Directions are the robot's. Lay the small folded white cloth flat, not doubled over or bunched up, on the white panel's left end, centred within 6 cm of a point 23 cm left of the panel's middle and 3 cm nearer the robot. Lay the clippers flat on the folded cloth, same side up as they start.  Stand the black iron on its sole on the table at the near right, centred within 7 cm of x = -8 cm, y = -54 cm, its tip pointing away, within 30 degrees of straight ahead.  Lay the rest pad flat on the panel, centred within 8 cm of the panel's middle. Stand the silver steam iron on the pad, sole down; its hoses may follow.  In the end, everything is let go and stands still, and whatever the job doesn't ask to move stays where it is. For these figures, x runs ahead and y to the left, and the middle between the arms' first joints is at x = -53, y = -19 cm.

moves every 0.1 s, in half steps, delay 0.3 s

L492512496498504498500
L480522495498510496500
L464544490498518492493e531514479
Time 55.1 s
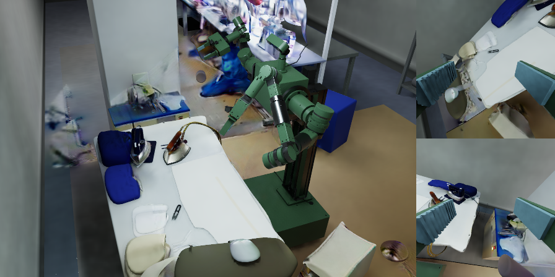C534 R491708782413537466455473585086e551718881 L517707569445581479522538590086e574705526

L451560486496524490493e535522477
L439578477494530488489
L427594475491538484491
L423602473491538482488
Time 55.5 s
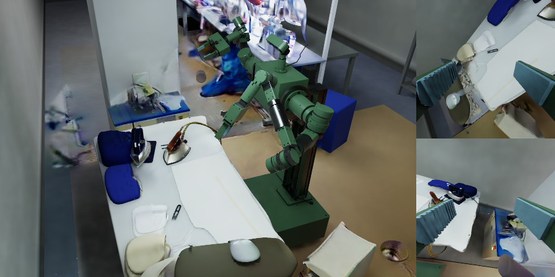C534 R491708782413537466455473585086e551718881 L511715567448584483536539585080e576709524

L421602473491538482490
L423602473491540482488
L423602475491540484491
L421602475491540484488
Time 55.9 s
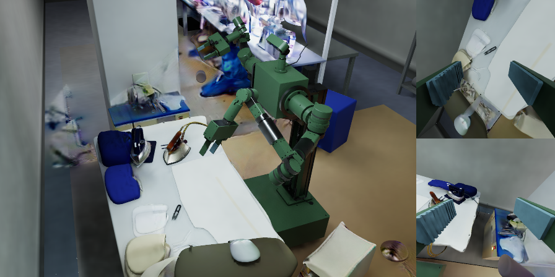C534 R491708782413537466455473585086e551718881 L495735561455589492564538567064e577719523

L421602475489540482490
L421602475489538482488
L423602477491538482491
L425602477491540482488
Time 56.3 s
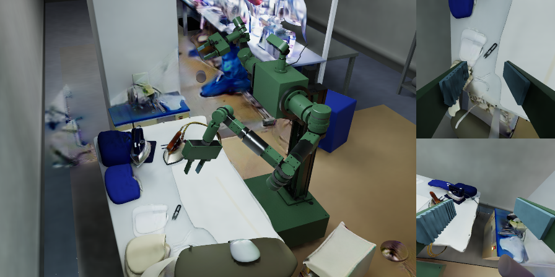C534 R491708782413537466455473585086e551718881 L479756556465594498585533540048e571726528

L427600479489540484490
L439600487492530488492
L450598492496520490495
L464592494498510494500
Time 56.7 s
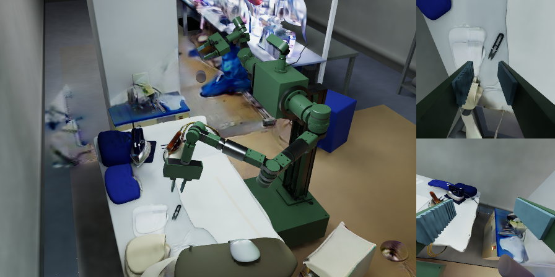C534 R491708782413537466455473585086e551718881 L463777550477597500597523511032e560729537

L474582499
L484560499
L490540500
L494520500
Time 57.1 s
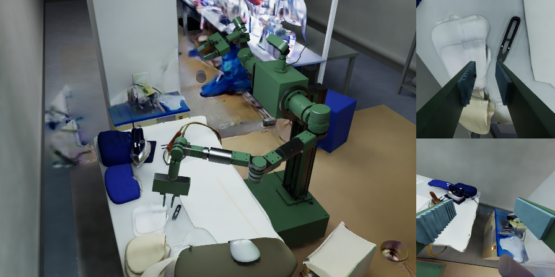C534 R491708782413537466455473585086e551718881 L455796548482598501598518502028e551733546

L498506500
hold
hold
hold
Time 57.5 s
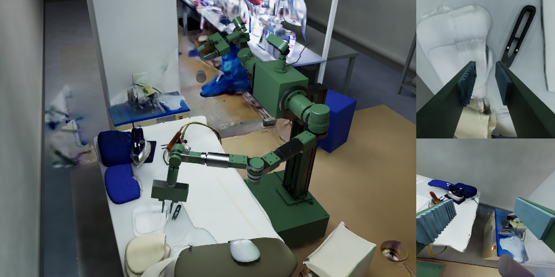C534 R491708782413537466455473585086e551718881 L454801549482598501598518502028e550736549

hold
L498514498
L500528498
L500540498500500498500
L500544498
L498534500
L496526500
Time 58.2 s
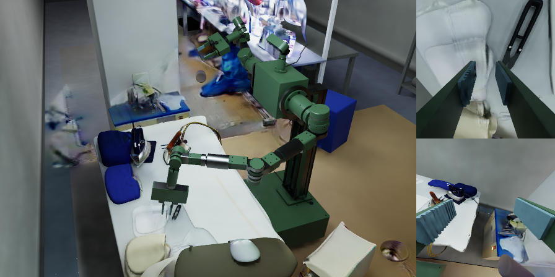C534 R491708782413537466455473585086e551718881 L454805548482598501598518502028e550738549

L496514500500500498472
L498504502500500498472
L500502502500500500487
L500500500500500500491
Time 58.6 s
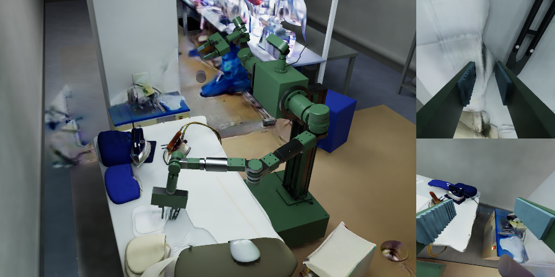C534 R491708782413537466455473585086e551718881 L453811548482598500598518502013e549740551

L500500500500500500491
L500500500500500500491
hold
hold
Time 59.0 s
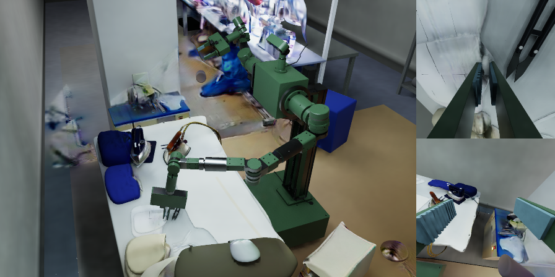C534 R491708782413537466455473585086e551718881 L453811548482598500598518502009e548740552

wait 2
L500484500
L500468500
L500438500
L500412500
L498388498
L498378498
L498372500
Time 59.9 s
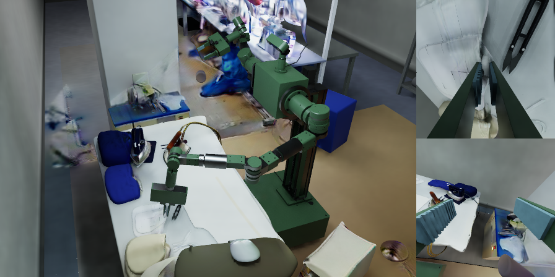C534 R491708782413537466455473585086e551718881 L453800548483599500599517501009e548734551

L498374500
L512398497500504502491
L528418497502506502491
L564468487506512500491
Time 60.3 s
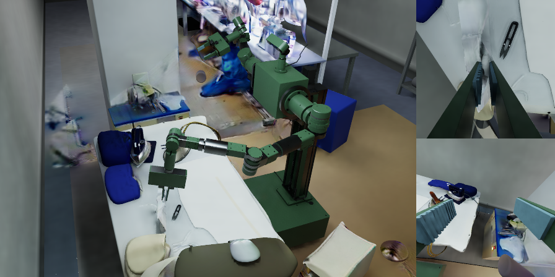C534 R491708782413537466455473585086e551718881 L453774548483599500599517502009e548723549

L591508484510520498491
L611532477512520497491
L615538479512522499491
L607536477510520498491
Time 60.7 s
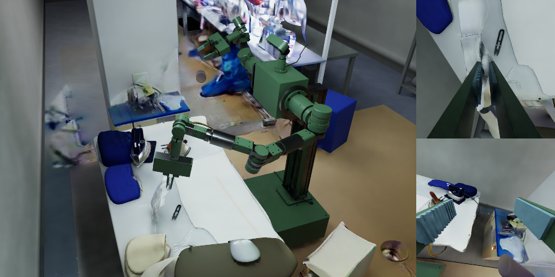C534 R491708782413537466455473585086e551718881 L465765546483598506598517492009e556720540

L593532482508518498491
L564522489506512500491
L542514490504506500491
L520506495
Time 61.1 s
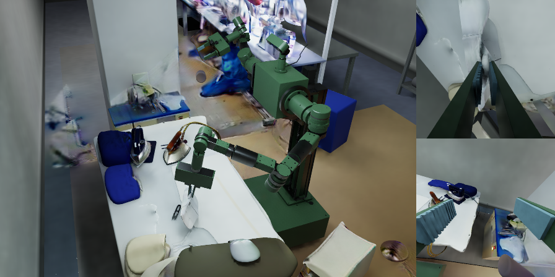C534 R491708782413537466455473585086e551718881 L487772543486598516596518478009e573729526

L504502498
L500500500
hold
hold
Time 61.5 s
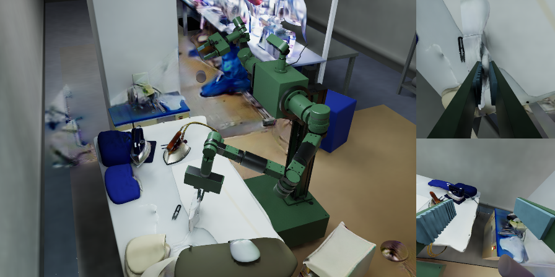C534 R491708782413537466455473585086e551718881 L493774542487598518596517476009e580732523

hold
hold
hold
hold
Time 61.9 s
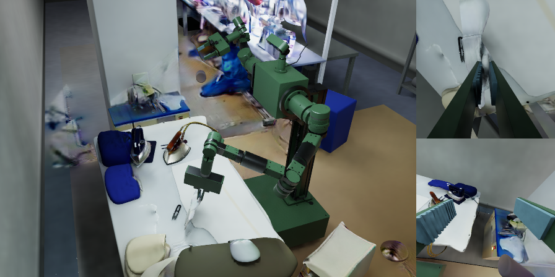C534 R491708782413537466455473585086e551718881 L493774542487598518596517476009e580732523

hold
hold
hold
hold
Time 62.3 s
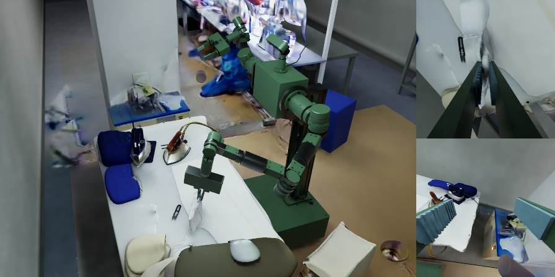C534 R491708782413537466455473585086e551718881 L493774542487598518596517476009e580732523

hold
hold
hold
hold
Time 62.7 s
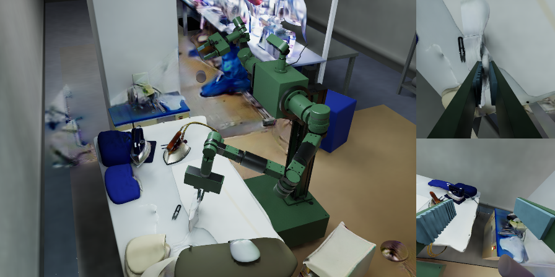C534 R491708782413537466455473585086e551718881 L493774542487598518596517476009e580732523

hold
hold
hold
hold
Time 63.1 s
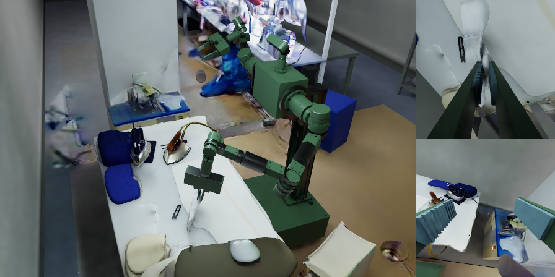C534 R491708782413537466455473585086e551718881 L493774542487598518596517476009e580732523

hold
hold
hold
hold
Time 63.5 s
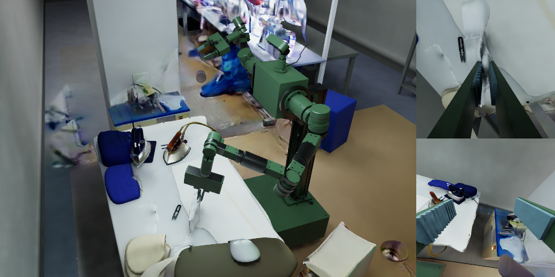C534 R491708782413537466455473585086e551718881 L493774542487598518596517476009e580732523

hold
hold
hold
hold
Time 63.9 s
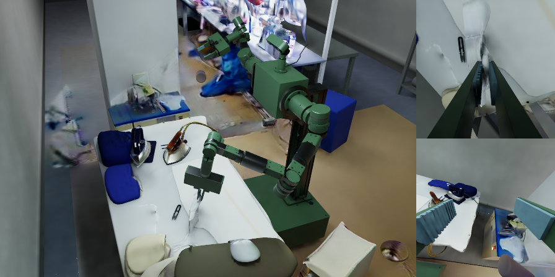C534 R491708782413537466455473585086e551718881 L493774542487598518596517476009e580732523

hold
hold
hold
hold
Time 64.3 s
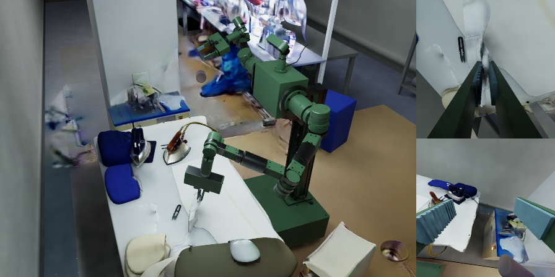C534 R491708782413537466455473585086e551718881 L493774542487598518596517476009e581732522

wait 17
L560526491
L619550485
L645562476
L643562478496498500491
L637564478492498500491
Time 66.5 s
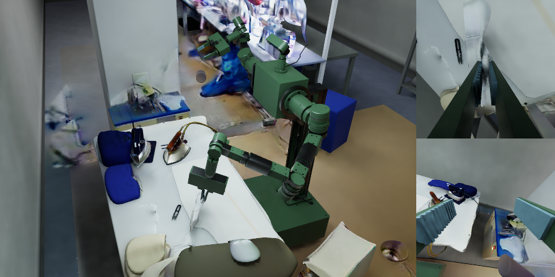C534 R491708782413537466455473585086e551718881 L505779541487598517595517475009e592735519

L631564480492498500491
L615566483490496502491
L601570484488496503491
L584564488488498501491
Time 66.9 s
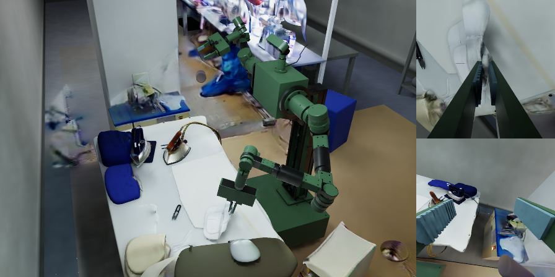C534 R491708782413537466455473585086e551718881 L533792537486598514595517475009e621740513

L572556489490498500491
L548538492
L532524495
L514512499500500500522
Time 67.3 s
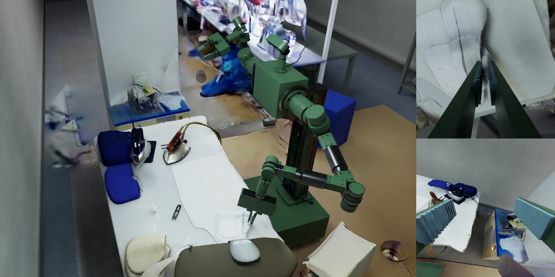C534 R491708782413537466455473585086e551718881 L550805535483598505595518475009e642738513

L506504498500500500522
L500500500500500500513
hold
hold
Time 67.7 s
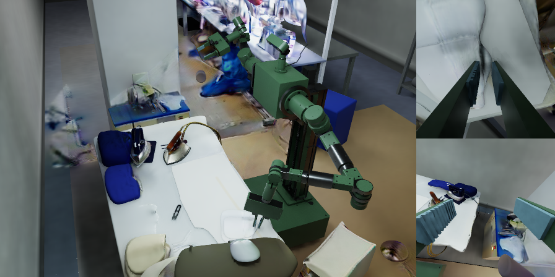C534 R491708782413537466455473585086e551718881 L554808534483598505596517476030e648736514

hold
L500484500
L500468500
L486440509
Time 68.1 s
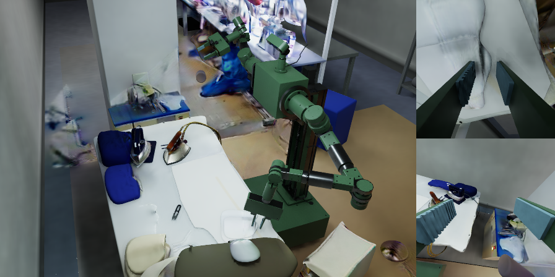C534 R491708782413537466455473585086e551718881 L554808534483598505596517476030e648736514

L475418517
L461412524
L457418526
L465440521
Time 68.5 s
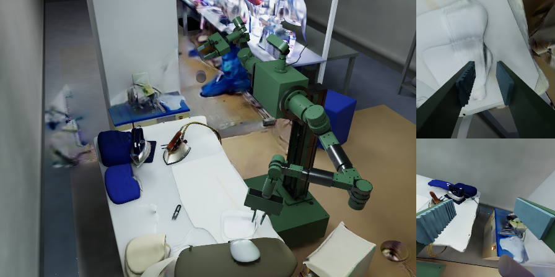C534 R491708782413537466455473585086e551718881 L552797535484599504596517476030e644736513

L477462515
L490482506
L496494502
hold
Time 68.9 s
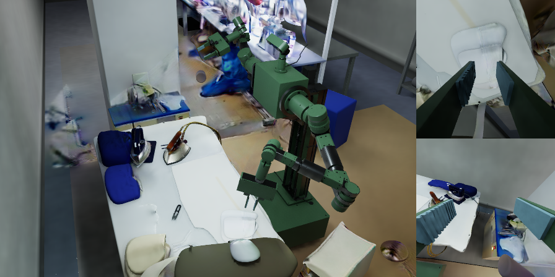C534 R491708782413537466455473585086e551718881 L546784540483599504595517476030e634737512

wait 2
L486502505
L470504507
L441506515498500496500
L417508520498500494500
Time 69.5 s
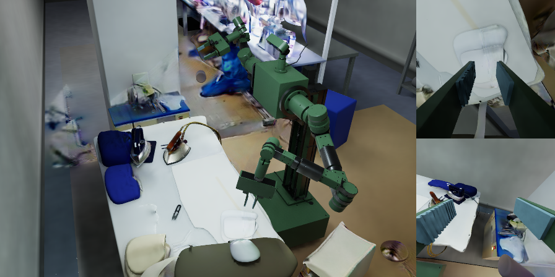C534 R491708782413537466455473585086e551718881 L544783540483598505595517476030e628738512

L391510531500500494500
L377512533500500492500
L369512536498502492500
L367512536498500494500
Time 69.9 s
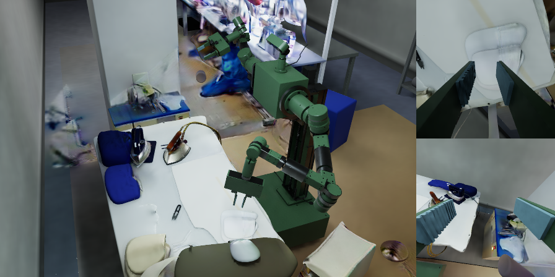C534 R491708782413537466455473585086e551718881 L528785544487599504596513477030e610739514

L367512536498500494500
L367512536498500492500
L369512536498500492505
L371510537498500492505
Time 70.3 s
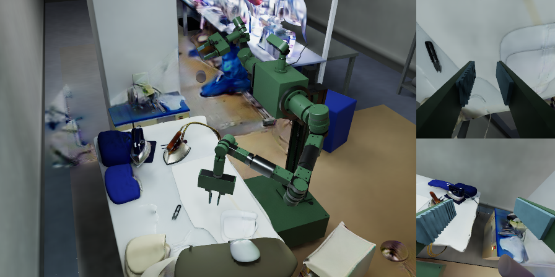C534 R491708782413537466455473585086e551718881 L501789550493600502597507477030e581739524

L393508533
L409508528498500496500
L439506517
L459502516500502498500
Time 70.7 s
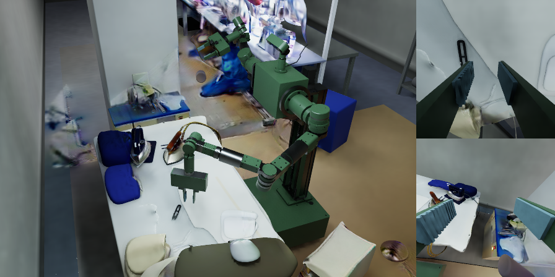C534 R491708782413537466455473585086e551718881 L475791557498600502597502477035e557734540

L480500507
L494498504
hold
hold
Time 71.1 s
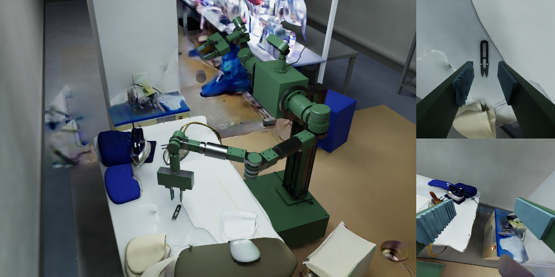C534 R491708782413537466455473585086e551718881 L465792559500600501597500477035e547731551

hold
L500516500
L498530500
L498554500
L500574500
L502568500
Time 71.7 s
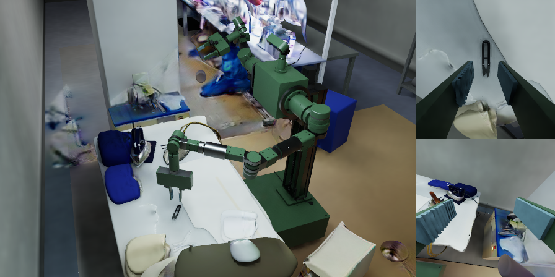C534 R491708782413537466455473585086e551718881 L465794559500600501597500477035e547733552

L500552500
L500540500
L500532500
L500516502500502500465
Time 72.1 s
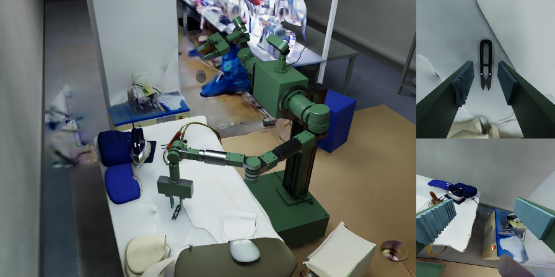C534 R491708782413537466455473585086e551718881 L465808559500600501597500477035e547739553

L500504502500502500465
L500500500500500500480
L500500500500500500480
L500500500500500500480
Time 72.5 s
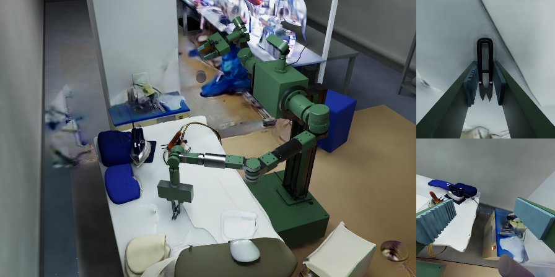C534 R491708782413537466455473585086e551718881 L465812559500600501597500477020e548740554

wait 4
L500484500
L500468500
L500438500
L502414498
L522412489
L543424484
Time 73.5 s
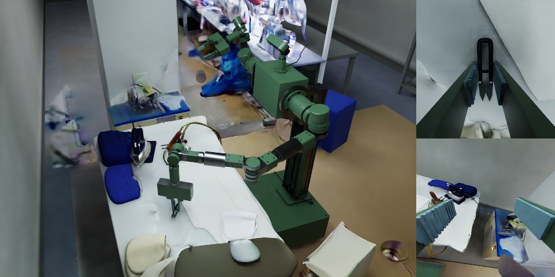C534 R491708782413537466455473585086e551718881 L465806560500600500597500476020e548738552

L579456469
L604482460
L622496451
L626500453
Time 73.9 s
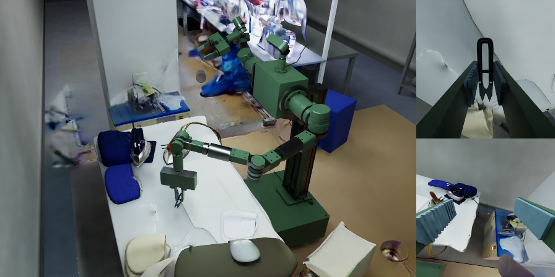C534 R491708782413537466455473585086e551718881 L474789557499600501597501476020e556733543

L628504453
L628504453
L626502453
L626502455
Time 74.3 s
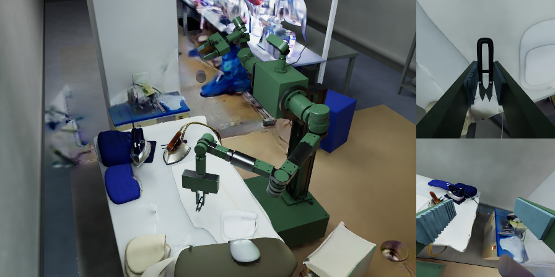C534 R491708782413537466455473585086e551718881 L500789547499600500597501476020e577737526

L610502459
L595502464
L563502475
L541502484
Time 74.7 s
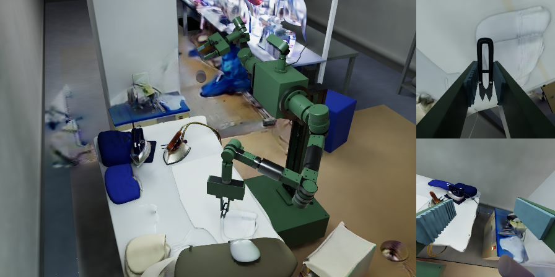C534 R491708782413537466455473585086e551718881 L525790538499600500597501476020e600739516

L520500495
L506500498
hold
hold
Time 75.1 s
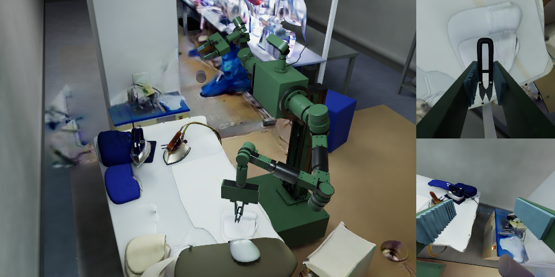C534 R491708782413537466455473585086e551718881 L535790534500600500597500477020e611739513

L500512500
L498526502
L498548504
L498564502
L500562502
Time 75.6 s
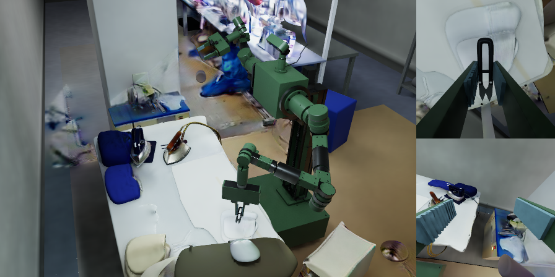C534 R491708782413537466455473585086e551718881 L535792535500600500597500477020e612740513

L500552502
L500538500
L500530500
L500514500500500500514
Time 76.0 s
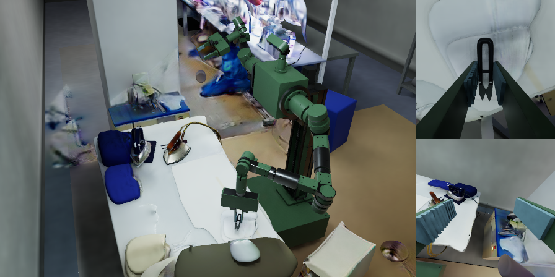C534 R491708782413537466455473585086e551718881 L534804535500600500597500476020e614743514

L500504500500500500513
L500500500500500500508
hold
hold
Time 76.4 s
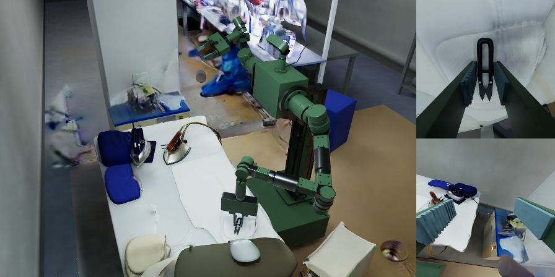C534 R491708782413537466455473585086e551718881 L535808535500600500597500476034e614745514

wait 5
R492506490502496498500 L500488500
R483512481504494498500 L500474500
R466524463508490496500 L500450500
R452534448510484492500 L498430500
R439548435511480488500 L502412498
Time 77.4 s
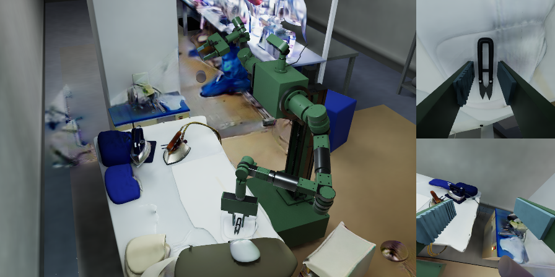C534 R489709780415538464453473584086e552714880 L534806535500600500597500476033e614743514

R429556423515478487500 L508398498
R427562419517476487500 L520396495
R427564419517474485500 L530398493
R427564419517474485494 L540400490
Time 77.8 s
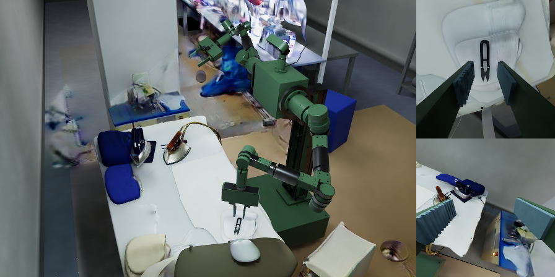C534 R477717766423546456440470574086e550696877 L535788535500600501597500476033e612738513

R426562417517476487494 L544402490
R426562417517476487500 L538416492
R426562417517474487500 L530430493
R428562417515476485500 L522452495
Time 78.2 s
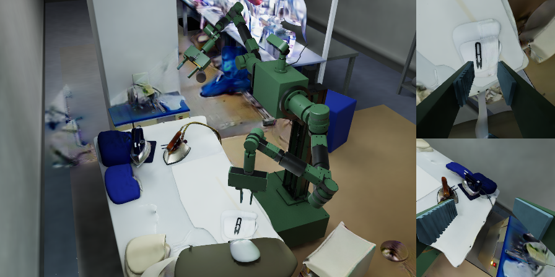C534 R461728749436558449425468557081e535670862 L543767534500600501597500476033e613732512

R428560415515476485500 L514468497e514468495
R428560415515476487494 L506486500e514470497
R428560415515476485494 L502494498
R428560415515476485500
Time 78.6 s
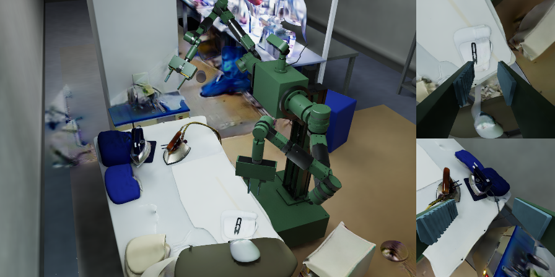C534 R444739731452569446413468537081e511663843 L549757533501600500597499476033e615727511

R430560415515476485500
R430560415515474485500
R430560415513476485500 Le508482500
R432558415513476487495 Le510478498
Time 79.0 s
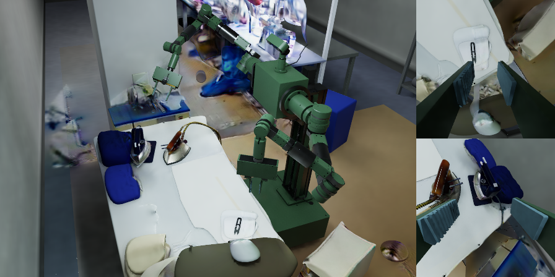C534 R428750713468579447405473516076e488671822 L549756532500600500597500476033e617724511

R432556415515476487495
R445550426513480487500
R457544438510482490500
R470528457506488494500
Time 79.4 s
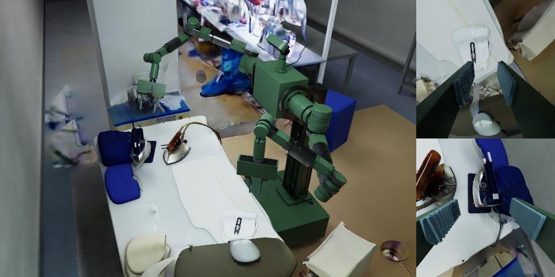C534 R412761696484586452402480496072e473684798 L549755532500600500597500476033e618722510

R483518471504494496500
R491508484 Le506484500
R500504494 Le506486500
hold
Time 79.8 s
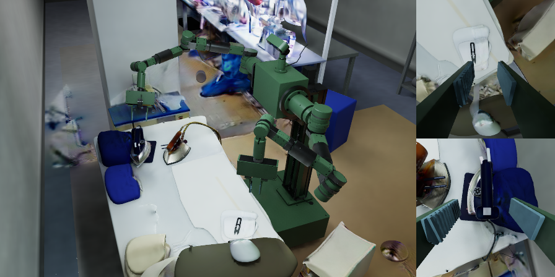C534 R405767687493590456402486486072e468694779 L549756532500600500597500476033e618722510

hold
hold
hold
hold
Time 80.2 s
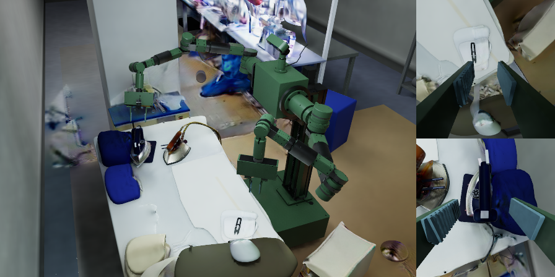C534 R405767686494589456402486486072e468695776 L549756533500600500597500476033e619720510

R500512494
R500522490
R501542482
R499556476500502500500
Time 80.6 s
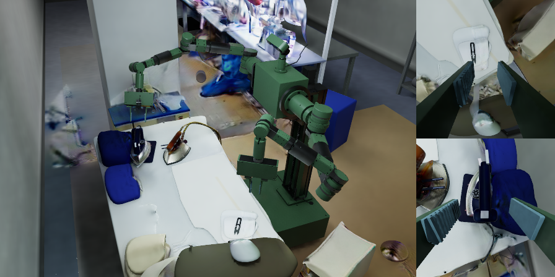C534 R405768686494590456402486485072e468696775 L549756532500600500597500476033e619720510

R499562472
R499560472
R499554476
R499550476
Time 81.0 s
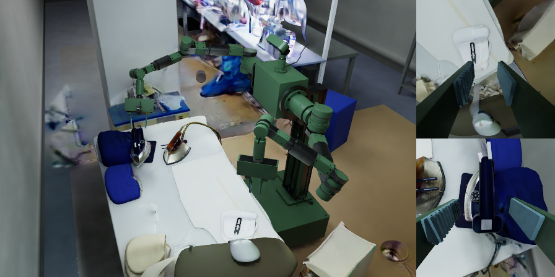C534 R404778681494589456402486486072e467701771 L549756532500600500597500476033e619720510

R497536482
R499528486
R500514494500500500460
R502504498500500500460
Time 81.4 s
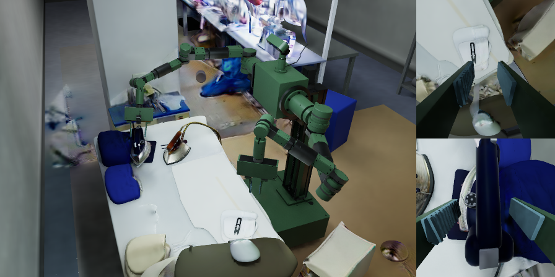C534 R404788676494590456402486486072e467708766 L549756532500600500597500476033e619720510

R500500500500500500460
R500500500502500500462
R502500500502500500469
R502500500500500500469
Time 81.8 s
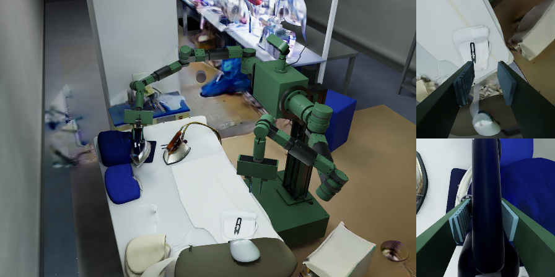C534 R403790676492589456402485487032e467710764 L549756532500600500597500476033e619720510

R502500500500500500469
hold
hold
hold
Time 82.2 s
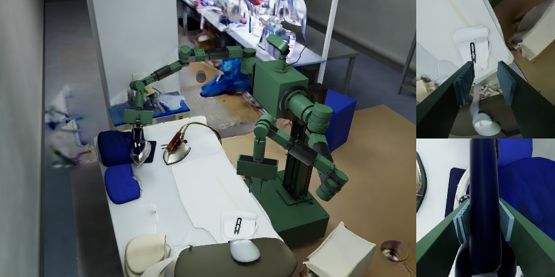C534 R403790676492590456402485487032e467709764 L549756532500600500597500476033e619720510

hold
R504490502
R506478502
R514464507
R517450513
R519452527498510500490
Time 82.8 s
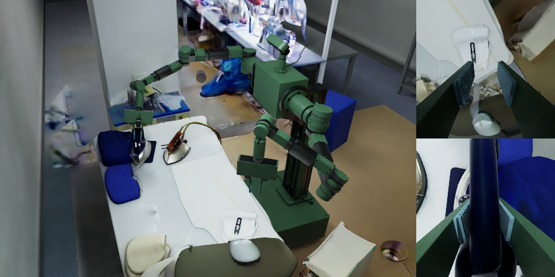C534 R404790676493590458402486487032e467707766 L549756532500600500597500476033e619720510

R520460541498520500490
R529476561500526500490
R531488575498530502490
R533492579498530504490
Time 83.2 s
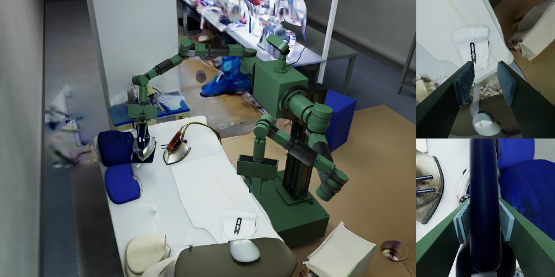C534 R411783682492591459401488492032e468699776 L549756532500600500597500476033e619720510

R535494581500530502490
R539494574500530502490
R541494570498532502490
R545496568498530502490
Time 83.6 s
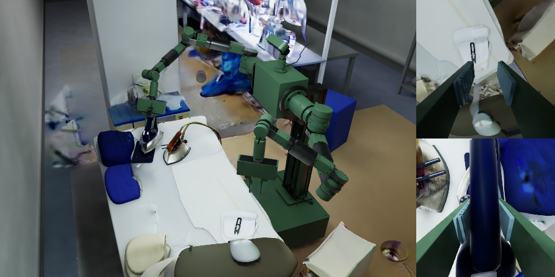C534 R419783699483591463402488515032e471686792 L549756532500600500597500476033e619720510

R547496564500530502490
R553498560500530504490
R556500558498528504490
R560502554500528502490
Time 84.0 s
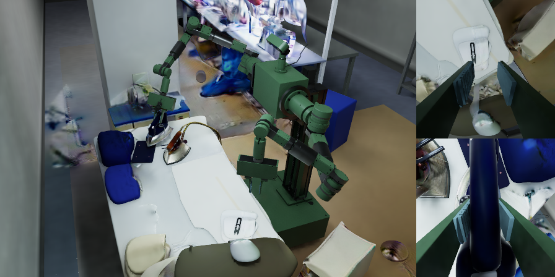C534 R430784715474591468409488539032e478672800 L549756532500600500597500476033e619720510

R562502549500530502490
R566502547500528504490
R568504545500526504490
R566506543502524502490
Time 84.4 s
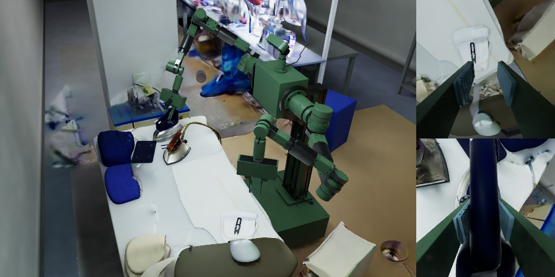C534 R443785727467591475421487560032e488658797 L549756532500600500597500476033e619720510

R564506541502524502490
R547506530500522502490
R533508521500516502490
R519512513500510502490
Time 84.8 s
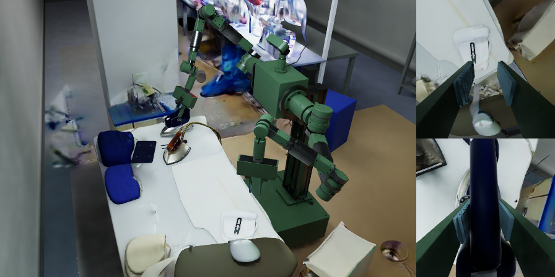C534 R458787736461591483436487576032e495648787 L549756532500600500597500476033e619720510

R512518507
R506518502
R500516500
R498508500
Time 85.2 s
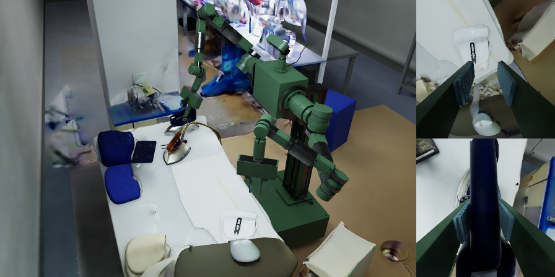C534 R464790740459590486442486580033e494649787 L549756532500600500597500476033e619720510

hold
R496498498
R496498498
hold
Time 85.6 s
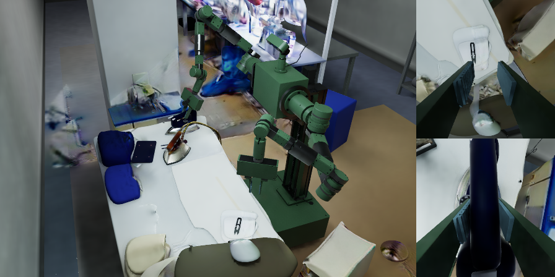C534 R464792740459590486442486580032e492651787 L549756532500600500597500476033e619720510

R498498500500500500525
R498498500500500500525
R498498498500500500518
hold
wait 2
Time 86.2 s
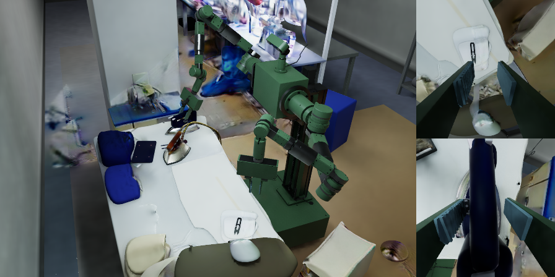C534 R463791739458590486442486581057e492650787 L549756532500600500597500476033e619720510

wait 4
R506488504
R512474505
R522448507
R530428511
R528420505
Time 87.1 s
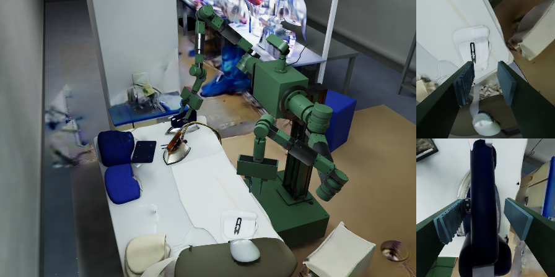C534 R464788740459590486442486580057e496647788 L549756532500600500597500476033e619720510

R526420499
R494450464492508496500
R465480433484516493500
R448500412482520489495
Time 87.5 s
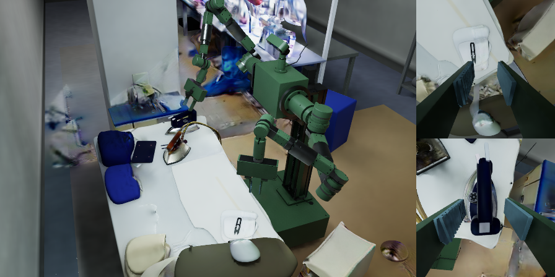C534 R471773741459590486442485580057e506639792 L549756532500600500597500476033e619720510

R438506401483520487495
R434510397483520487494
R436512397482520489500
R436512397482520489495
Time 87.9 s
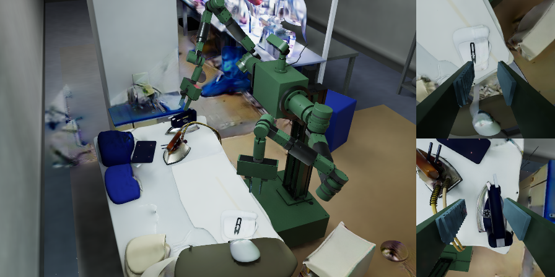C534 R460770723463591480452500588053e503642791 L549756532500600500597500476033e619720510

R436512395481520487500
R436512395483520487495
R436512395483520487500
R438512395482520489495
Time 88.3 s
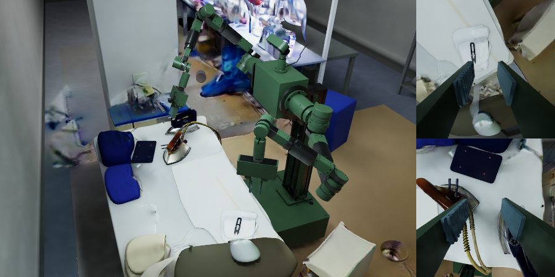C534 R445771701467590473467516593047e490653782 L549756532500600500597500476033e619720510

R438514397482522489500
R438512395483520487500
R438512397483518487500
R448512412486516489495
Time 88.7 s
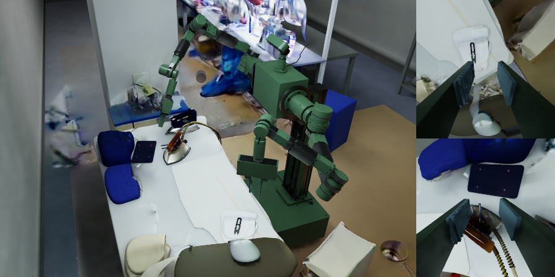C534 R431773679469589466483531594041e481667771 L549756532500600500597500476033e619720510

R457512426488514491495
R472508449492510494500
R485508467494506496500
R493504484
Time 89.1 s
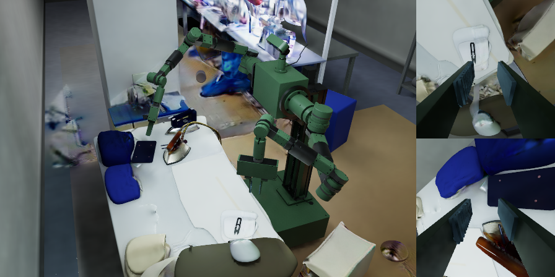C534 R419774660472587459498542591037e476680760 L549756532500600500597500476033e619720510

R498502496
hold
hold
hold
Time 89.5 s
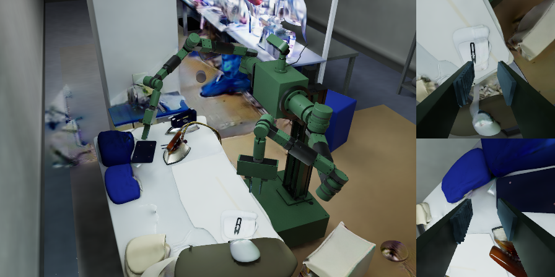C534 R416775656472586458501544590037e475686755 L549756532500600500597500476033e619720510

R498514494500500500494
R494528488500500500494
R489554476502500500487
R483574469500500500488
R480592461500498500483
R478602457500498500487
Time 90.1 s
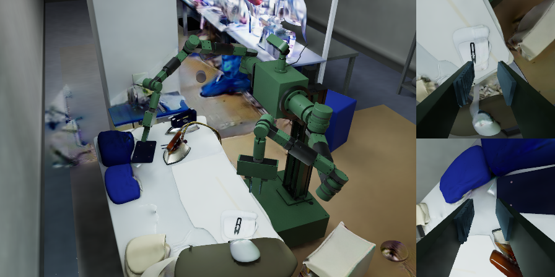C534 R414780653472586458501544590025e474692751 L549756532500600500597500476033e619720510

R486594465500500498488
R493580478500500498492
R496562492
R500552502
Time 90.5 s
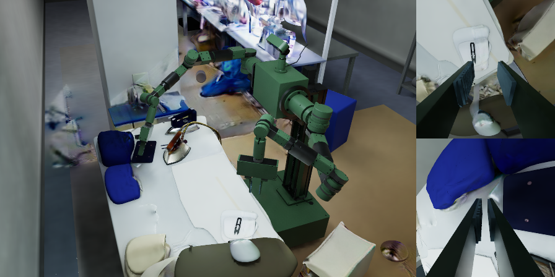C534 R410800645472586458500544590000e474708742 L549756532500600500597500476033e619720510

R501530530504498496500
R502514554506498494500
R499506570506498494500
R497500580506498494500
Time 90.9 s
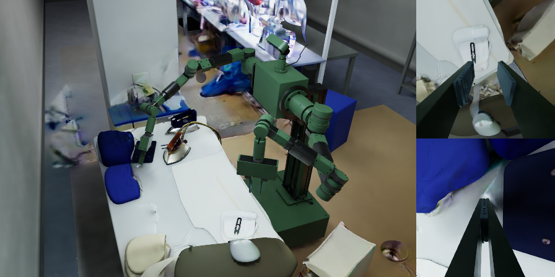C534 R411811645475587458499543590000e474717741 L549756532500600500597500476033e619720510

R496500584506498492500
R495500582508498492500
R497500580508498492500
R497500580506498492500
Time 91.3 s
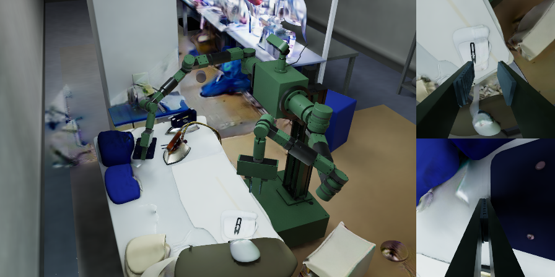C534 R411811661480590461500540592000e470713751 L549756532500600500597500476033e619720510

R497502582506498492500
R497502582508498494500
R499500582508498494500
R499500582506498492500
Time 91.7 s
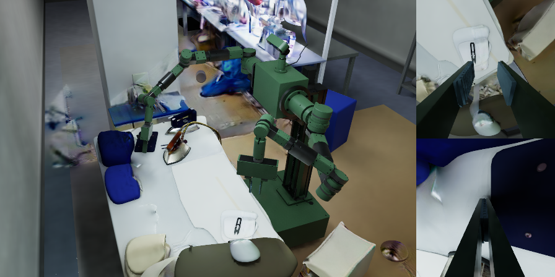C534 R411811677486593465500536593000e467710763 L549756532500600500597500476033e619720510

R497502582506498492500
R497502578506498492500
R498500558506498494500
R498500542
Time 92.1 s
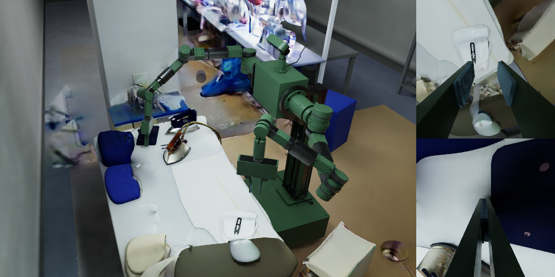C534 R411811694492595469500531595000e466708773 L549756532500600500597500476033e619720510

R499500520
R498500508
hold
hold
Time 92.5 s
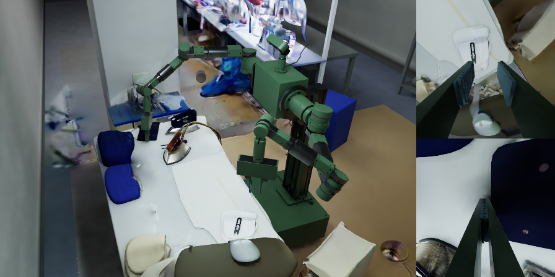C534 R411811702495596471500529596000e466707778 L549756532500600500597500476033e619720510

R500488500
R500474498
R500446494
R500424490
R498424508496500500514
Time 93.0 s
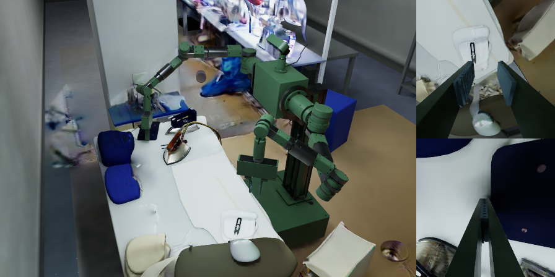C534 R411809703495596472499528596000e466704779 L549756532500600500597500476033e619720510

R499434526492500498507
R497468562482500499506
R498496586472500499506
R497512608470502497513
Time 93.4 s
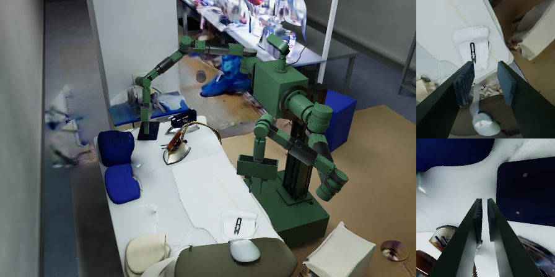C534 R411795705496595470500530595008e468699787 L549756532500600500597500476033e619720510

R499518614470500495511
R499518614470500497514
R499520614470502497511
R499520614470502495514
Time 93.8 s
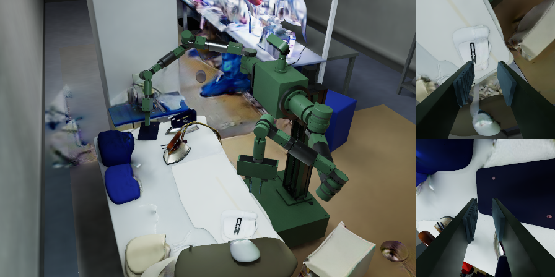C534 R411795725497587450498550587024e471703811 L549756532500600500597500476033e619720510

R499520614470502495510
R498518598474502497510
R500516584478502497507
R500510556484500497505e523552529
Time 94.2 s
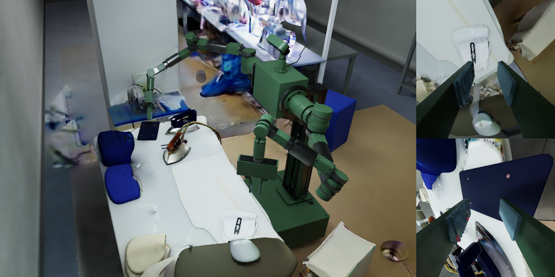C534 R410798748499573432498568573046e479715832 L549756532500600500597500476033e619720510

R502508536490500498500e517546521
R501506518
R500504506
hold
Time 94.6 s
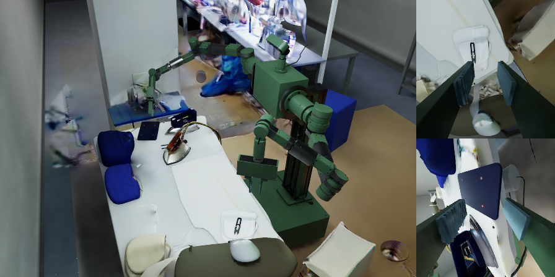C534 R410800760500564423499577564055e484724840 L549756532500600500597500476033e619720510

hold
R498508490
R497516480
R496530464
R494540452
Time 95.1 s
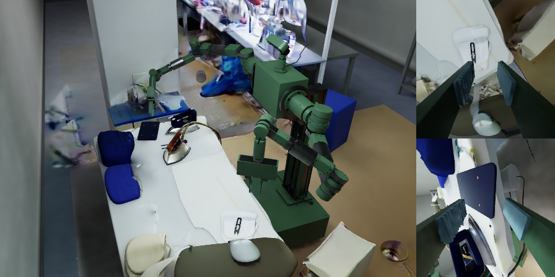C534 R410801761500564423499577564055e484727840 L549756532500600500597500476033e619720510

R498542450e487544471
R500536456e491544476
R501530468
R501522476
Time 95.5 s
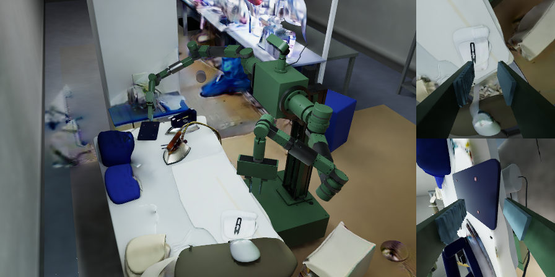C534 R409808752500564423499577564055e482731836 L549756532500600500597500476033e619720510

R501510488500500498460
R500502496500500498460
R498500498500500500461
R500500498500500500468
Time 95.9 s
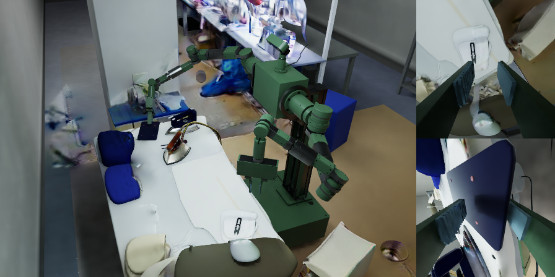C534 R409813748500564423499577564039e480736833 L549756532500600500597500476033e619720510

R500500500500500500468
R500500500500500500469
hold
hold
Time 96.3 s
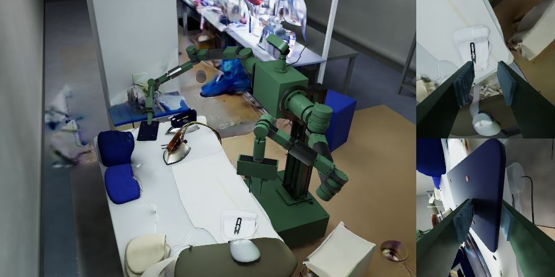C534 R409812747500563423499577563033e480735833 L549756532500600500597500476033e619720510

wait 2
R500486498
R500470496
R500448490
R499430488500500500470
R499414480500500502473
R499410474500500502477
R498398464500498502481
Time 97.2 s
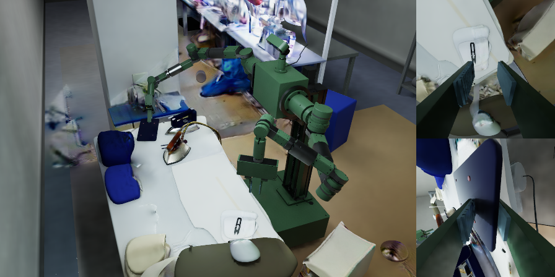C534 R409803745501564423500577564024e480731834 L549756532500600500597500476033e619720510

R498390458500498502485
R498386456500500502489
R500388454500500500493
R504390450498498502492
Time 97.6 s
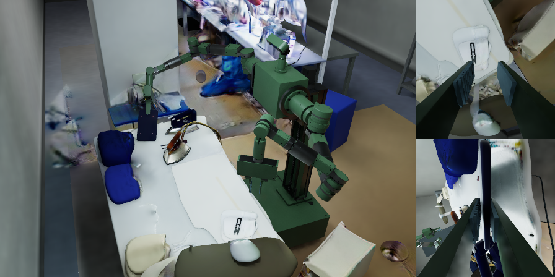C534 R409783738501564423500577564009e480721834 L549756532500600500597500476033e619720510

R508396448498498502492
R521414437500496502492
R531430427
R551456416500490500492
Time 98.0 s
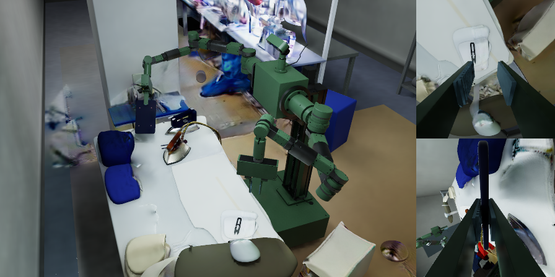C534 R410761729501565424500576565009e478711831 L549756532500600500597500476033e619720510

R562474407498486500492
R574488397500486500492
R580494395500486502492
R582498392500484502492
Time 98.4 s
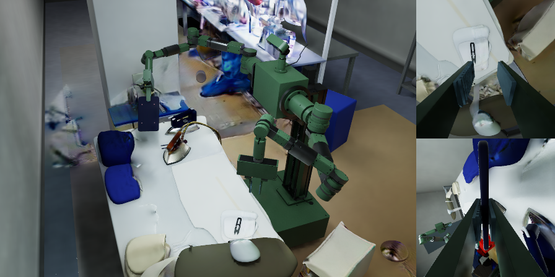C534 R420752711506565424496576564009e475705824 L549756532500600500597500476033e619720510

R580498393500486500492
R581498390500486500492
R582498392498486500492e483476427
R582502392498484500492e485478421
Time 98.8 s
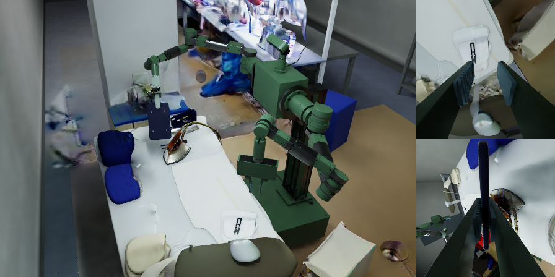C534 R437751689513565425490576564009e472702814 L549756532500600500597500476033e619720510

R582504394500484500492
R580510397500488500492
R578514399500490500492
R576522399500492500492
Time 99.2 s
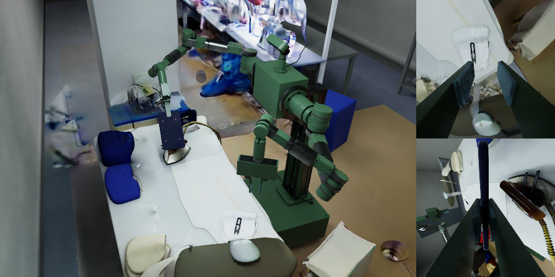C534 R454752667521565427483576562009e468699798 L549756532500600500597500476033e619720510

R578528401
R576534403
R574538405
R574540405
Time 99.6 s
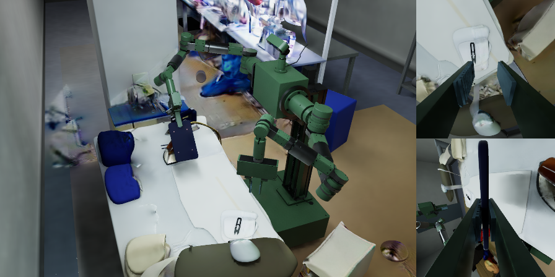C534 R469756646524565427480576561009e467699779 L549756532500600500597500476033e619720510

R574540405
R574540405
R574542405
R572540409
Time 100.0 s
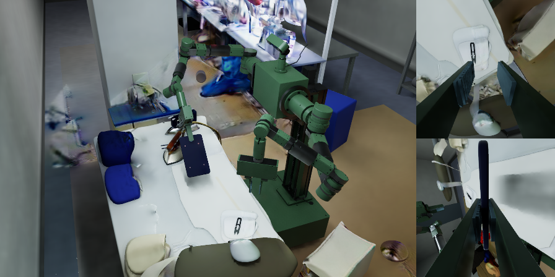C534 R484764626524565427480576561009e470701760 L549756532500600500597500476033e619720510

R570538411e540512402
R557534428
R548530444
R527528469
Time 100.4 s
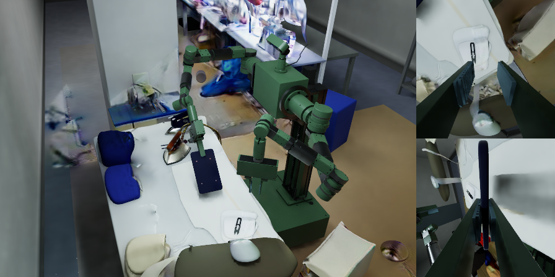C534 R498773606524565428480576562009e476704741 L549756532500600500597500476033e619720510

R508528492
R504516498
hold
hold
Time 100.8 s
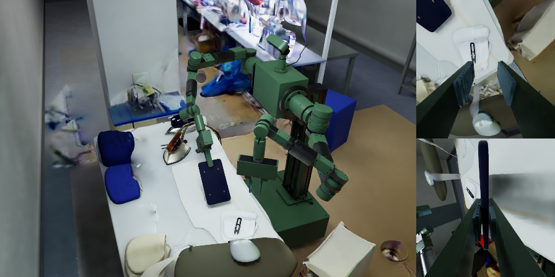C534 R504779599524565428480576561009e480707731 L549756532500600500597500476033e619720510

hold
hold
R500498500500500500518
R500500500500500500518
R500500500500500500509
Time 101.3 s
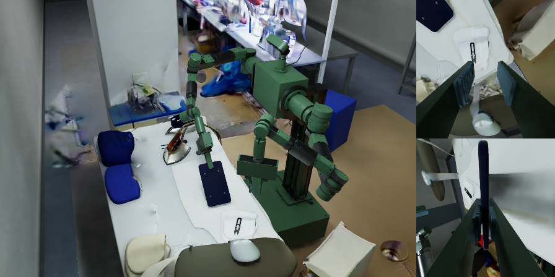C534 R504780599524565428480576562009e480709731 L549756532500600500597500476033e619720510

hold
hold
hold
R498514508
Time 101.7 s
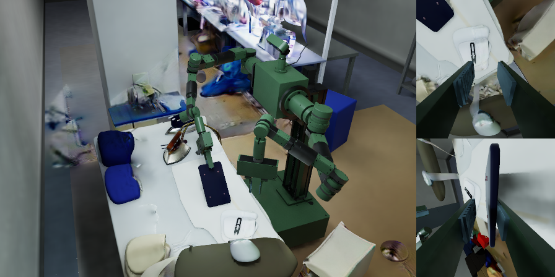C534 R504779599524565428480576561026e480709732 L549756532500600500597500476033e619720510

R495526514
R493536518500500500507
R493544522500500500507
R493548524
R491548522
R493548520
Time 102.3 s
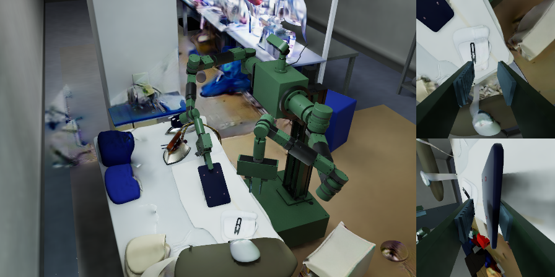C534 R503786602524564427480577561033e478713734 L549756532500600500597500476033e619720510

R493548520
R495550518500500500504
R495550514500502500505
R495536520
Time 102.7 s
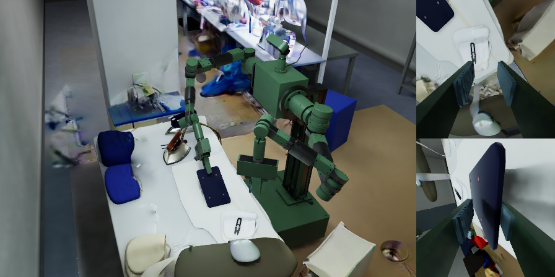C534 R502796607524564427480577561033e476719737 L549756532500600500597500476033e619720510

R491524528
R486510539
R484500545
R486498539
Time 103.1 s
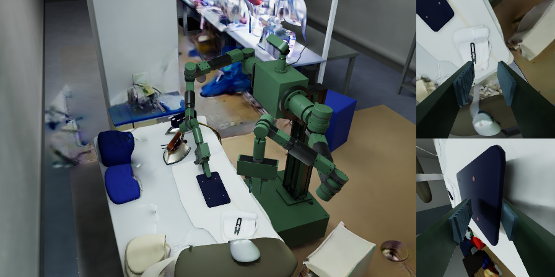C534 R501804611524564427480577561038e475724741 L549756532500600500597500476033e619720510

R487498533
R493498518
R496500504
hold
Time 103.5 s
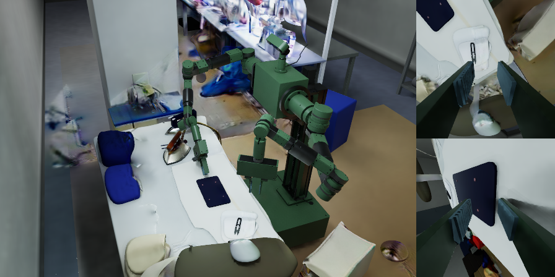C534 R498804619524564427481577561038e472724747 L549756532500600500597500476033e619720510

hold
R496486506
R493470512
R487442521
R483420527
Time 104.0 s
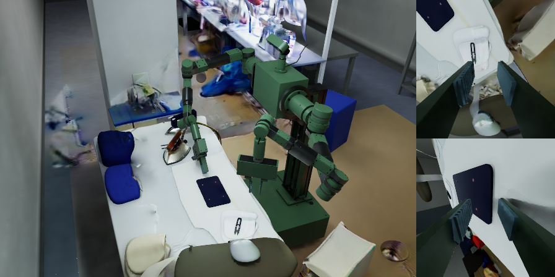C534 R498803620524564427480577561038e471721750 L549756532500600500597500476033e619720510

R475402533
R474394539
R464404550
R460422558
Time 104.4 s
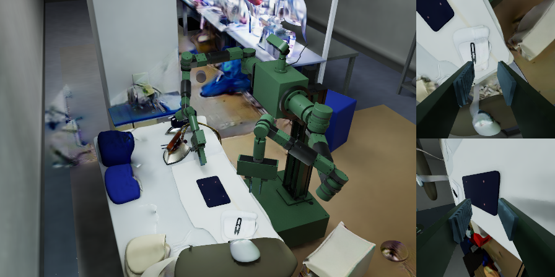C534 R495788625524564427480577561038e469711756 L549756532500600500597500476033e619720510

R457448566505486522505
R457466568510474542505
R447480580512470554508
R440494595512466558506
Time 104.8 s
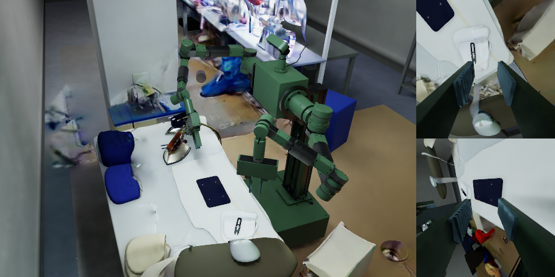C534 R487772637523567429473574561041e468698768 L549756532500600500597500476033e619720510

R434504603512466558507
R434508603512466558506
R436508601512468556508
R436506599512470554506
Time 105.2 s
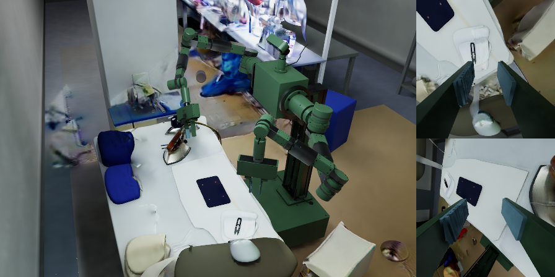C534 R476770656509579440432549554052e471686779 L549756532500600500597500476033e619720510

R447504582510474546505
R457504566510478536500
R472504545507486524500
R481502527503492514500
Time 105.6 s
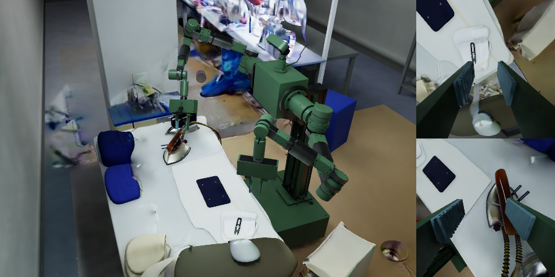C534 R463772676490584447409513538062e474678790 L549756532500600500597500476033e619720510

R491500512500496508500
R498500504e504490500
hold
hold
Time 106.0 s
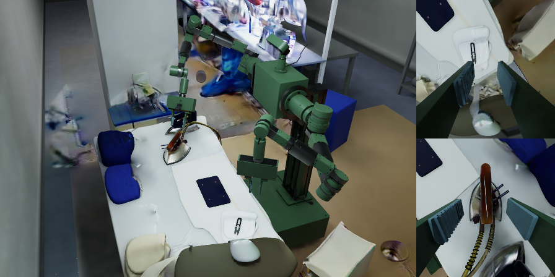C534 R459772683483584449405500531063e476674795 L549756532500600500597500476033e619720510

hold
hold
R498510494
R497520488
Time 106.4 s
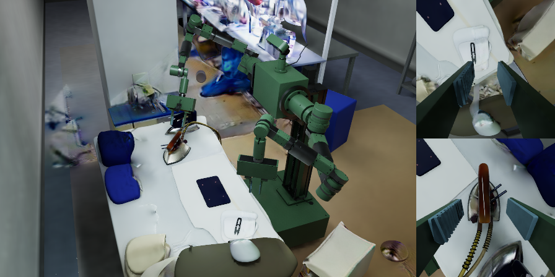C534 R458772683483584448405500532063e476674794 L549756532500600500597500476033e619720510

R495536480500502500500
R493554474500504500500
R493558470
R493556468
R493550472
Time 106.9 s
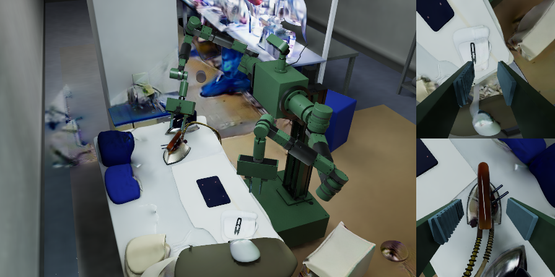C534 R457779679482584448406500533063e475676789 L549756532500600500597500476033e619720510

R493546472
R495534480
R497526486
R498512492500500500460
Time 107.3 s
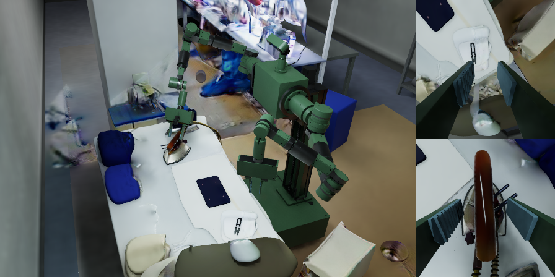C534 R455789673481584448406500533063e472682781 L549756532500600500597500476033e619720510

R500504498500500500460
R500500500500500500460
R500500500500500500470
R500500500500500500471
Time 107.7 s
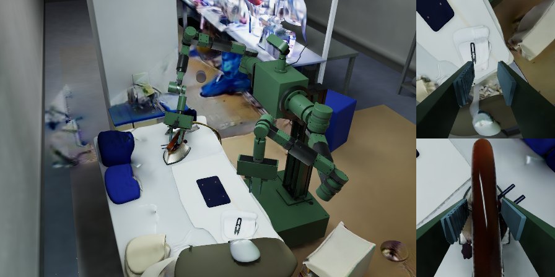C534 R455792671482584448406500533030e471684778 L549756532500600500597500476033e619720510

R500500500500500500471
hold
hold
hold
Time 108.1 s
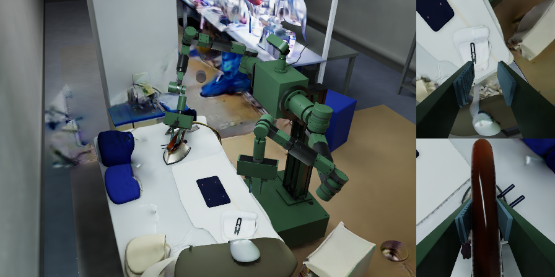C534 R455792671482584448406500533030e471684778 L549756532500600500597500476033e619720510

hold
R500488500
R500476500
R500460498
R502444494
R505436482
R513436473
R522450461500492500490
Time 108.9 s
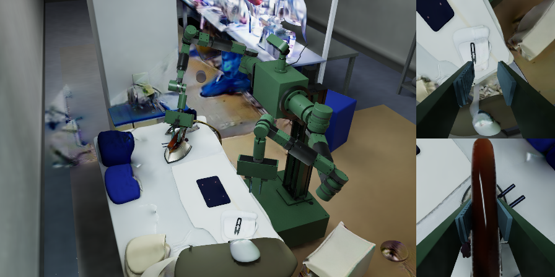C534 R456788672482585451406500533030e472682778 L549756532500600500597500476033e619720510

R530460449500484500490
R539476434498482500490
R547488424498482500490
R553496418498482500490
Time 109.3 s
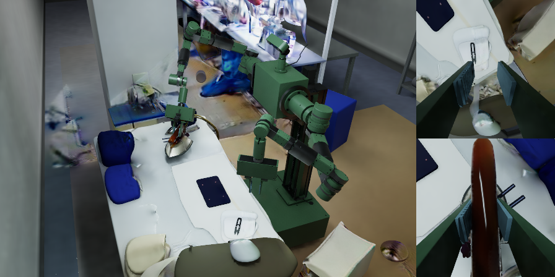C534 R460777665485585450404500528030e474679775 L549756532500600500597500476033e619720510

R554498416498482500490
R554498416500480498490
R554496416500480498490
R554496416498482500490
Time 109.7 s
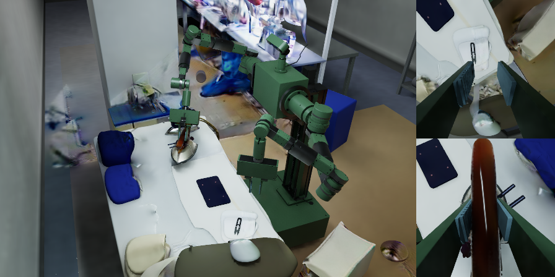C534 R470777649492585448401500515030e474683764 L549756532500600500597500476033e619720510

R555498418498482500490
R555498418498480500490
R556498416498480498490
R556498416500482498490
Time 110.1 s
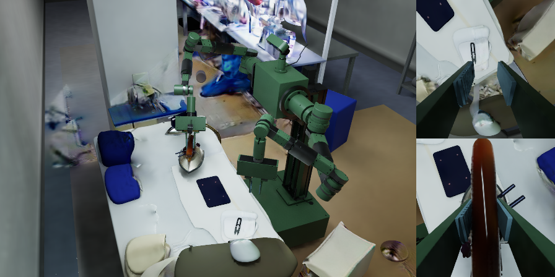C534 R481776632500585448400500500030e476689749 L549756532500600500597500476033e619720510

R556498416500482500490
R556498416498480500490
R556498416498480498490
R551502422498482498490
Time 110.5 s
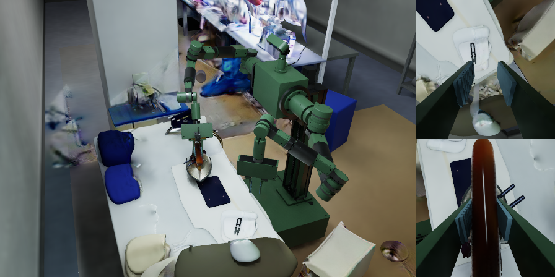C534 R492777615507585448401500486030e481696734 L549756532500600500597500476033e619720510

R549506428498482498490
R540518446500488498490
R530530461500494500490
R515536479
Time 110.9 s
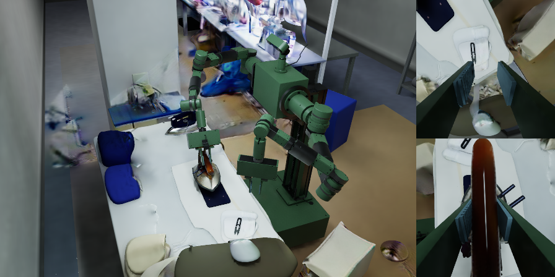C534 R502777599515585449404500472030e490704720 L549756532500600500597500476033e619720510

R506538492
R502532498
R500524498
R500518496e496526500
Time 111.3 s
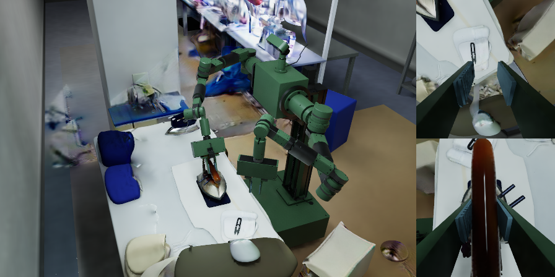C534 R506785594516585450405500469030e495710713 L549756532500600500597500476033e619720510

R500516496e496526502
R502506498
hold
hold
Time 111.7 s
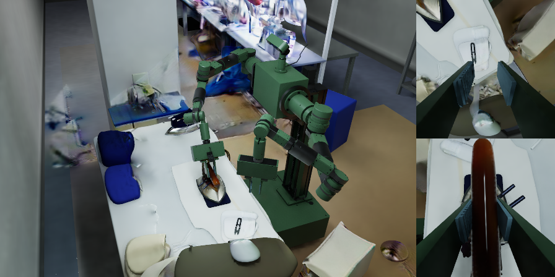C534 R506789594516585449405500469030e494714713 L549756532500600500597500476033e619720510

hold
R500500498500500500527
R500500498500500500527
R500500500500500500520
hold
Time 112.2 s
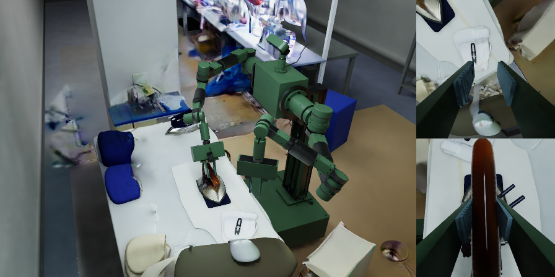C534 R506789594516584449405500469036e494715713 L549756532500600500597500476033e619720510

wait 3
R498490506
R497478512
R491458524
R488442537
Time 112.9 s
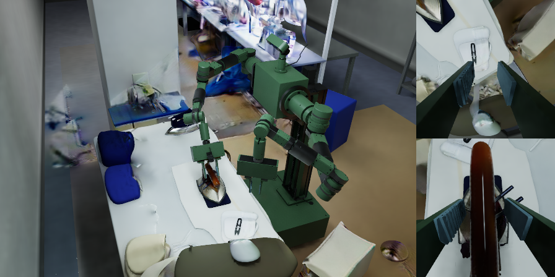C534 R506788594517584449405500469056e493714714 L549756532500600500597500476033e619720510

R482426549
R478416555
R481420567
R487428575e459450576
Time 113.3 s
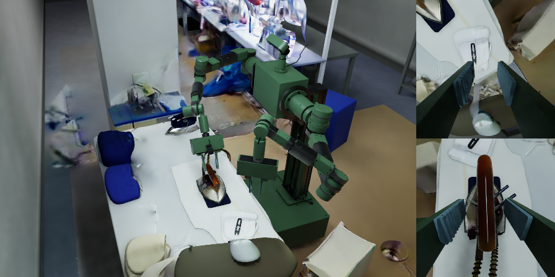C534 R505777601517584449405500469056e488706721 L549756532500600500597500476033e619720510

R489442571e467460571
R491456562
R496470542
R497480526
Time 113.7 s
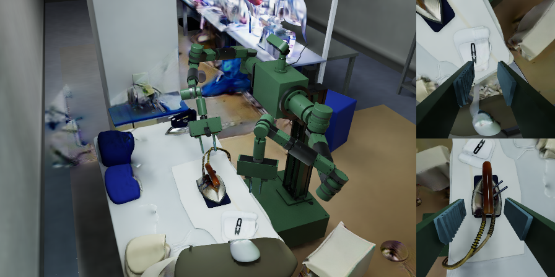C534 R502762615517584449405500469056e481696734 L549756532500600500597500476033e619720510

R497492512
R498498504
hold
hold
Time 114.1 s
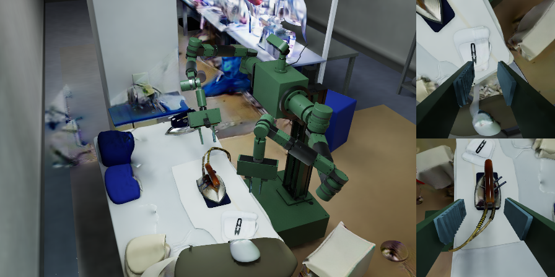C534 R502758622517584449405500469056e479692741 L549756532500600500597500476033e619720510

hold
hold
hold
hold
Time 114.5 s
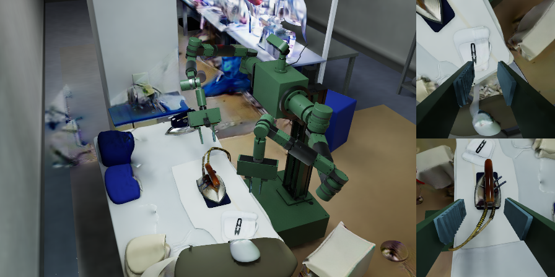C534 R502758622517584449405500469056e478692741 L549756532500600500597500476033e619720510

hold
hold
hold
hold
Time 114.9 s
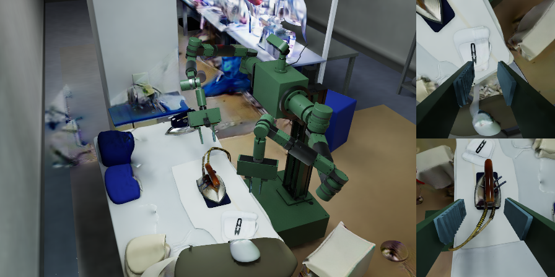C534 R502758622517584449405500469056e478692741 L549756532500600500597500476033e619720510

hold
hold
hold
hold
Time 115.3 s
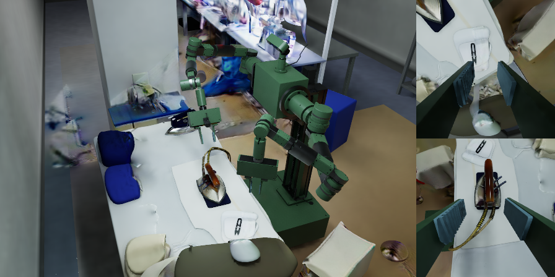C534 R502758622517584449405500469056e478692741 L549756532500600500597500476033e619720510

done
